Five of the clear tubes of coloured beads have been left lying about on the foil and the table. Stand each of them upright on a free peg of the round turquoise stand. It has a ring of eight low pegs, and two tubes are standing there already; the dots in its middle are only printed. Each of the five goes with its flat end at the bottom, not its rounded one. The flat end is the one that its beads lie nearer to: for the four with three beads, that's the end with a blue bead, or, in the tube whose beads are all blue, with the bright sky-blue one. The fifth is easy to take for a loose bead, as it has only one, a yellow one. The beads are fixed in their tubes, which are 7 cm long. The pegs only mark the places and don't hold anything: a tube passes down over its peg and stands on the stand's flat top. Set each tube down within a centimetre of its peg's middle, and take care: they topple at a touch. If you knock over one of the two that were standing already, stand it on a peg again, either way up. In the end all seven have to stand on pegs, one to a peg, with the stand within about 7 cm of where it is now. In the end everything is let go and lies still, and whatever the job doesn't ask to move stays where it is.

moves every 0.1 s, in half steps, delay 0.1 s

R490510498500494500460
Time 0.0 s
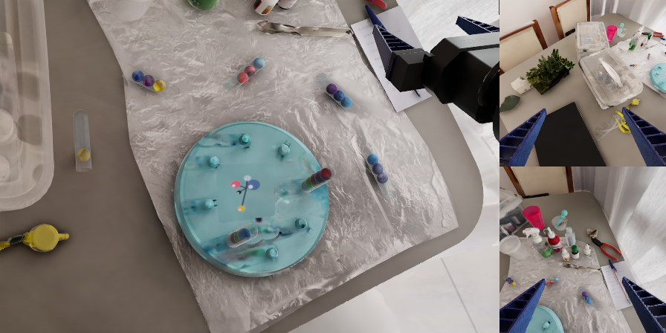C565 R594627331479560577597500526104e616621227 L442595269524559577595500470104e452555156

R480522499500488500460
R462538496498478498460e550492492
R446542493496470497469e567486499
R461534491496476497481
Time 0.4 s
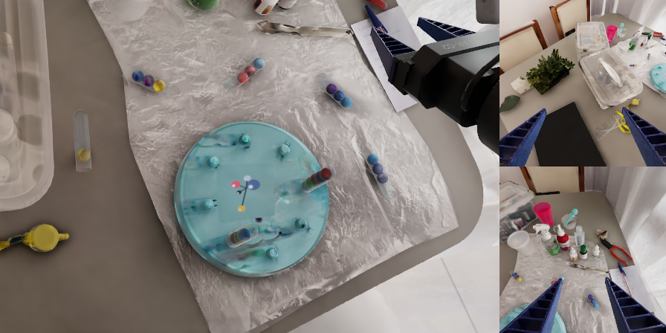C565 R588632330471560575593500537053e619620226 L442595269524559577595500470104e452555156

R458532495498478500493
R446538495498476500500
R440542492496474497500e526490514
R440540494498474498500e529488521
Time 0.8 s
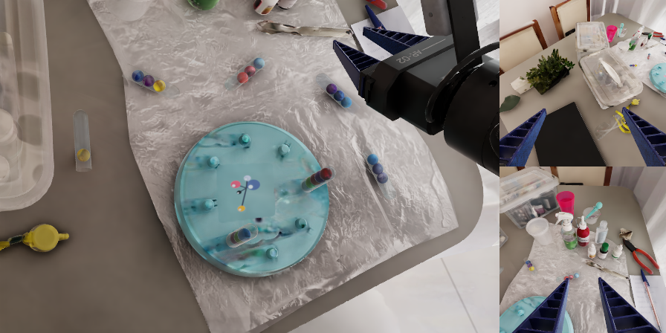C565 R578638329458561568585500553041e625619227 L442595269524559577595500470104e452555156

R442542494498474498500
R438544494498472500500
R440542496498472498500
R442544494496474497500
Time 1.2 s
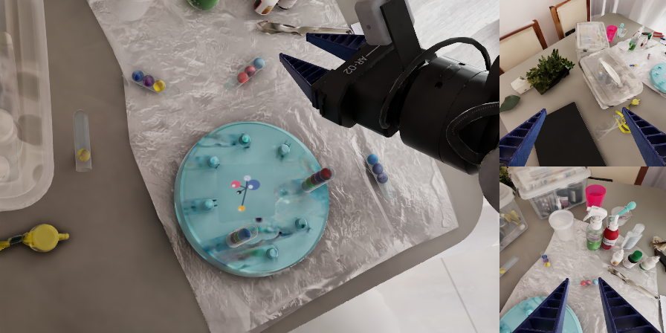C565 R564648328445562557571499570041e627617232 L442595269524559577595500470104e452555156

R440544494498474500500
R440544494498474500500
R438542494498472498500
R440536494498474498500
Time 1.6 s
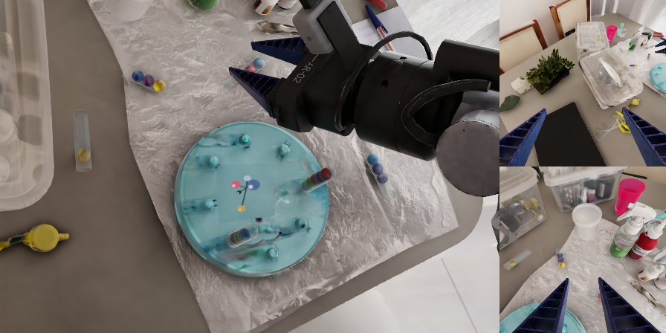C565 R551656327436563544556499583041e626616238 L442595269524559577595500470104e452555156

R466522496498486500500
R474520498498488500500e500490526
R470522497498484500500e499488532
R472522497498482498500
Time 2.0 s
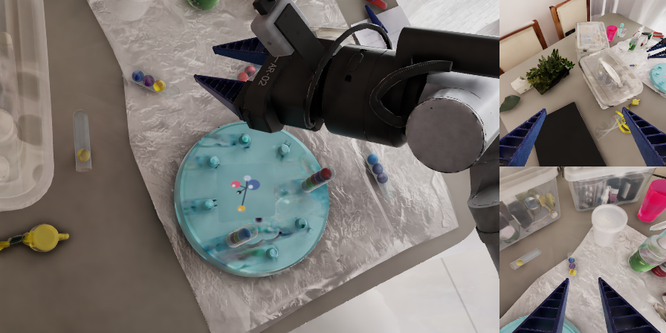C565 R545660326432563537548500588041e624615244 L442595269524559577595500470104e452555156

R478518498500486498500
R480514499500490500500
R486510498498494500500
R490508500500496500500
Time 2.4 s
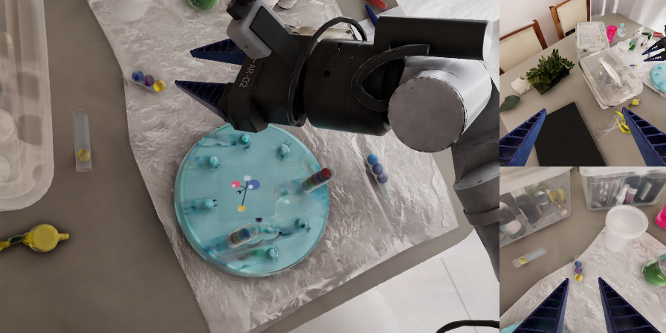C565 R540663326429564530539500592041e622613248 L442595269524559577595500470104e452555156

R490508498500494500500
R490512496498494500500
R492510499498494500500
R490512498500494500500
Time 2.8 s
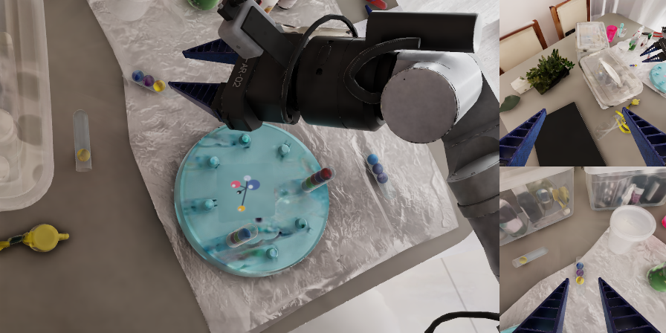C565 R539665326428564528536500593041e621613250 L442595269524559577595500470104e452555156

R492508499
R496504497e509492510
Re511492510
hold
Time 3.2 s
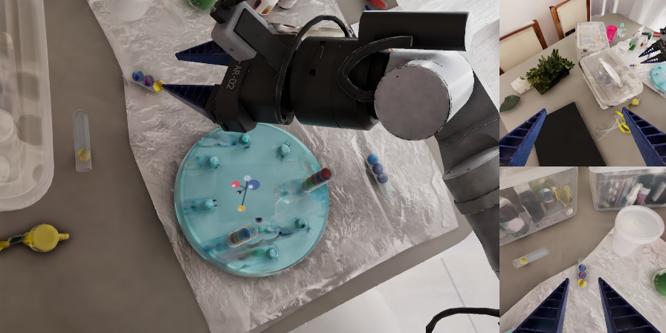C565 R538666325428564526534500594041e621612251 L442595269524559577595500470104e452555156

hold
hold
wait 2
R500518498
R498532498500502500500
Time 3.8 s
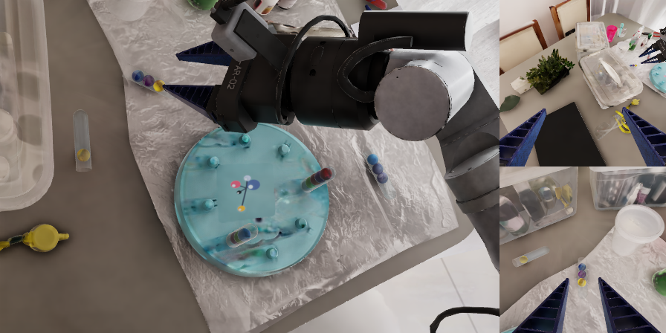C565 R538667326428564527534499594041e621612251 L442595269524559577595500470104e452555156

R499536494
R499530494498502498500
R501524496
R499520496e508496503
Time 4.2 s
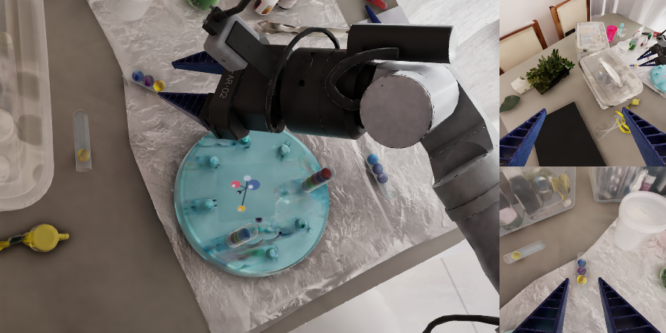C565 R537672325428564527535500594041e620613251 L442595269524559577595500470104e452555156

R501518496e511494506
R502516498
R500514500
R500514500
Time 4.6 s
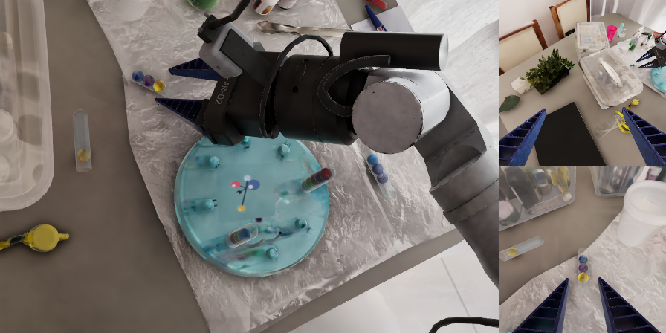C565 R537675325429564527535500594041e621612251 L442595269524559577595500470104e452555156

R498510498
R500506498
Re509494506
Re509494506
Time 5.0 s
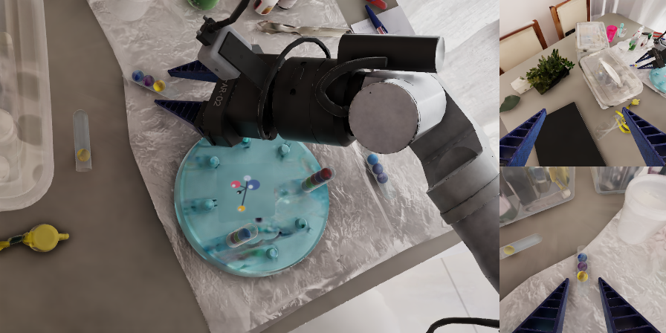C565 R537676325428564527535500594041e620612252 L442595269524559577595500470104e452555156

hold
hold
hold
hold
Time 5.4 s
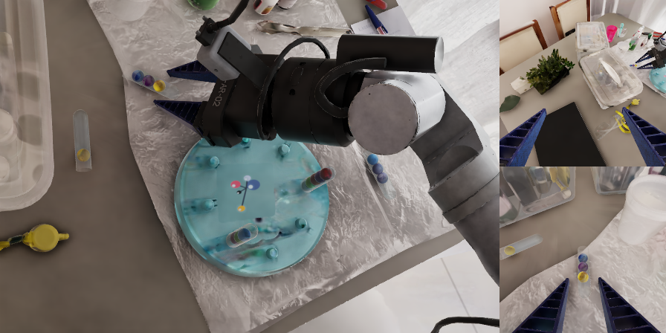C565 R537676325428564527535500594041e621612252 L442595269524559577595500470104e452555156

R500502500500502500460
R500500500500502500460
R500500498500500500474
R500500500500500500486
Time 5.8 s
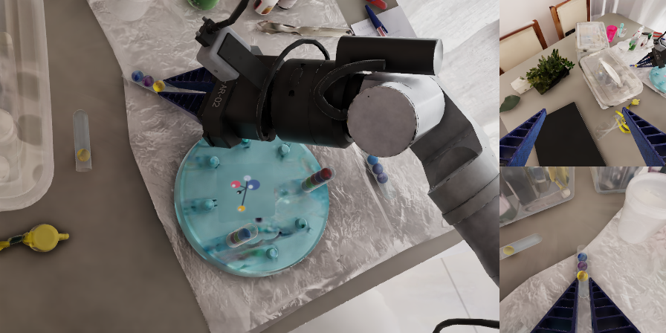C565 R537677325429564528536500593015e621612252 L442595269524559577595500470104e452555156

R500500500500500500486
R500500500500500500486
R500494500
R500490500
R502484498500498498490
R505482495501498494490
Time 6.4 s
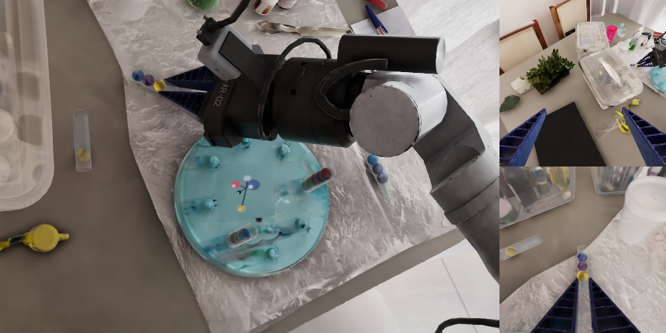C565 R538676324429565527536500593015e622611253 L442595269524559577595500470104e452555156

R510476489501492480490
R511474484501486470490
R511466486504484466490
R515468480502486464490
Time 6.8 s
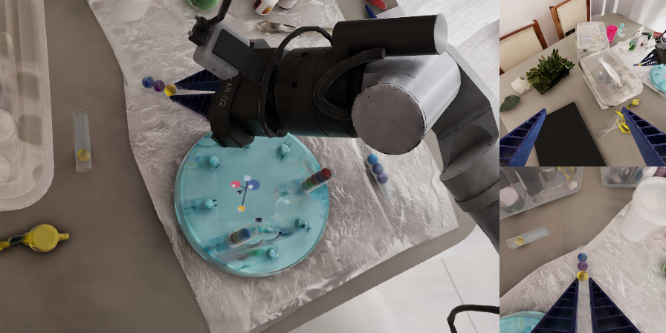C565 R541671321441578522528494596015e623608257 L442595269524559577595500470104e452555156

R522466475502484464490
R525466474504484464490
R528468476504484462490
R526468476502484462490
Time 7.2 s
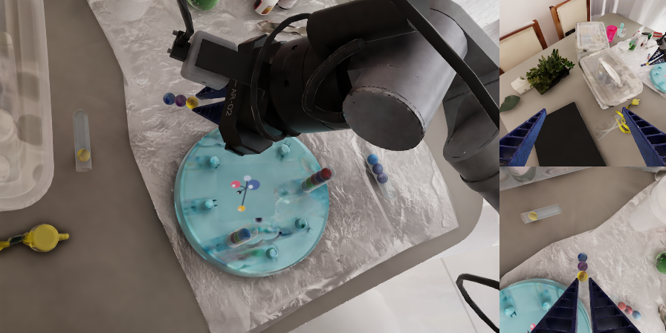C565 R546666316459590518517488598015e622604263 L442595269524559577595500470104e452555156

R528468478502486464490
R528470478502484464490
R530474479502484464490
R532476481502486464490
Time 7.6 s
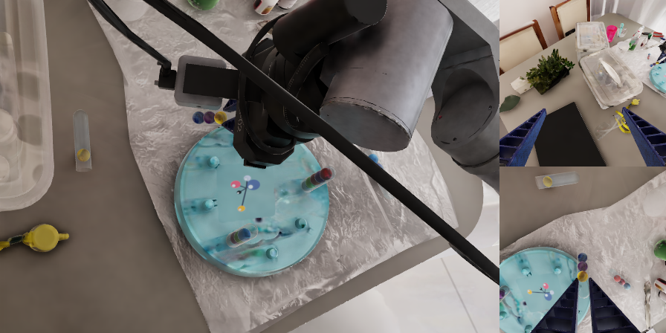C565 R554660310487598515501485599015e617597271 L442595269524559577595500470104e452555156

R533482483502486464490e473456538
R533486485502484462490e473452540
R542490491503484460490
R540492490500486462490
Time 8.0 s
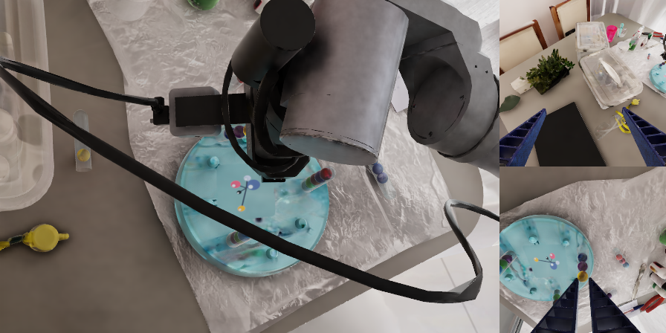C565 R561657307509598516489485598015e612590277 L442595269524559577595500470104e452555156

R539496494500486464490
R535498500501486468490e467454525
R526496502502492476490
R521496508504492478490
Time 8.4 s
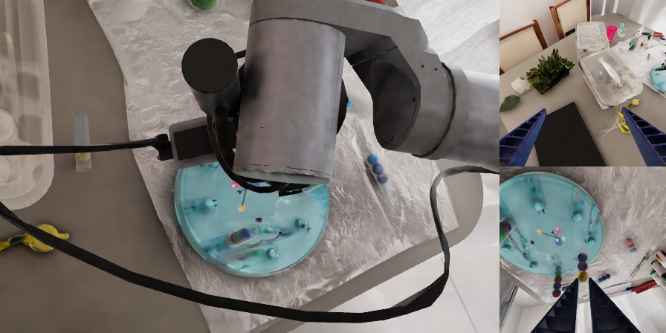C565 R568657306530594518476490597015e605585281 L442595269524559577595500470104e452555156

R518500503502492478490
R516500503500492478490e466472510
R513498504501494484490e472472510
R511496508503492482490
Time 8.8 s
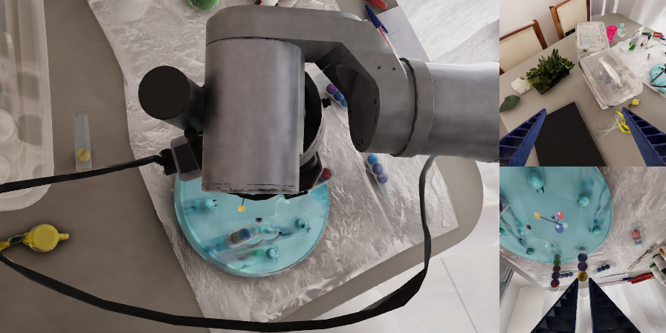C565 R572657306543588520469493595016e598580282 L442595269524559577595500470104e452555156

R513498506502490476490
R509500506500490474490
R509500506502494478490e452482496
R509498506501494480490e456482497
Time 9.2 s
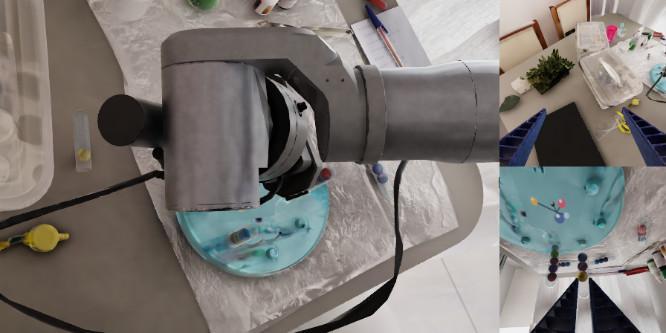C565 R574657306555581523463498593016e591578282 L442595269524559577595500470104e452555156

R505496507502496488490
hold
hold
hold
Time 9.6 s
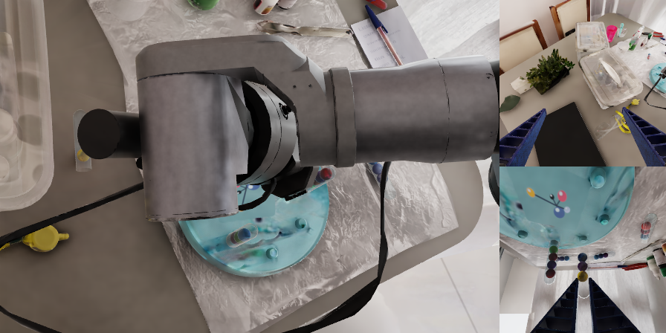C565 R575657307560576525461500592016e586577281 L442595269524559577595500470104e452555156

hold
R500508500
R500514500
R502516500
R502514500e486482502
R502512498e483476503
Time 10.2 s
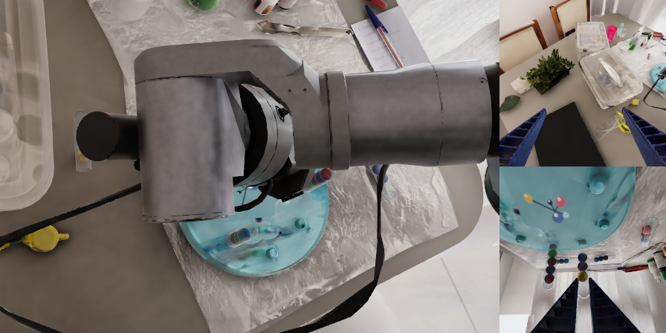C565 R575659307559577524462500592016e585577281 L442595269524559577595500470104e452555156

R501504506
R502508502
R500508500
R500506500
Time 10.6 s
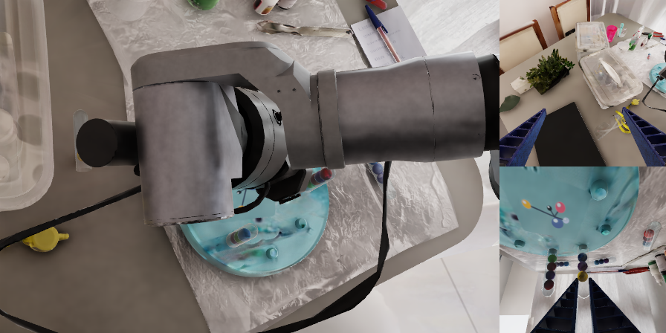C565 R575661307559576525461500592016e583575281 L442595269524559577595500470104e452555156

Re494492501
Re496490501
hold
R500500500500500500520
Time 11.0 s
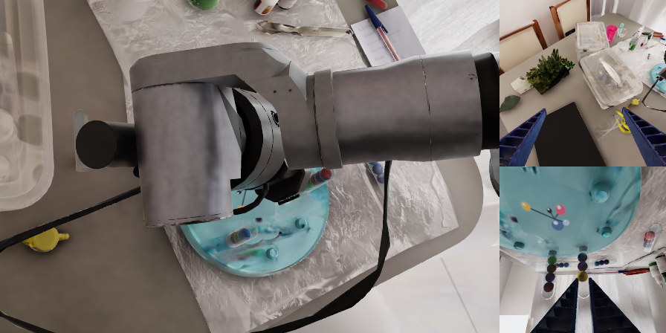C565 R575661307559576525461500592016e582574281 L442595269524559577595500470104e452555156

R500500498500500500520
R500500500500500500516
hold
hold
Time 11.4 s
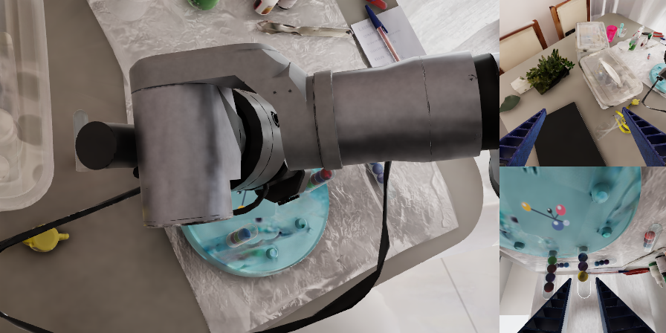C565 R575661307559576525461500592034e582574281 L442595269524559577595500470104e452555156

hold
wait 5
R500492500
R500482500
R494474497503512509500
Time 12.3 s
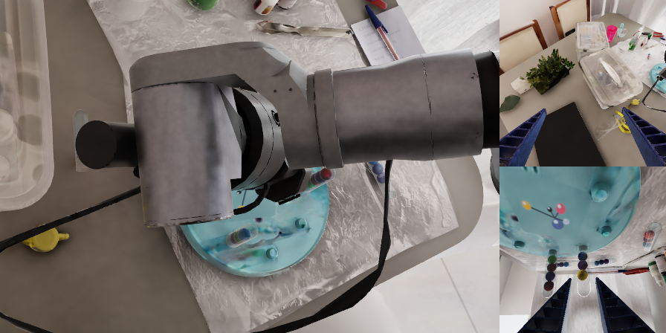C565 R575660307560576525461500592034e583573282 L442595269524559577595500470104e452555156

R488472496505522517500
R490470509507526521500e519456517
R495470517507530521500e523450518
R509474534509532522500
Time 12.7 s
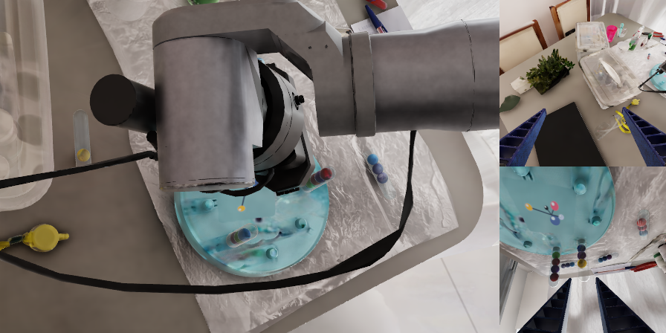C565 R573655307554582518477494597034e587567284 L442595269524559577595500470104e452555156

R518482536506532523500
R527492535506532523500
R527500533506532523500
R527512531506532523500e554488507
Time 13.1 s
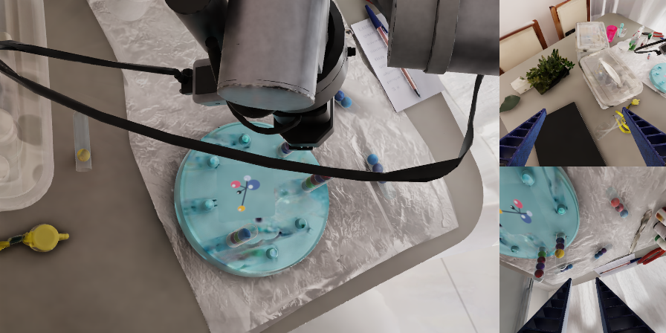C565 R577652315543590512501486599034e597562287 L442595269524559577595500470104e452555156

R527518531506534523500e554494503
R533524534507534521500
R533528532506534523500
R531532532506532523500
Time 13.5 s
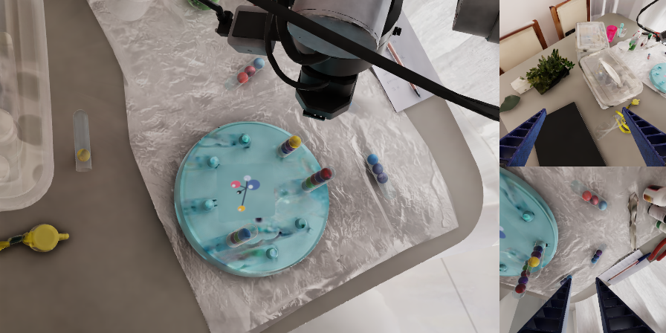C565 R583656322529595508527484595034e607561288 L442595269524559577595500470104e452555156

R531534532506532523500
R519522517502520514500
R518520513502518512500
R513524516504522515500
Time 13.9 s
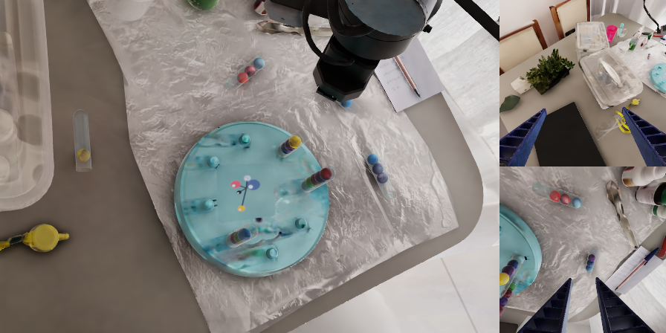C565 R587661327517598507545486588034e616564287 L442595269524559577595500470104e452555156

R525524518504522513500
R516520513504516511500
R511516510503514509500
R509514508501510506500
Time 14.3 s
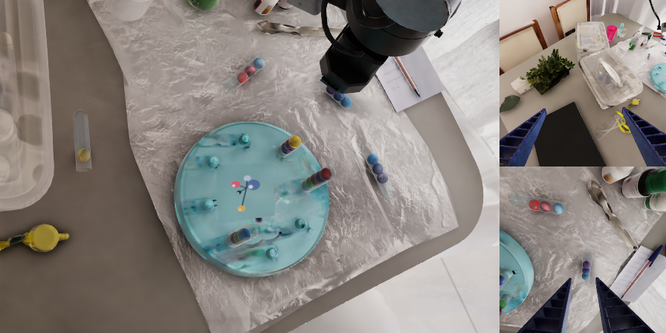C565 R590666330510599508557488581034e620566286 L442595269524559577595500470104e452555156

R507512507501508506500
R508510503501506504500
R506510503
R506510503
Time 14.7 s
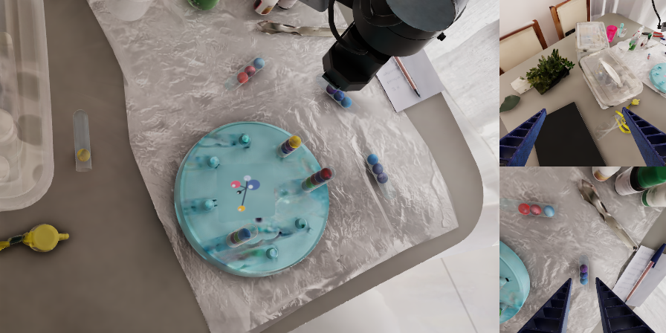C565 R592668332507599508562489578034e622567285 L442595269524559577595500470104e452555156

R506512503
R504510503
R502506500
hold
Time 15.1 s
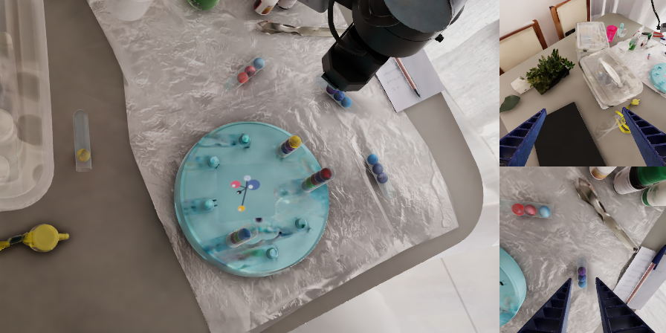C565 R592669332507599508562489578034e621569285 L442595269524559577595500470104e452555156

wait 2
R502514500
R502524500
R502526498
R502520498
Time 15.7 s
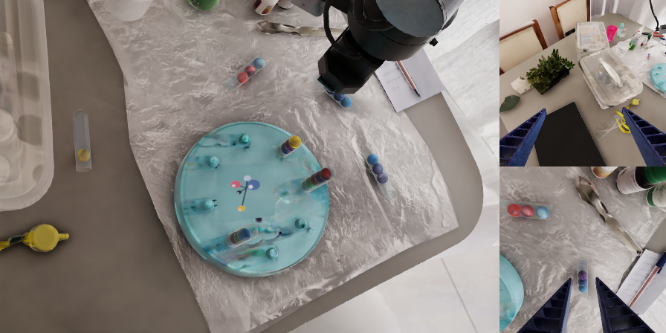C565 R592673332506599508562489578034e620571285 L442595269524559577595500470104e452555156

R502516500
R502516500
R502514498
R502514498
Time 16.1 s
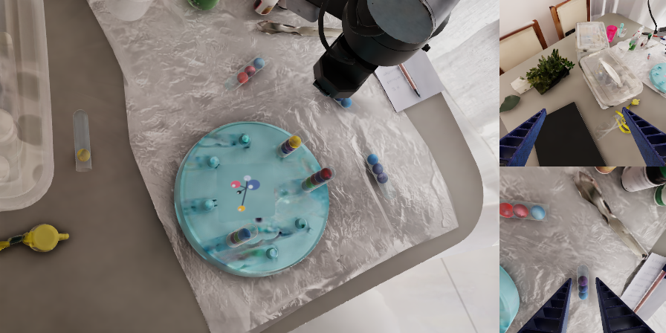C565 R592676333506599509562489578034e619572284 L442595269524559577595500470104e452555156

R502514500
R502510500
R500504498
hold
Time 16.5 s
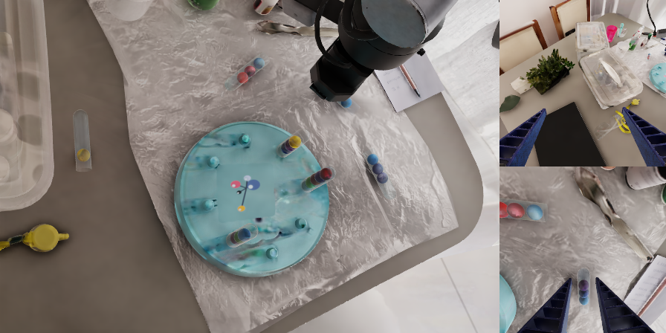C565 R592678333507599509562489578034e618574284 L442595269524559577595500470104e452555156

hold
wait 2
R500500500500500500466
R502500500500500500466
R502500500500500500480
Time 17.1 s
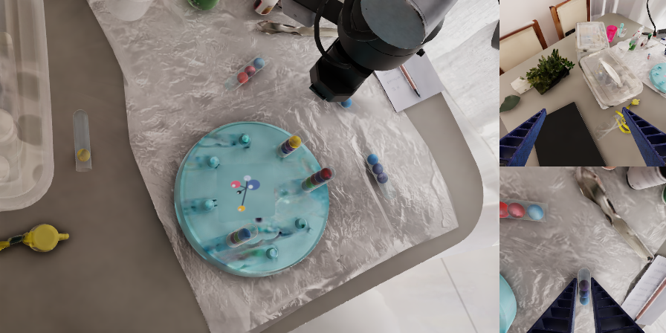C565 R592678332507599508562489578018e618574284 L442595269524559577595500470104e452555156

R500500500500500500486
R500500500500500500486
R500500500500500500486
R500492500
R500484500
R499472496507502505490
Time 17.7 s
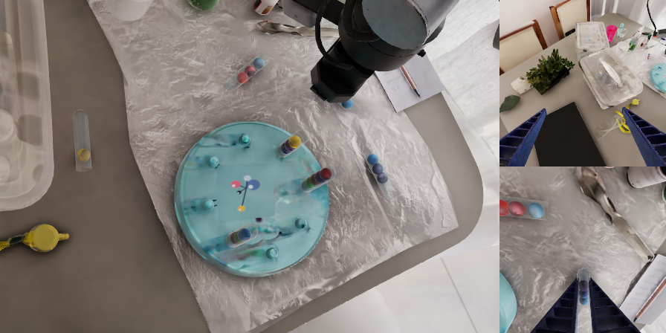C565 R593677332507599508562489578016e620573284 L442595269524559577595500470104e452555156

R495464491514504511490
R493458479524504516490
R489456468531506519490
R490456450531504521490
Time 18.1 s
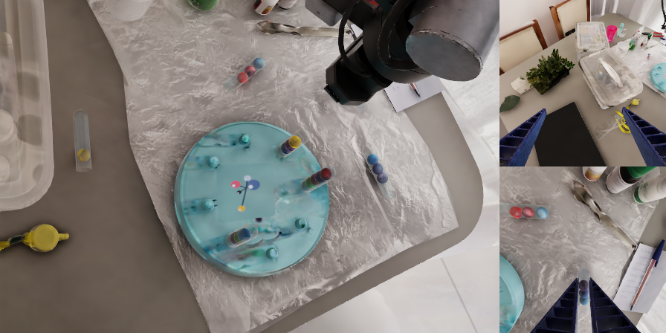C565 R593669331499597523567483572016e633566281 L442595269524559577595500470104e452555156

R486458439529502523490
R487456435529504523490
R485454431528504525490
R485456431528504525490e571514429
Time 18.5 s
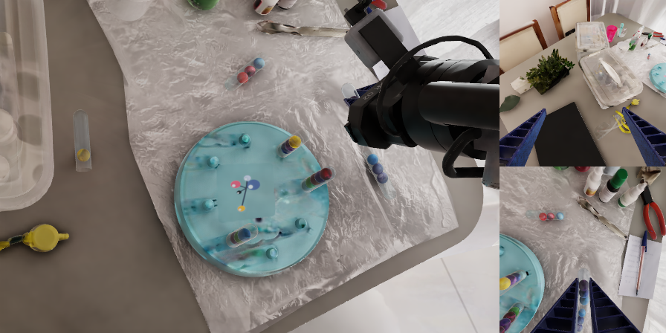C565 R591660321486588546573478564015e650562271 L442595269524559577595500470104e452555156

R487460431528504525490e561522425
R487464431528504527490
R491468432526504527490
R491478432524504526490
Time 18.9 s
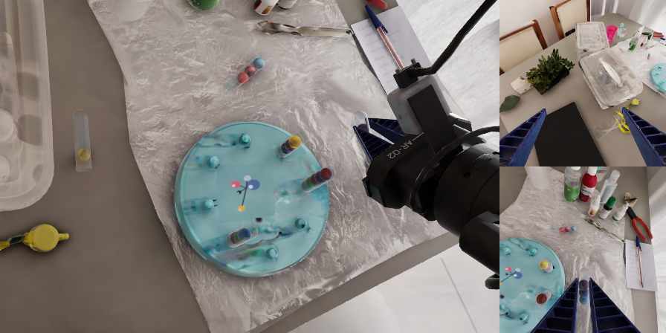C565 R589651309472571565579479557015e662566256 L442595269524559577595500470104e452555156

R491484432526504527490
R493500430524504526490
R493512430522504526490
R493522434524504526490
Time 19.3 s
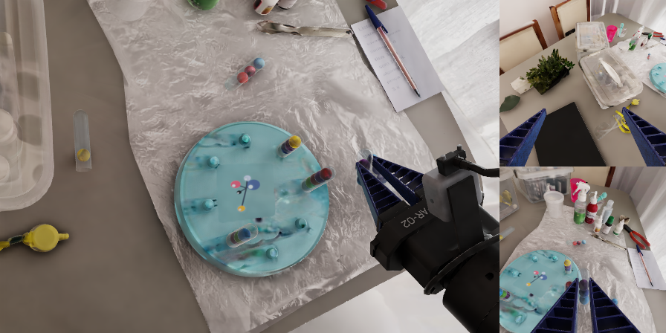C565 R586646297461549578584484552015e667574242 L442595269524559577595500470104e452555156

R492526438522504524490
R499524459512502512490
R492522474512500512490e486538463
R485516481519500517490e480548464
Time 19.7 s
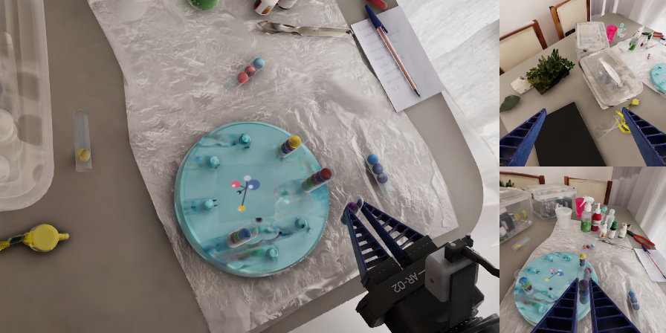C565 R583649287456530585587491549015e666585231 L442595269524559577595500470104e452555156

R488524476516502515490
R491520492514500514490
R491516503514498514490
R494514509514500511490
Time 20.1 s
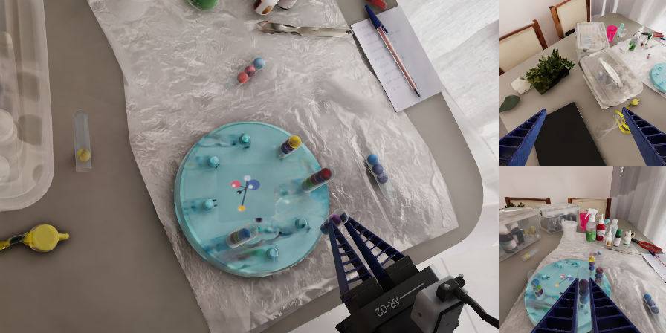C565 R580652284453514587588496548015e661593226 L442595269524559577595500470104e452555156

R494512509511500508490
R497508508509500508490
R499508508507500505490
R497510506507498505490
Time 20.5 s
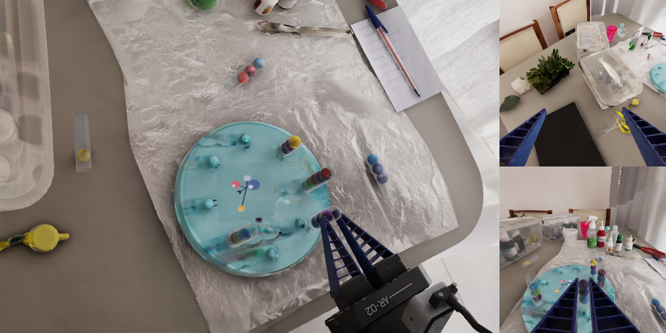C565 R579654285452505588588499548015e657598226 L442595269524559577595500470104e452555156

R497510508509498508490
R499508506506500503490
R500502502
R502498502
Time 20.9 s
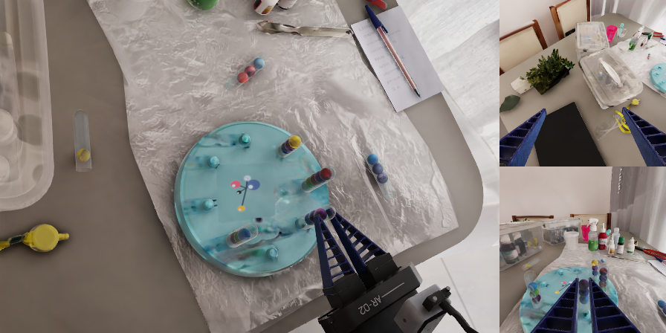C565 R578655286451500587587500549015e654601227 L442595269524559577595500470104e452555156

hold
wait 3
R502506500
R502512500
R500514500
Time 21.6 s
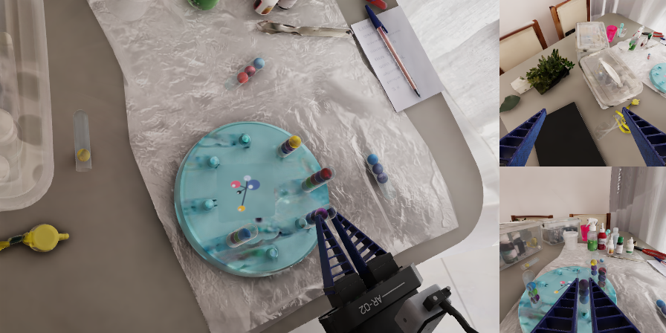C565 R579656286452500588588500548015e654601227 L442595269524559577595500470104e452555156

R498514500
R498508500
R498508500
R498510500
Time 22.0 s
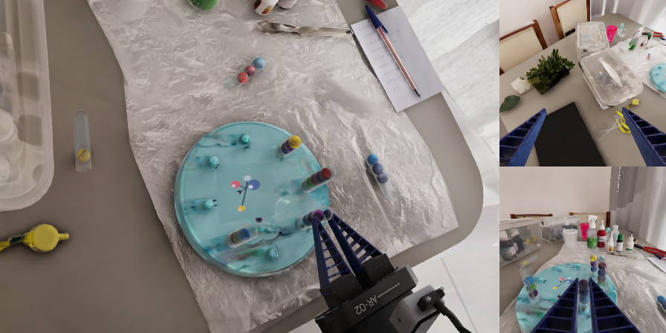C565 R579659286452500588588500548015e653603226 L442595269524559577595500470104e452555156

R498508500
hold
hold
hold
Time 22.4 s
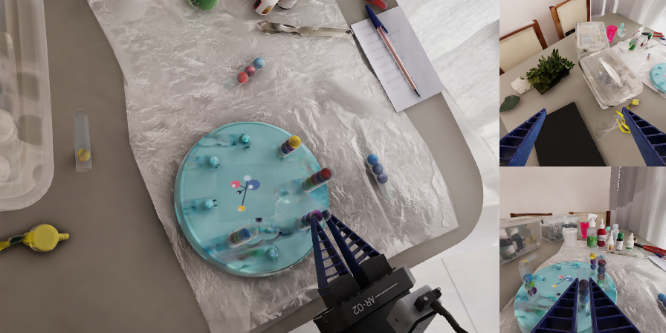C565 R579660286452500588588500548015e652603226 L442595269524559577595500470104e452555156

hold
R500500498500500500520
R500500500500500500520
R500500500500500500516
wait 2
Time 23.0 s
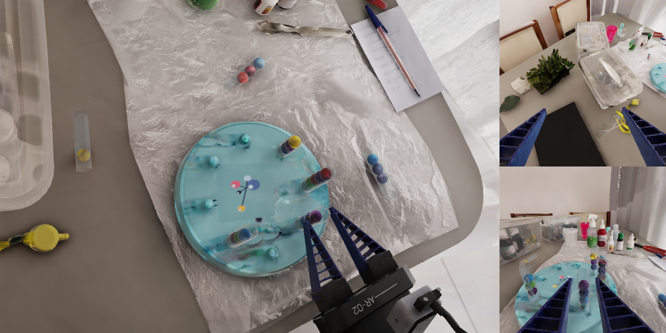C565 R579660286452500588588500548034e652603226 L442595269524559577595500470104e452555156

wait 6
R500492498
R500484498
R512482490
R523484484
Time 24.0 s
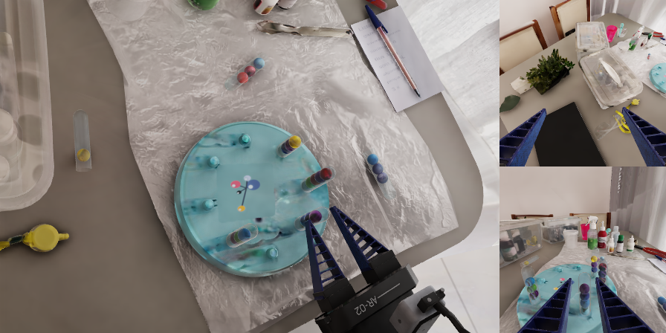C565 R579657286452499587587499548034e654602227 L442595269524559577595500470104e452555156

R548496494491502492500
R564506507484504485500
R543504509490504488500
R535506518488504486500
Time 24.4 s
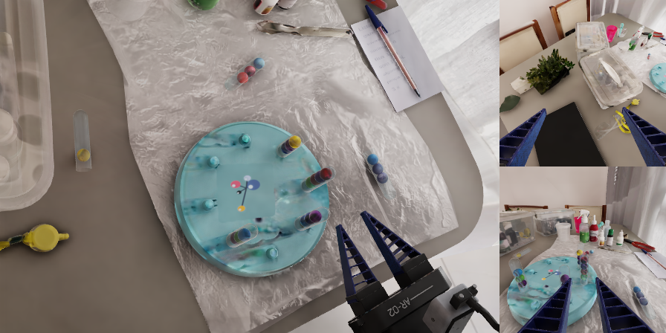C565 R588657285453508588588497547034e660594227 L442595269524559577595500470104e452555156

R550516529481506481500
R550510531485504483500
R541512533485504483500
R545518536483504479500
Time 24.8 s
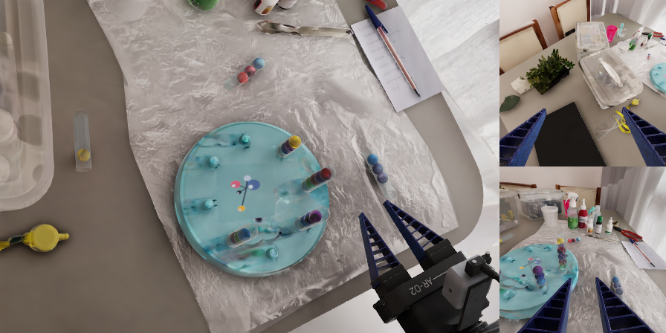C565 R598661290458524587589491545034e665586229 L442595269524559577595500470104e452555156

R540510537485502483500
R532510530486502486500
R524510526488502486500
R517508521490502488500
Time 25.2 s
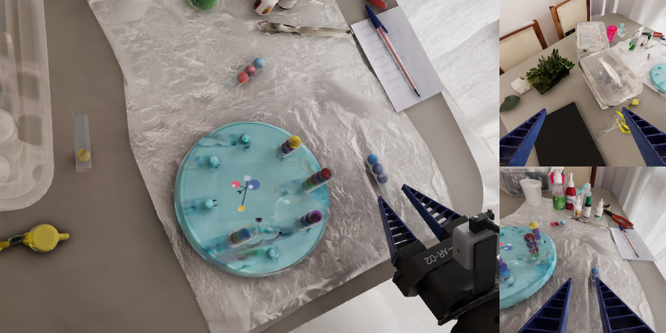C565 R606665296464540585588485545034e668579233 L442595269524559577595500470104e452555156

R515506519491500490500
R512504514493500493500
R509502510497500495500
R505502507497500495500
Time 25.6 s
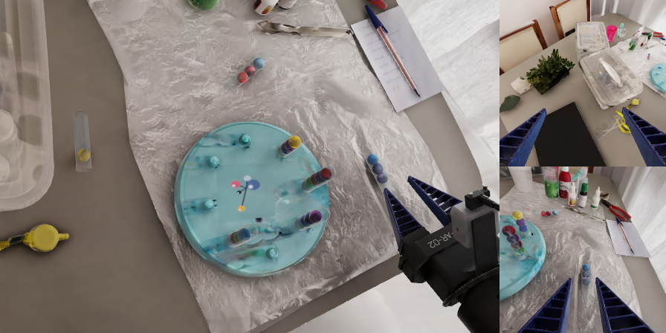C565 R609666299467547582587482545034e669576235 L442595269524559577595500470104e452555156

R507506507495502495500
R507506509495502495500
R507506509493500493500
R505504509495500495500
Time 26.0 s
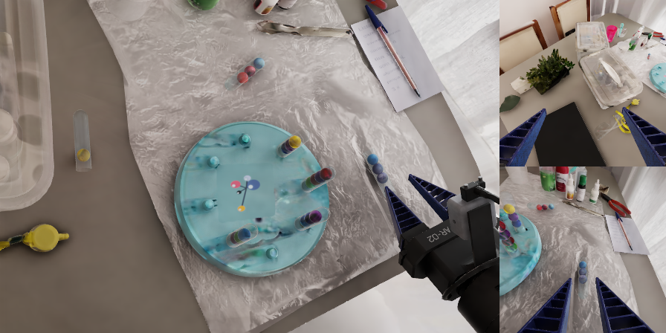C565 R610668300470552580587480545034e669576236 L442595269524559577595500470104e452555156

R501498506
hold
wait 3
R500512502500500500494
R500524500500500500494
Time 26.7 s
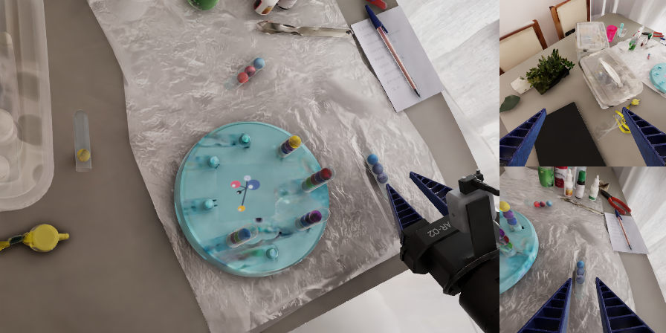C565 R611669301471553579587480545033e668575237 L442595269524559577595500470104e452555156

R500526500
R502522498500502498500
R503518496
R503518496
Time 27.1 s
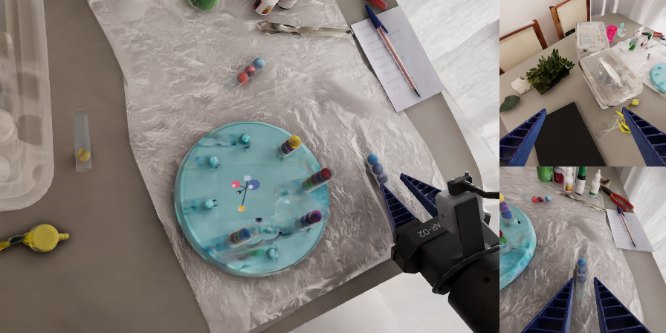C565 R611673301471553580587479545029e667579237 L442595269524559577595500470104e452555156

R503516496
R501516496
R503516496
R503512496498502500500
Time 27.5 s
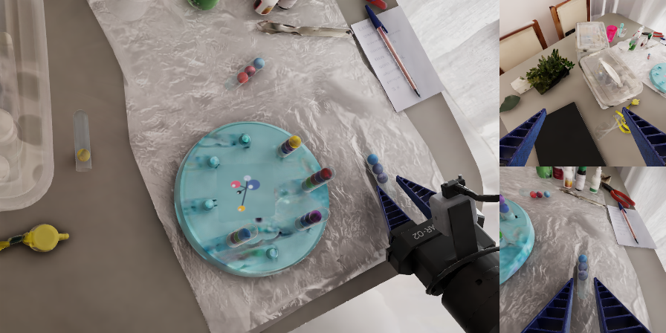C565 R611675301472553580587479545029e666581237 L442595269524559577595500470104e452555156

R501506496
R501502496
hold
hold
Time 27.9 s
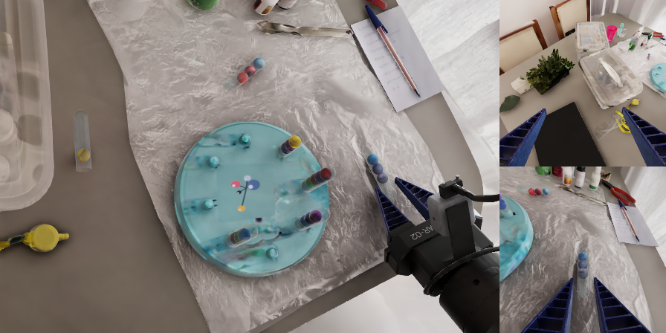C565 R611676301472553580587479544029e666581237 L442595269524559577595500470104e452555156

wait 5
R500500500500500500472
R500500500500500500472
R500500500500500500485
R500500500500500500486
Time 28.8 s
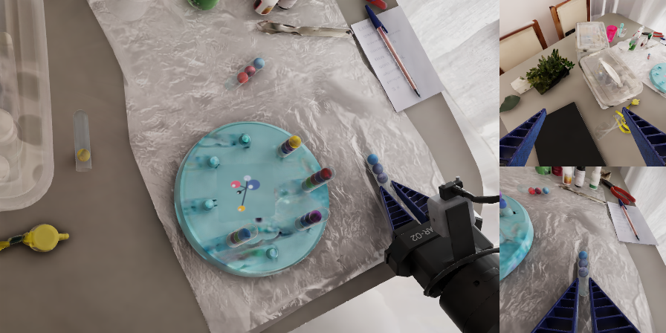C565 R611676301472553580587479544015e666581237 L442595269524559577595500470104e452555156

R500500500500500500486
R498490500
R498480500
R496468501494504501490
R491460503488508502490
R477448502479512505490
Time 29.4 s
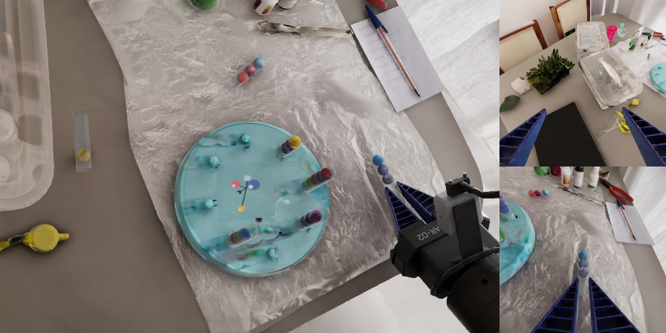C565 R611673300474557578588481543015e667577238 L442595269524559577595500470104e452555156

R469444501470516507490
R457436503468518509490
R451434502470518507490
R443432501470516507490
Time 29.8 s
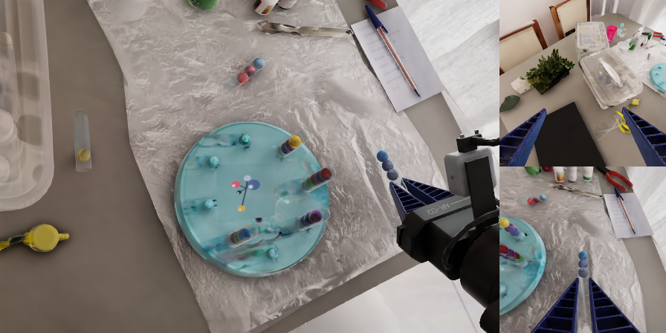C565 R606663298482573566594493533015e668568245 L442595269524559577595500470104e452555156

R439432500471516505490
R439432504471518505490
R435438501470518507490
R436442506472516508490e460496558
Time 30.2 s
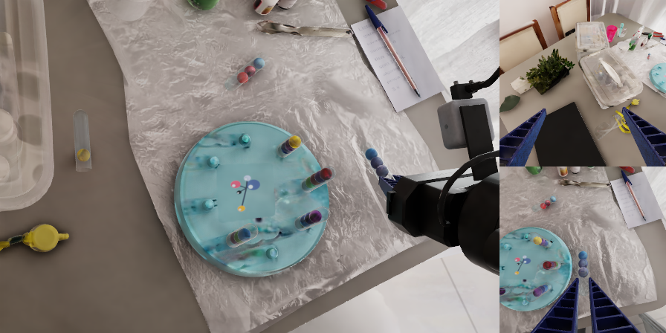C565 R596652296488587548598503520015e663563257 L442595269524559577595500470104e452555156

R438448506471518505490e456502556
R440458504471520505490
R440464504470520507490
R443480503468520507490
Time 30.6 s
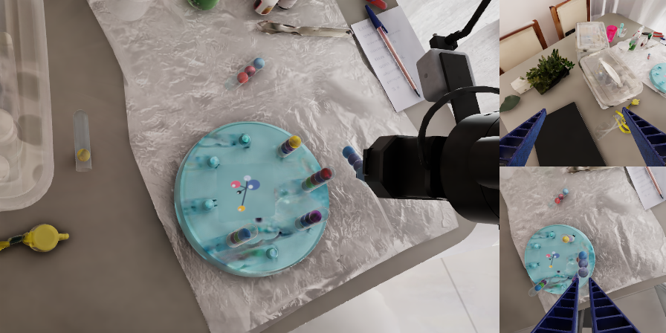C565 R582643293489596524599510503015e652563269 L442595269524559577595500470104e452555156

R442490505469520505490
R443504499469520505490
R443512499469522505490
R446520497467522505490
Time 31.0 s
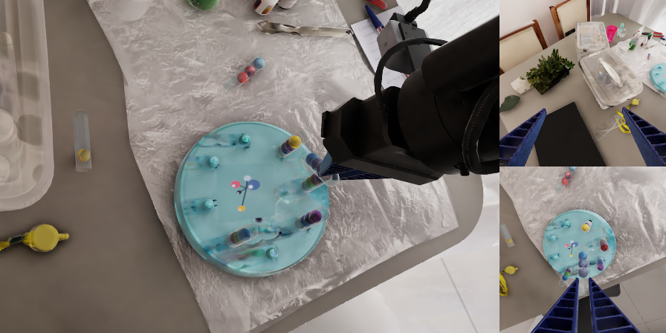C565 R572643292488599505598512488015e643566276 L442595269524559577595500470104e452555156

R444522497466520507490
R446526497466520507490
R450528498467520505490e446546509
R472520499479514503490e465534504
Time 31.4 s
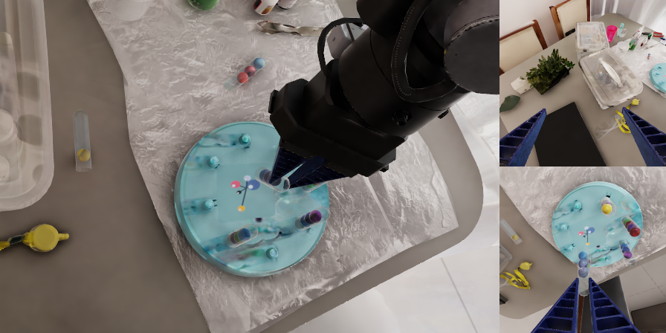C565 R561648290484597483595511471015e632573280 L442595269524559577595500470104e452555156

R476518498481514503490
R474518498477514504490
R474520498477514502490
R484516501481514503490
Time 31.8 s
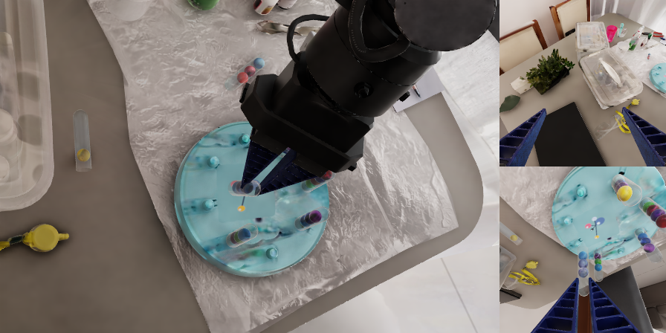C565 R556652289480593470592507461015e625579281 L442595269524559577595500470104e452555156

R486514500481512503490
R490512500483510503490
R488510500488508502490
R492506501489506502490
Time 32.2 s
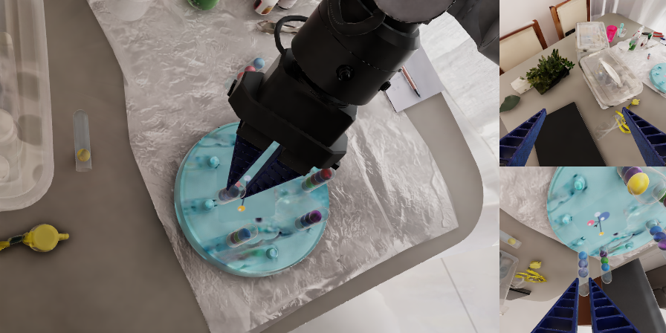C565 R553655289476588460589503454015e620582281 L442595269524559577595500470104e452555156

R492506499489506502490
R494508501489508502490
R494510499489508502490
R496506501494504501490
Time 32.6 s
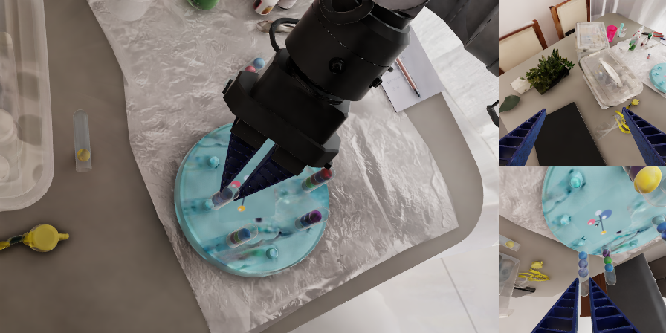C565 R552657289472585454586500449015e617583280 L442595269524559577595500470104e452555156

hold
R498498502
hold
hold
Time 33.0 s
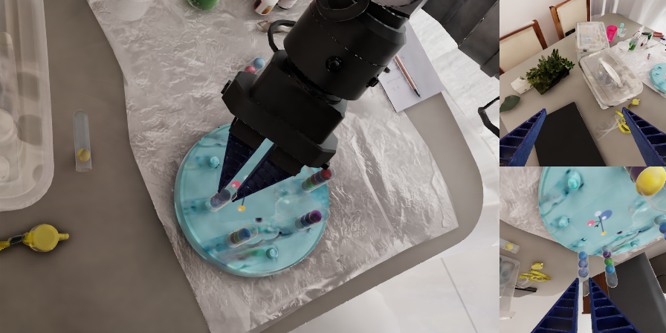C565 R552657289472584454586500449015e616584280 L442595269524559577595500470104e452555156

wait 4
R498506500
R498510500
R498514500
R500516500
R500516498
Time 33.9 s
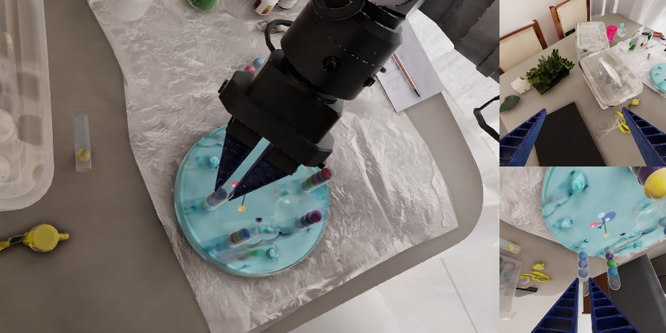C565 R551659289472584454586501449015e615584280 L442595269524559577595500470104e452555156

R502516498
R502512498
R502508498
R500504498
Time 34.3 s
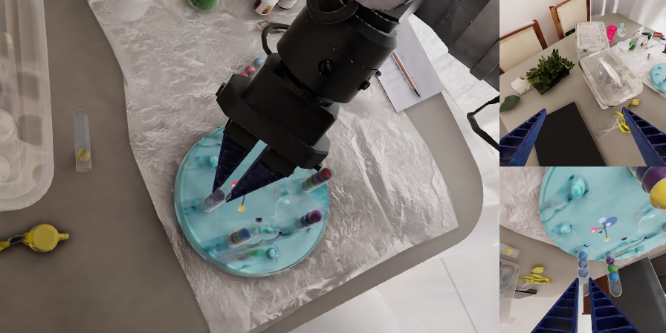C565 R551660289472584454586500449015e614585280 L442595269524559577595500470104e452555156

R500504498
R500504498
R502504498
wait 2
R500500498500500500520
R500500498500500500520
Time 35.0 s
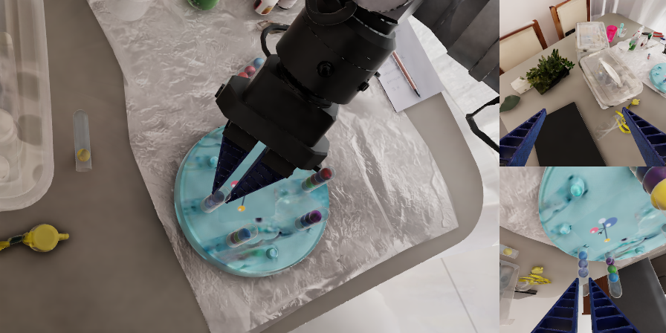C565 R551661289472584454586500449016e614585280 L442595269524559577595500470104e452555156

R500500500500500500516
hold
hold
hold
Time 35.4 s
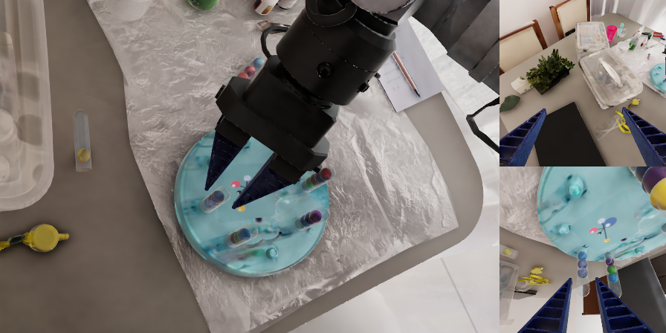C565 R551661289472584454586500449033e614585280 L442595269524559577595500470104e452555156

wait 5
R500490500
R502480502
R502472514510494504500
R502470527517488505500
R483482540525482508500
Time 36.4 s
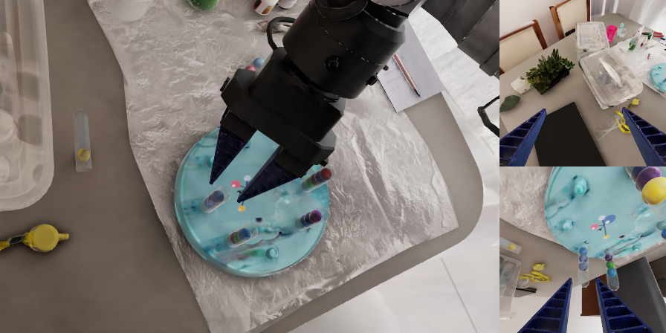C565 R552657291472586456587503451033e615583281 L442595269524559577595500470104e452555156

R463496549531478509500
R448510544531478509500
R443520537529478507500
R462518522518486503500
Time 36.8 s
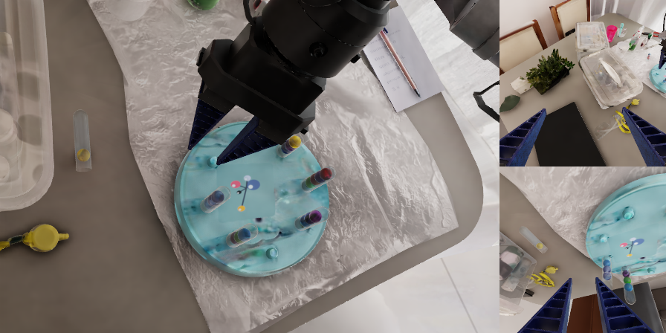C565 R542658301472592473593519470033e610581282 L442595269524559577595500470104e452555156

R460518520517486505500
R451526528525484506500
R455518517519486505500
R459518515517486505500
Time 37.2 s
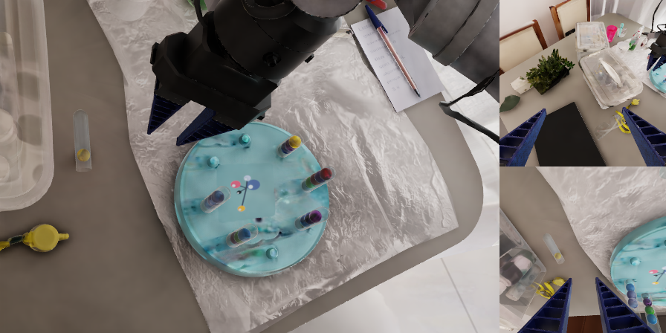C565 R534661305471594482595526482033e604582282 L442595269524559577595500470104e452555156

R458522521519486505500
R455520515519486505500
R478510511510494502500
R481508505510492502500
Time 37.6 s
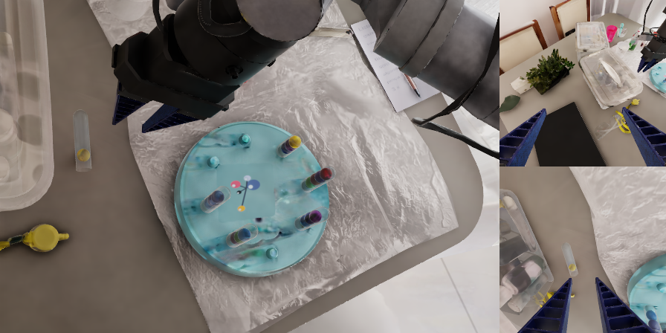C565 R526665308469595492595530494033e599582282 L442595269524559577595500470104e452555156

R480510509513490504500
R475510504513490504500
R481510503510492502500
R484508501508494501500
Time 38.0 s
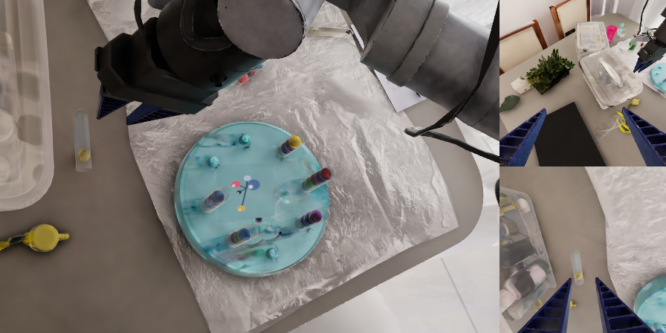C565 R521667310467594499594533504033e597583281 L442595269524559577595500470104e452555156

R491506503506496501500
R491506503506496503500
R490508500506494503500
R492510499508494501500
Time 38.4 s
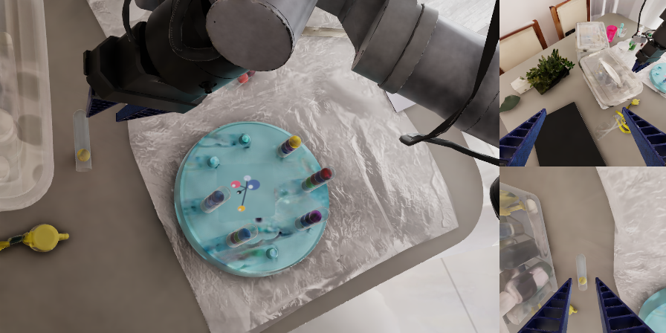C565 R520668311466594502594534508033e596584281 L442595269524559577595500470104e452555156

R492510501508494501500
R494508497
R498504498
hold
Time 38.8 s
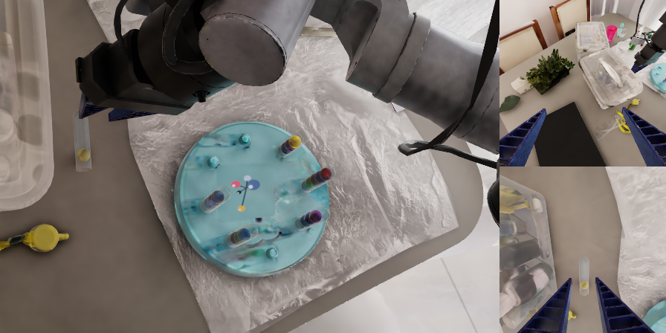C565 R518669311465594505593534512033e596584280 L442595269524559577595500470104e452555156

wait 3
R496516497500500500492
R492526497500500500492
R492526497498500500495
R496520501
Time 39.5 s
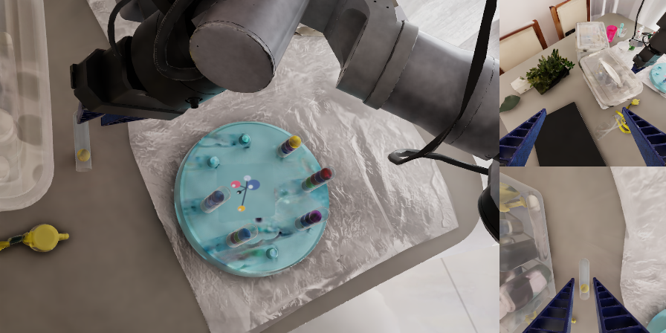C565 R517672311465594504593534513027e594586279 L442595269524559577595500470104e452555156

R498512502
R496508499
R494510499
R494512497
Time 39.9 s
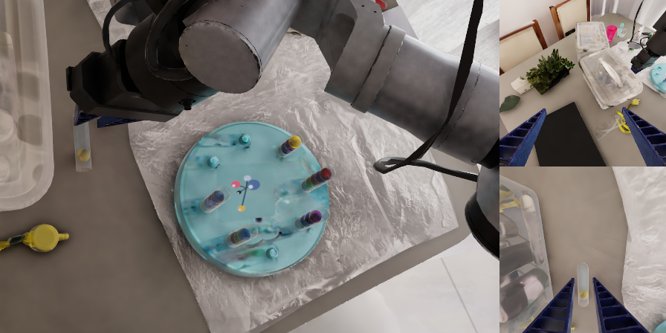C565 R516675311465594504593534512026e592586278 L442595269524559577595500470104e452555156

R496512497
R496512497
R498510500
R500506500
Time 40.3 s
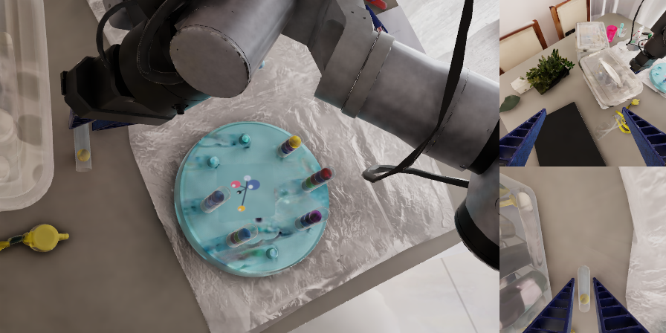C565 R515677311465594504593534512026e590587277 L442595269524559577595500470104e452555156

Re501492504
Re503492505
hold
hold
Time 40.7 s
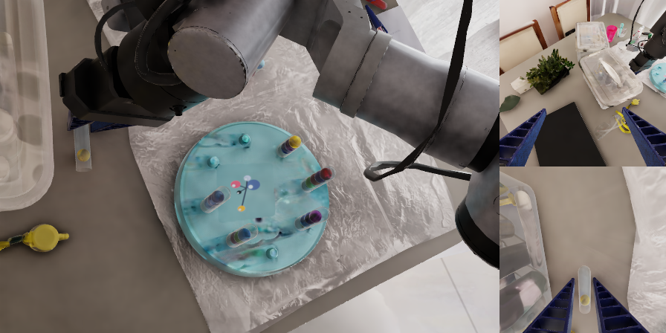C565 R515677311465594504593534512026e590587278 L442595269524559577595500470104e452555156

hold
hold
hold
hold
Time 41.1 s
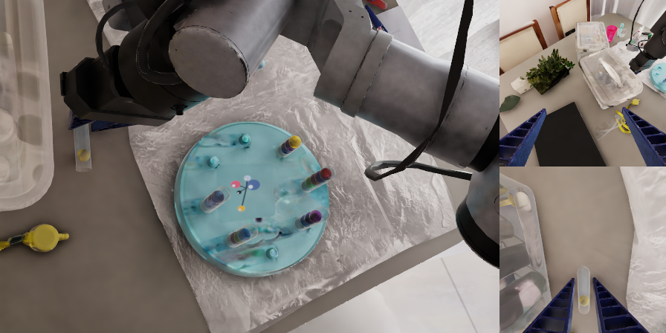C565 R515677311465594504593534512026e590587278 L442595269524559577595500470104e452555156

R500500500500500500474
R500500500500500500474
R498498500500502500486
R498498500500500500486
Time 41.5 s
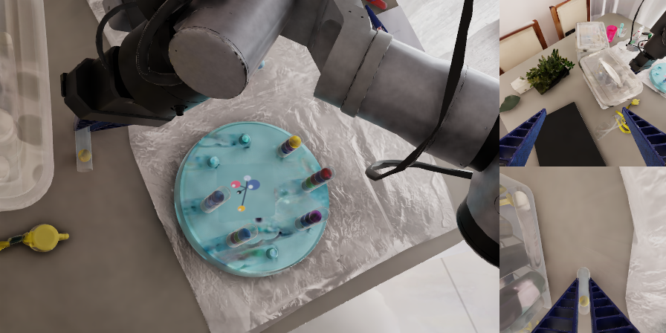C565 R516678311465594504593534512015e590586278 L442595269524559577595500470104e452555156

R498498500502498500486
R498492502
R500486502
R505478507513498504490
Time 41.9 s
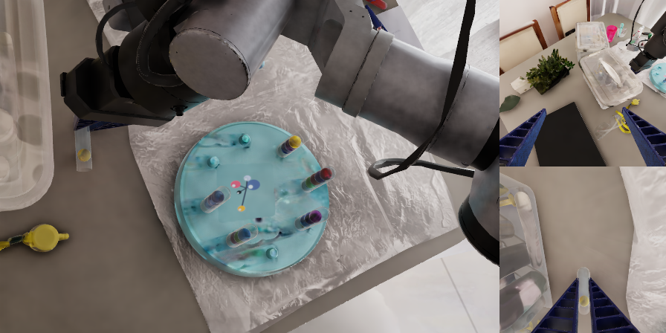C565 R515677311465594504593534512015e591586278 L442595269524559577595500470104e452555156

R508472512525498506490
R519472507533494508490
R523468508537492510490
R540468503537490510490
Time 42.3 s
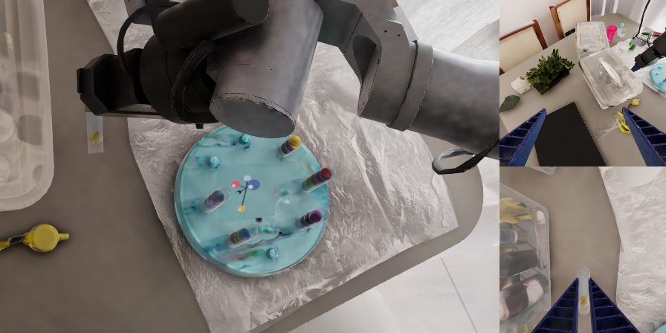C565 R519671315461589523592535520015e604585280 L442595269524559577595500470104e452555156

R549466496537490510490
R557468485533494510490
R559470475531494509490
R542480477521494508490
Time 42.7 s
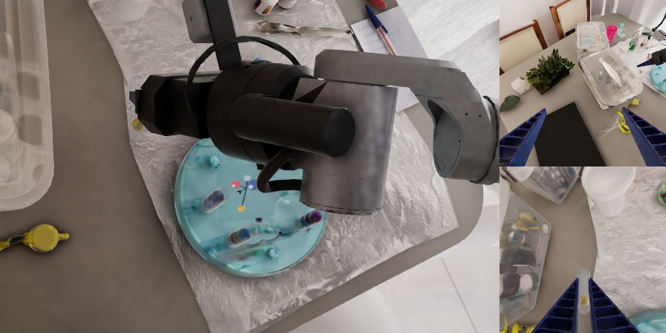C565 R530663317454577544588533533015e623585278 L442595269524559577595500470104e452555156

R543480473519496507490
R549470474527496509490
R543482473521498506490e562526445
R540480468521496508490e559526437
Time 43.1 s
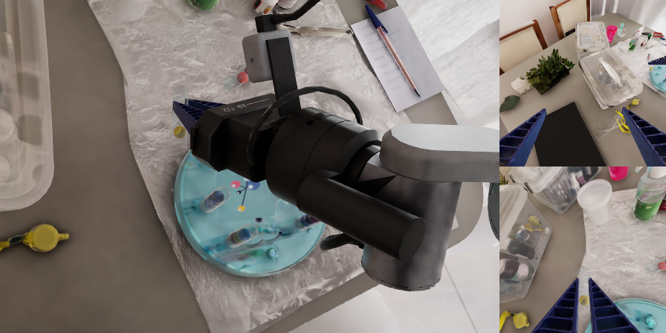C565 R540659313449566556586530542015e638588269 L442595269524559577595500470104e452555156

R548470469529496509490
R543482471519498505490
R538482466519498507490
R546472465531496509490
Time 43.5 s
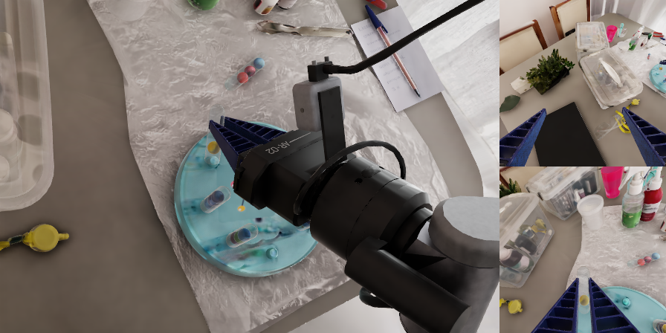C565 R549652308444550567583525551015e650592254 L442595269524559577595500470104e452555156

R541490462519498507490
R539490462519498507490
R545476463531496509490
R541494462517498505490
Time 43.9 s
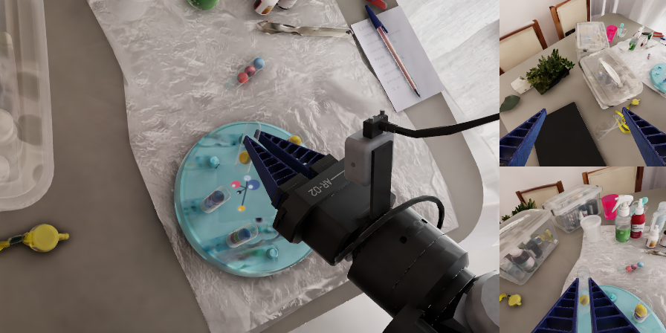C565 R557648302440534573580520557015e657593241 L442595269524559577595500470104e452555156

R538498466518500503490
R522490479517498505490e510504443
R532504465516498503490e508500439
R524492480515500505490
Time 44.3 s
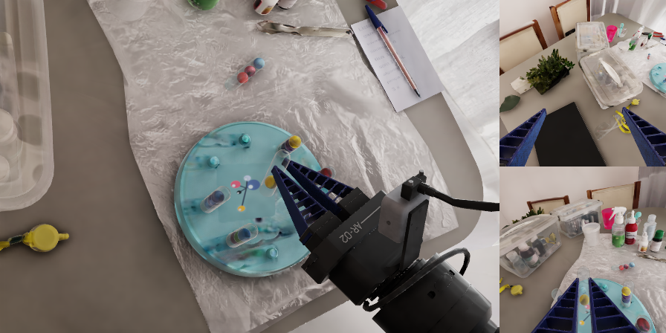C565 R563646295438522575578514561015e661593227 L442595269524559577595500470104e452555156

R517508483506500501490
R521498469519498505490
R534498445531496507490
R524512455518498503490
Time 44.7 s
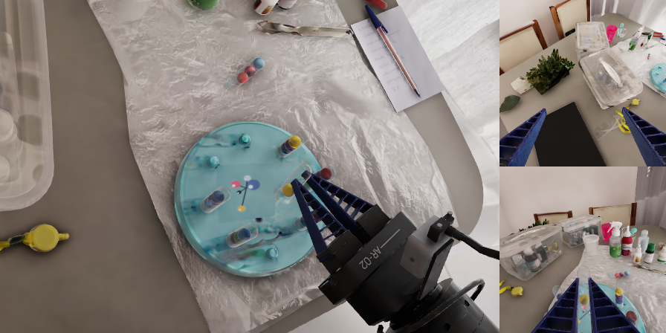C565 R568644290436508577577508563015e662593222 L442595269524559577595500470104e452555156

R513514462518498503490
R507506457527496509490
R506518464515496505490
R500522478506500501490
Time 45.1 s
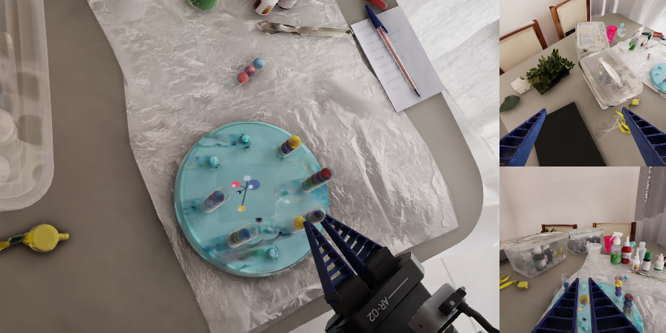C565 R571647281435494576576501565015e659597219 L442595269524559577595500470104e452555156

R495520483
R493524479
R498514486502498500490
R498512489
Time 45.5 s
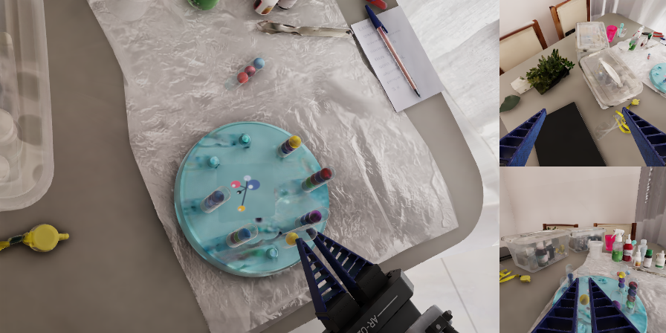C565 R570651278435492576576500565015e656600218 L442595269524559577595500470104e452555156

R497514495
R495512495
R497510495
R497510495
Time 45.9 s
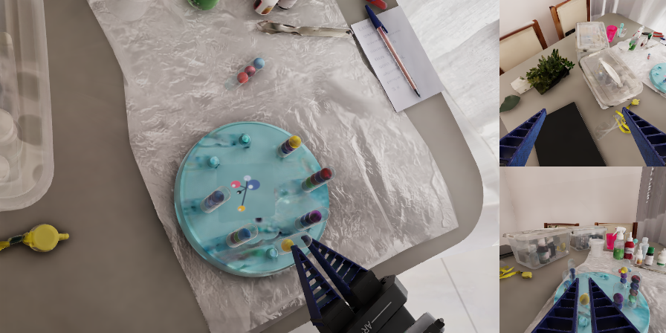C565 R570653277435492575576499565015e654602217 L442595269524559577595500470104e452555156

R496510497
R496508497
R498504498
hold
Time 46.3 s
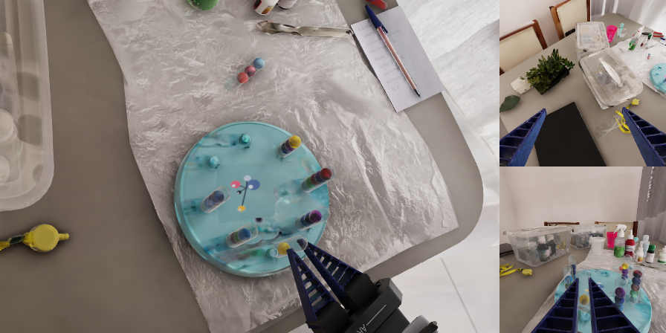C565 R570655276435492575576499565015e653603217 L442595269524559577595500470104e452555156

hold
R496498499
R496498499
hold
hold
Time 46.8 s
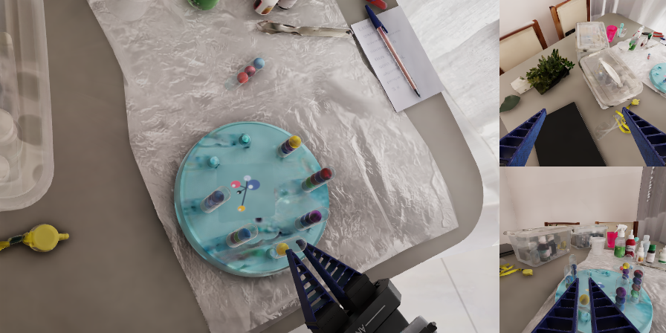C565 R569655276435491575575499566015e653603217 L442595269524559577595500470104e452555156

hold
R500506500
R500512500
R502514500
R502512500
R500512500
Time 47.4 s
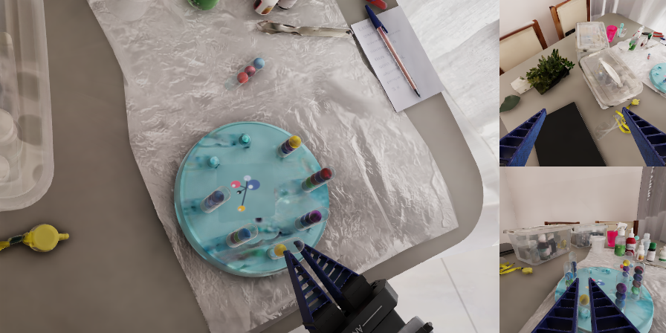C565 R570657276435491575575500566015e651604217 L442595269524559577595500470104e452555156

R500510500
R500508500
R500508500
R500506500
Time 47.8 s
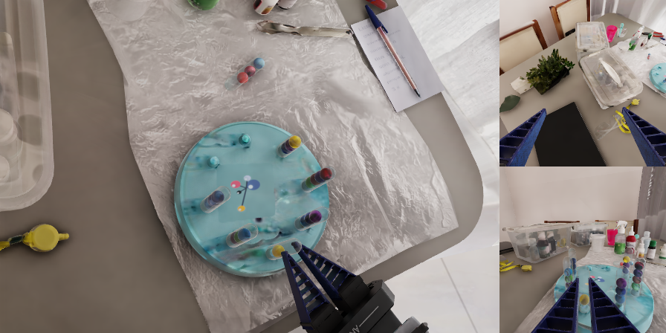C565 R570659276435491575575500566015e650605218 L442595269524559577595500470104e452555156

hold
hold
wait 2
R500498500500500500520
R500500500500500500520
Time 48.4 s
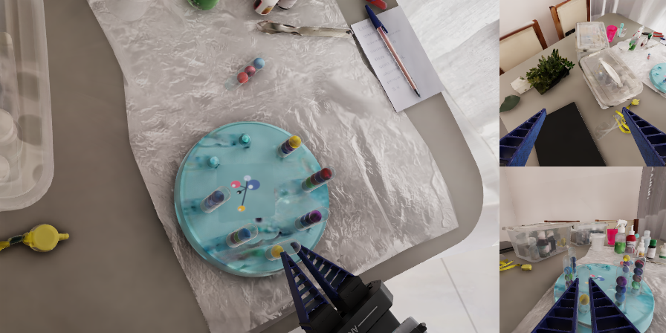C565 R570660276435491575575499566016e650606218 L442595269524559577595500470104e452555156

R500500500500500500516
hold
hold
hold
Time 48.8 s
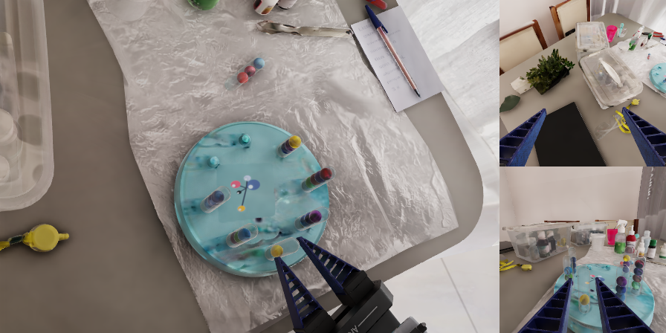C565 R570660276435491575575499566033e650606218 L442595269524559577595500470104e452555156

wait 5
R500492500
R500482500
R505474497492504501500
R509470495484506499500
R510466504476510500500
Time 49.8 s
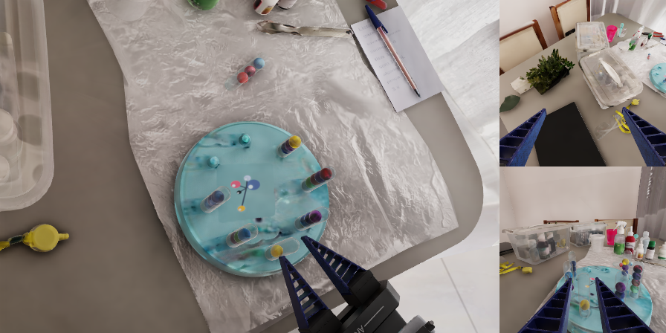C565 R570656276435495576576501565033e654602217 L442595269524559577595500470104e452555156

R509464518469512501500
R503464529465514502500
R500464538465516502500
R492466545465518504500
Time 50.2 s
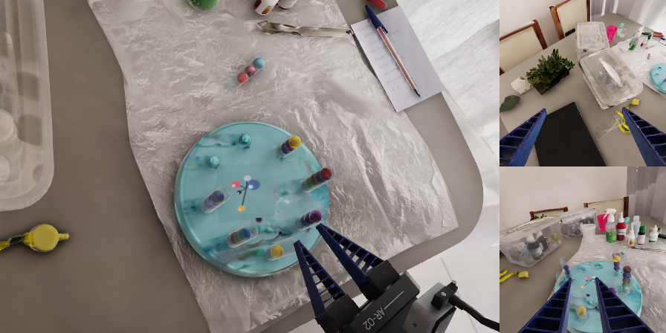C565 R572651280443514581582514556033e661594214 L442595269524559577595500470104e452555156

R492470549467520505500
R489472553467520503500
R487474555467520503500
R484474558469522503500
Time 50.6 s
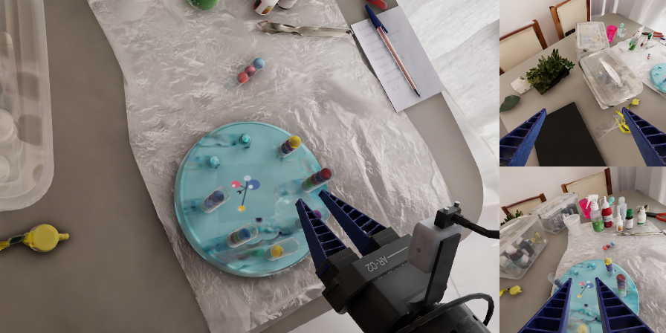C565 R571648290455535582589527537033e661594215 L442595269524559577595500470104e452555156

R482476558471524503500
R483484556473524504500
R484488556473524502500
R486494557474526500500
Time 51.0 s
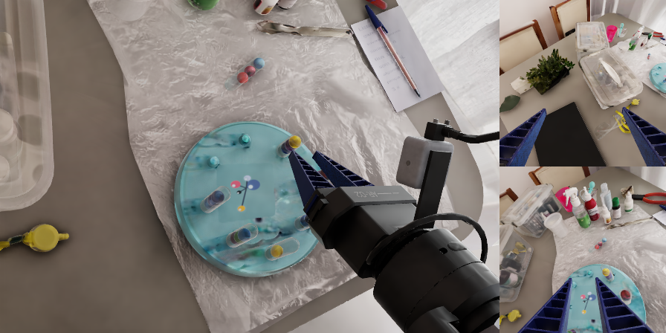C565 R569647300469554578593534514033e654601230 L442595269524559577595500470104e452555156

R486494560476528500500
R488504559476528498500
R490508559476530498500
R490518557474530498500e410522556
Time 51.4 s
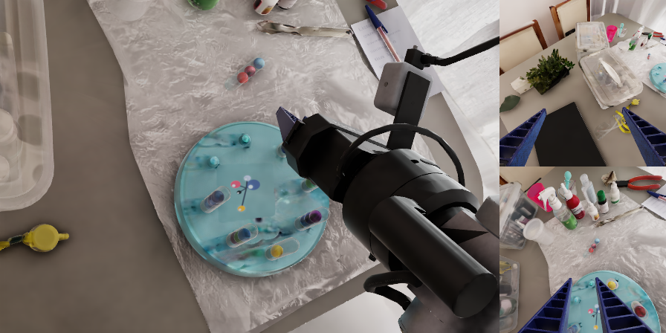C565 R566647311484569571594533488033e639608245 L442595269524559577595500470104e452555156

R490524557476532496500e408514552
R493536554477534494500
R491542551477534494500
R495544544479532494500
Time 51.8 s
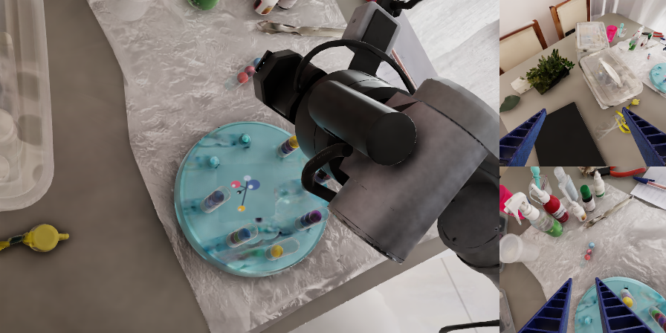C565 R564653322501581559589526462033e621610255 L442595269524559577595500470104e452555156

R499540532481528495500
R501532520487522496500
R499526516488518496500
R500526512490516496500e476474533
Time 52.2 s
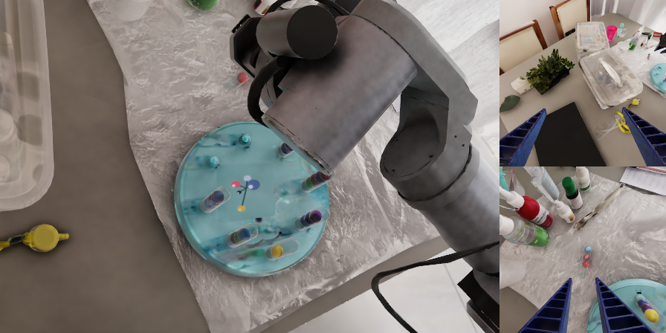C565 R563661328514587548581518444033e608607262 L442595269524559577595500470104e452555156

R500522510492514497500e486472534
R504516511495510495500
R499510506496506497500
R498510502496504499500
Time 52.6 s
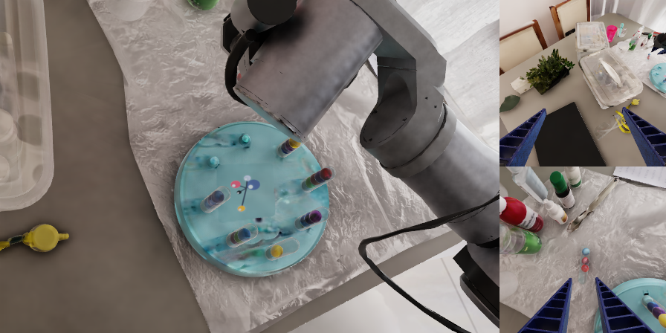C565 R563665330520589542576513437033e604603267 L442595269524559577595500470104e452555156

R500512502498506500500e499484516
R500514502498506500500e501480520
R503512507
R501510504498502498500
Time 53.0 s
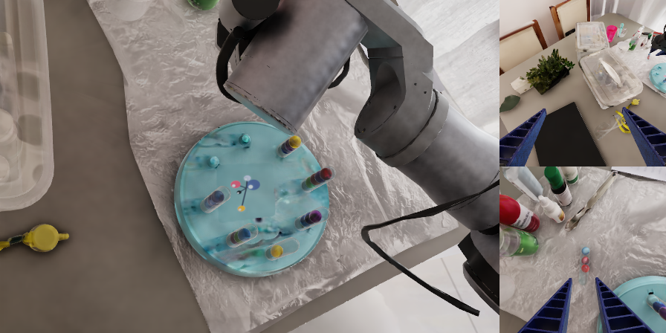C565 R563667330521589540574512434033e603601269 L442595269524559577595500470104e452555156

R500506500
hold
hold
hold
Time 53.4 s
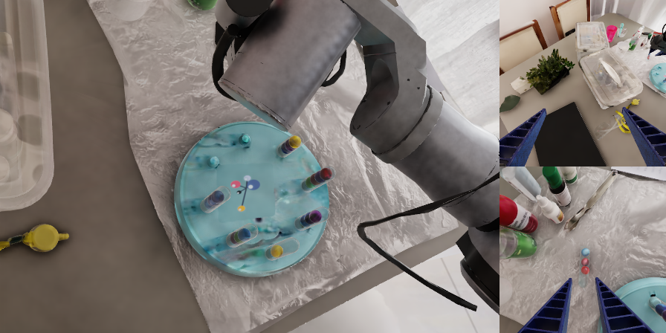C565 R563668330523589539574511433033e602601269 L442595269524559577595500470104e452555156

R500512500507504493500
R500522500517506485500
R497528495515504482500
R501526496511502486500
R502520500510502489500e485492506
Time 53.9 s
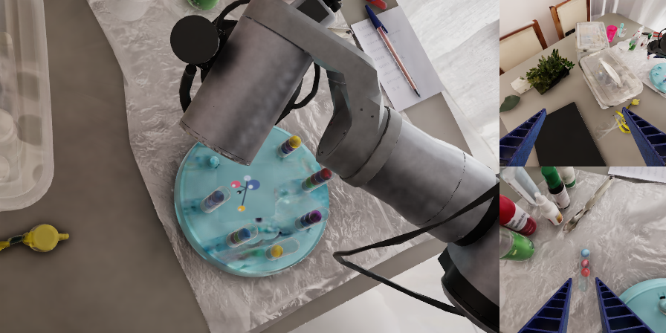C565 R562672330532583547573510432033e597602268 L442595269524559577595500470104e452555156

R502516500509502493500e490488511
R503508505507500493500
R504510501
R500510502
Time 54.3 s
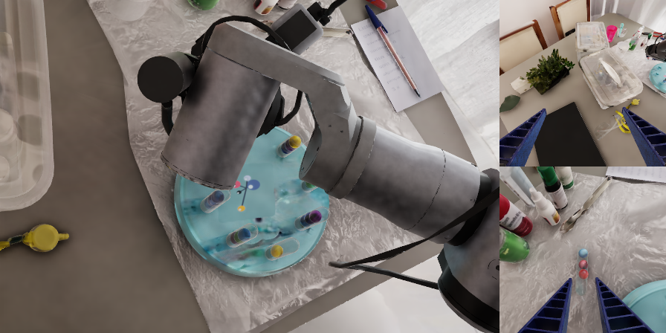C565 R563675330536578550572511432033e595601268 L442595269524559577595500470104e452555156

R502512500
R502512500
R500508498e500490510
Re502490511
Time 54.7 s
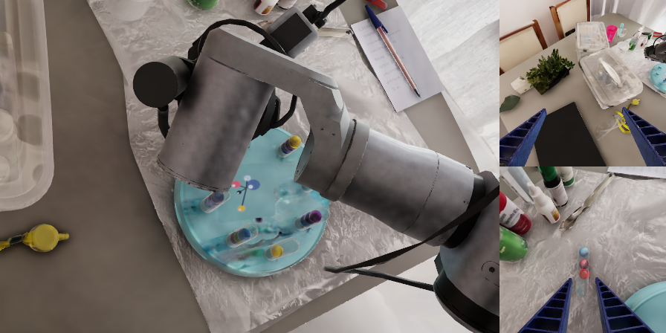C565 R562677330536578551572511432033e594601268 L442595269524559577595500470104e452555156

R503496505
hold
hold
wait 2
R500500500500500500467
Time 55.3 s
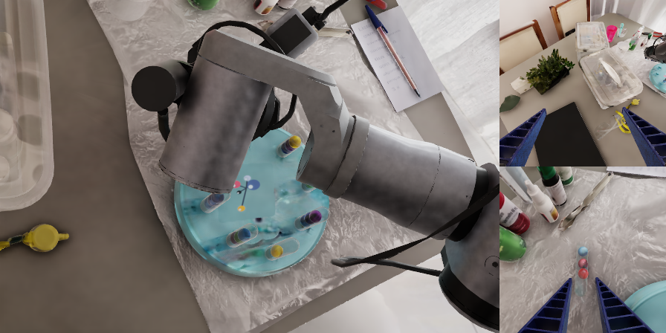C565 R563677330536578551572511432033e594600269 L442595269524559577595500470104e452555156

R500500500500500500467
R500500500500500500481
R500500500500500500486
R500500500500500500486
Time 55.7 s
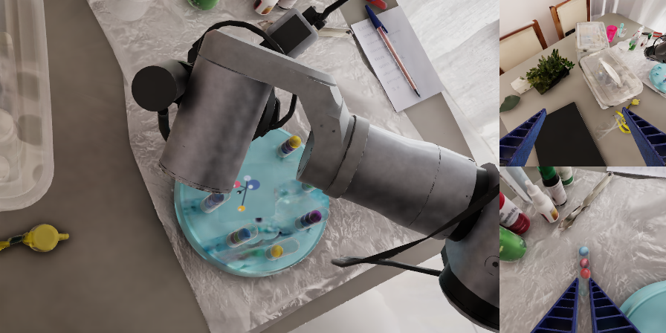C565 R563677330536578551572511432015e594600269 L442595269524559577595500470104e452555156

R500500500500500500486
R500494500
R500490500
R498484498497500508490
R497482493492500513490
R496478487488502524490e556488517
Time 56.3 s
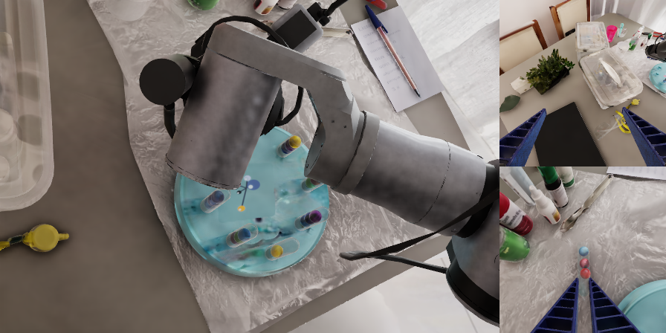C565 R563674330534580549572512432015e597599270 L442595269524559577595500470104e452555156

R491478482484502534490e570488516
R491470482484502536490
R486472475480502537490
R487472471480504537490
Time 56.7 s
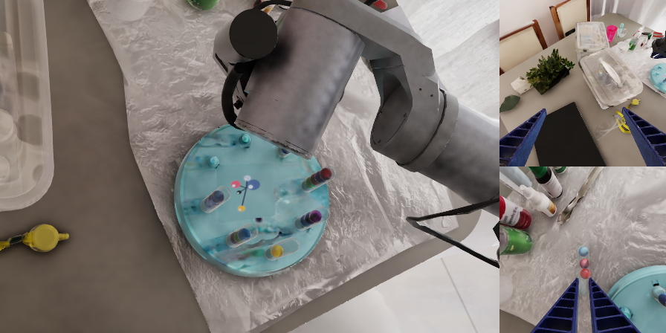C565 R561670326515591539568519429015e610597272 L442595269524559577595500470104e452555156

R489470472480506535490
R487470469478504535490
R489470472478504533490
R490474472478506533490
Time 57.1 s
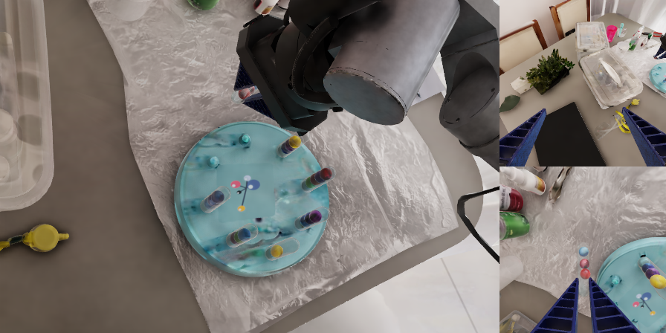C565 R559664320492597523560523424015e620597270 L442595269524559577595500470104e452555156

R489476470476506533490
R490478472476506533490
R490480472476506533490
R494488473473506530490
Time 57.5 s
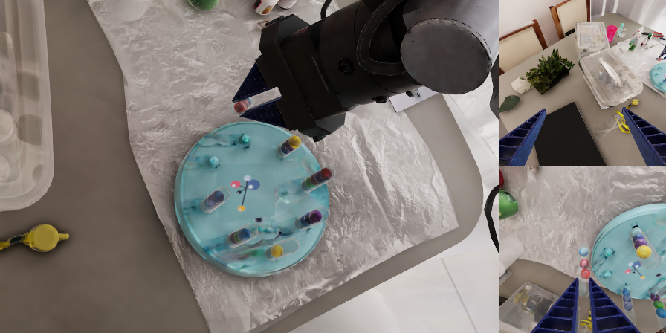C565 R556658313470595508553523418015e627598267 L442595269524559577595500470104e452555156

R494492473473506530490
R492496472473506528490
R494500473474504524490
R495500483481502517490
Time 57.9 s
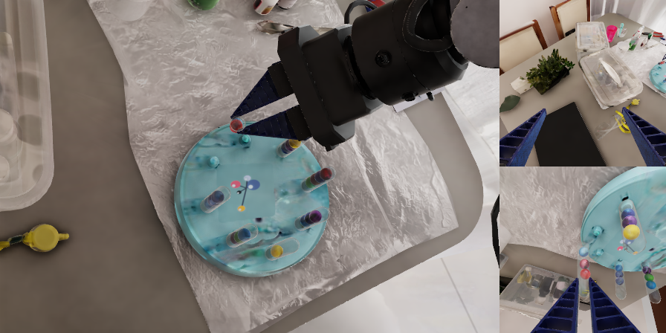C565 R554656307451587491547517413015e629600264 L442595269524559577595500470104e452555156

R496502487483504515490
R494500485481502517490
R496504485481502515490
R497502491488502510490
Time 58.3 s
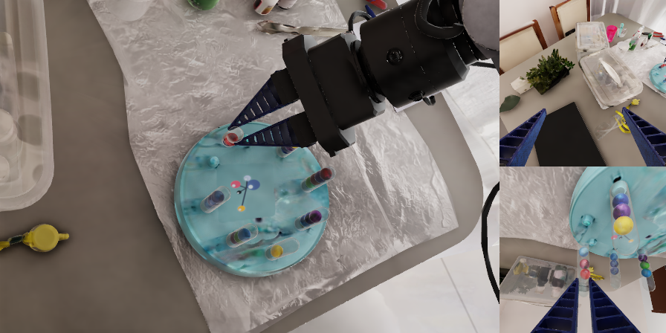C565 R553656304441579481544512411015e628601263 L442595269524559577595500470104e452555156

R497500491484502513490
R496500489474502520490
R497502493479504517490
R496502497484502511490
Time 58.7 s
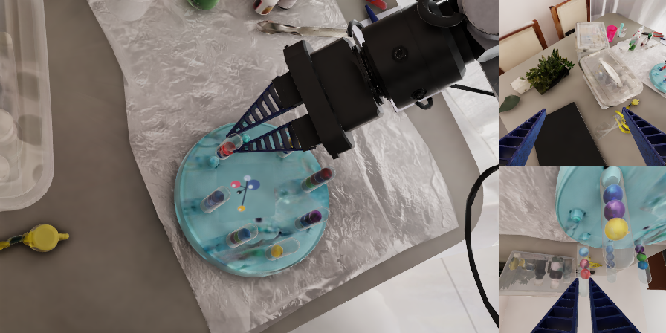C565 R552656302433569472543505410015e625601265 L442595269524559577595500470104e452555156

R497502495486500512490
R498500498490502509490
hold
hold
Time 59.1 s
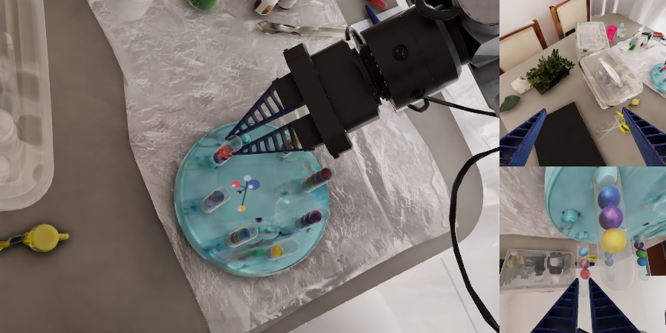C565 R552657301429562467542501409015e622601267 L442595269524559577595500470104e452555156

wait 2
R498508500
R498514500
R498514500
R500514500
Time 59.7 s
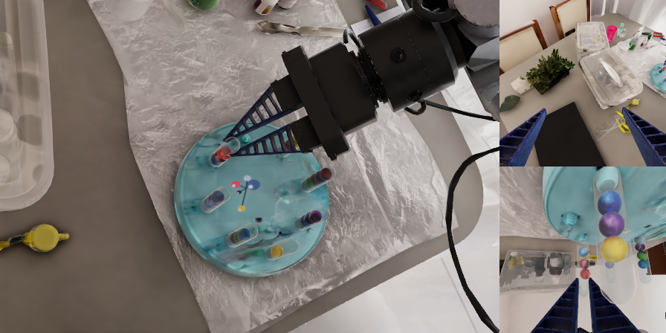C565 R552658301428561467542501409015e621601267 L442595269524559577595500470104e452555156

R500514500
R500512502
R500508502
R500508502
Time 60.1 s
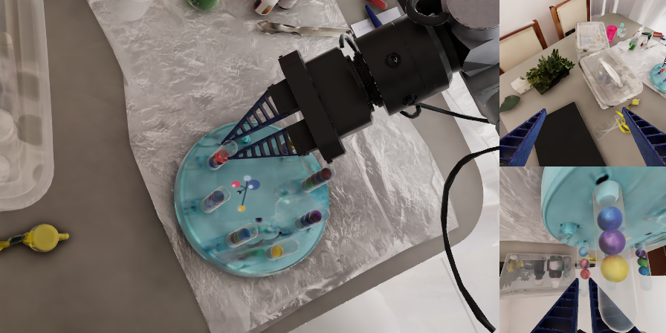C565 R552660301428561467542501409015e620601267 L442595269524559577595500470104e452555156

R500506500
hold
hold
hold
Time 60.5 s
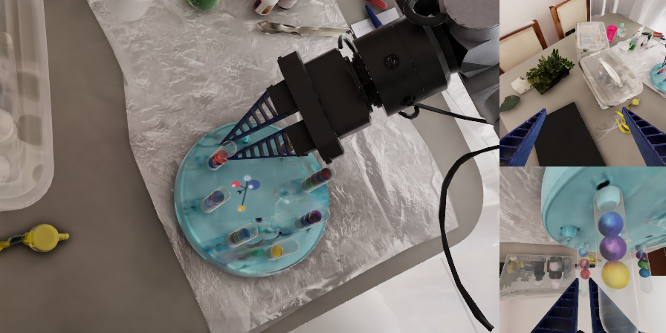C565 R552661301428561467542501409015e620601267 L442595269524559577595500470104e452555156

R498502502500500498520
R498500500500500498520
R500500500500500500516
hold
hold
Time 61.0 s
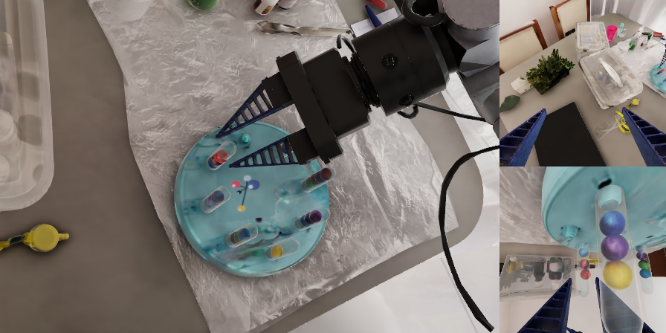C565 R552661301428562467542501409034e620601267 L442595269524559577595500470104e452555156

hold
hold
R500488502
R500476502
R511466506
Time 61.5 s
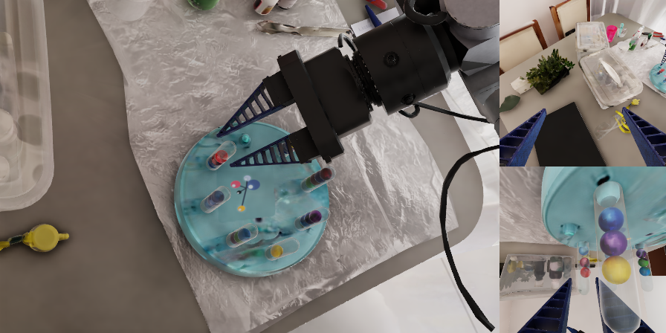C565 R552660301428561467542500409034e620600267 L442595269524559577595500470104e452555156

R521462508
R536458516
R545456520
R549456524
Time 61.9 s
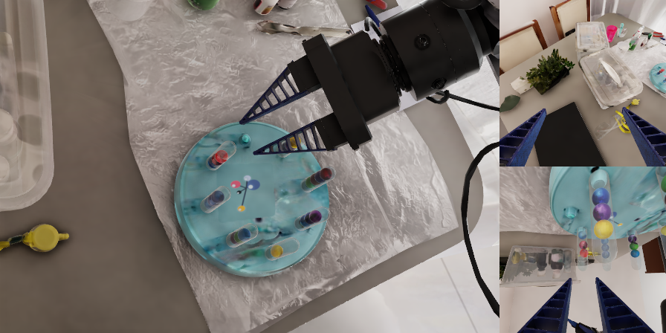C565 R557652303428561467542500409034e625598268 L442595269524559577595500470104e452555156

R545458524e527464519
R532466517e526468516
R523476510
R510488502
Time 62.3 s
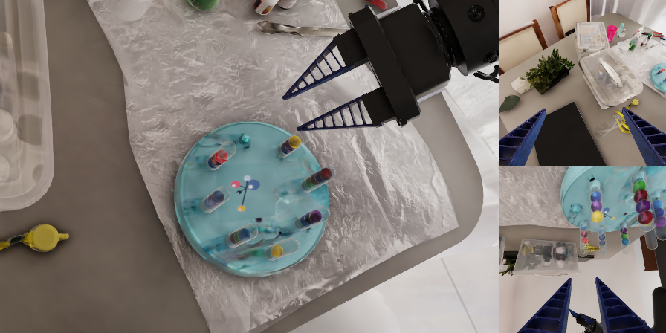C565 R565643307428561467542500409034e630593270 L442595269524559577595500470104e452555156

R504496501
hold
hold
hold
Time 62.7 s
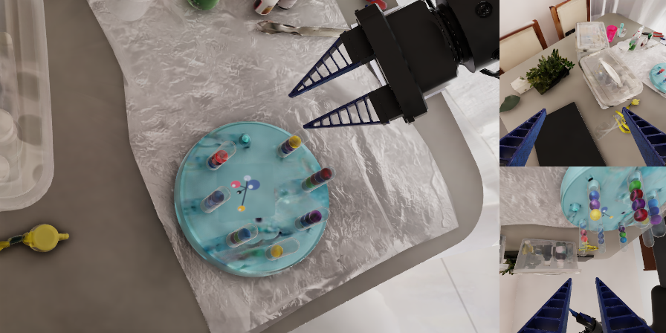C565 R566642308428561467542500409034e630592271 L442595269524559577595500470104e452555156

hold
hold
hold
hold
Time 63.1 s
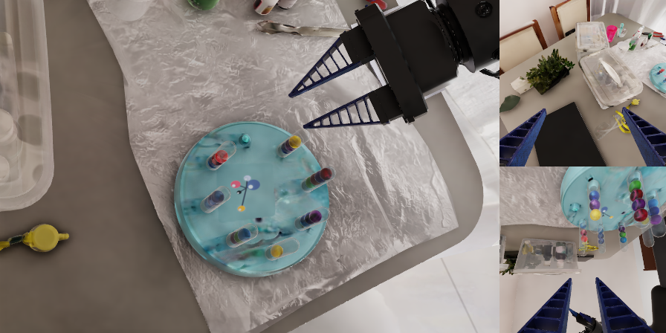C565 R566642308428561467542500409034e630592271 L442595269524559577595500470104e452555156

hold
hold
hold
hold
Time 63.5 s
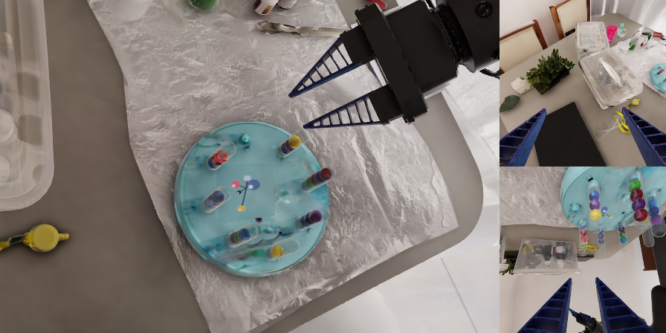C565 R566642308428561467542500409034e630592271 L442595269524559577595500470104e452555156

hold
hold
hold
hold
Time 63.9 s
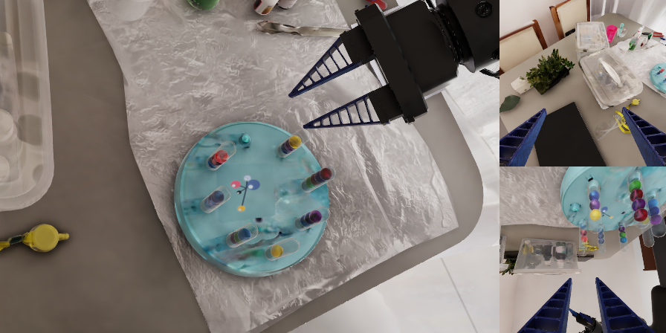C565 R566642308428561467542500409034e630592271 L442595269524559577595500470104e452555156

done
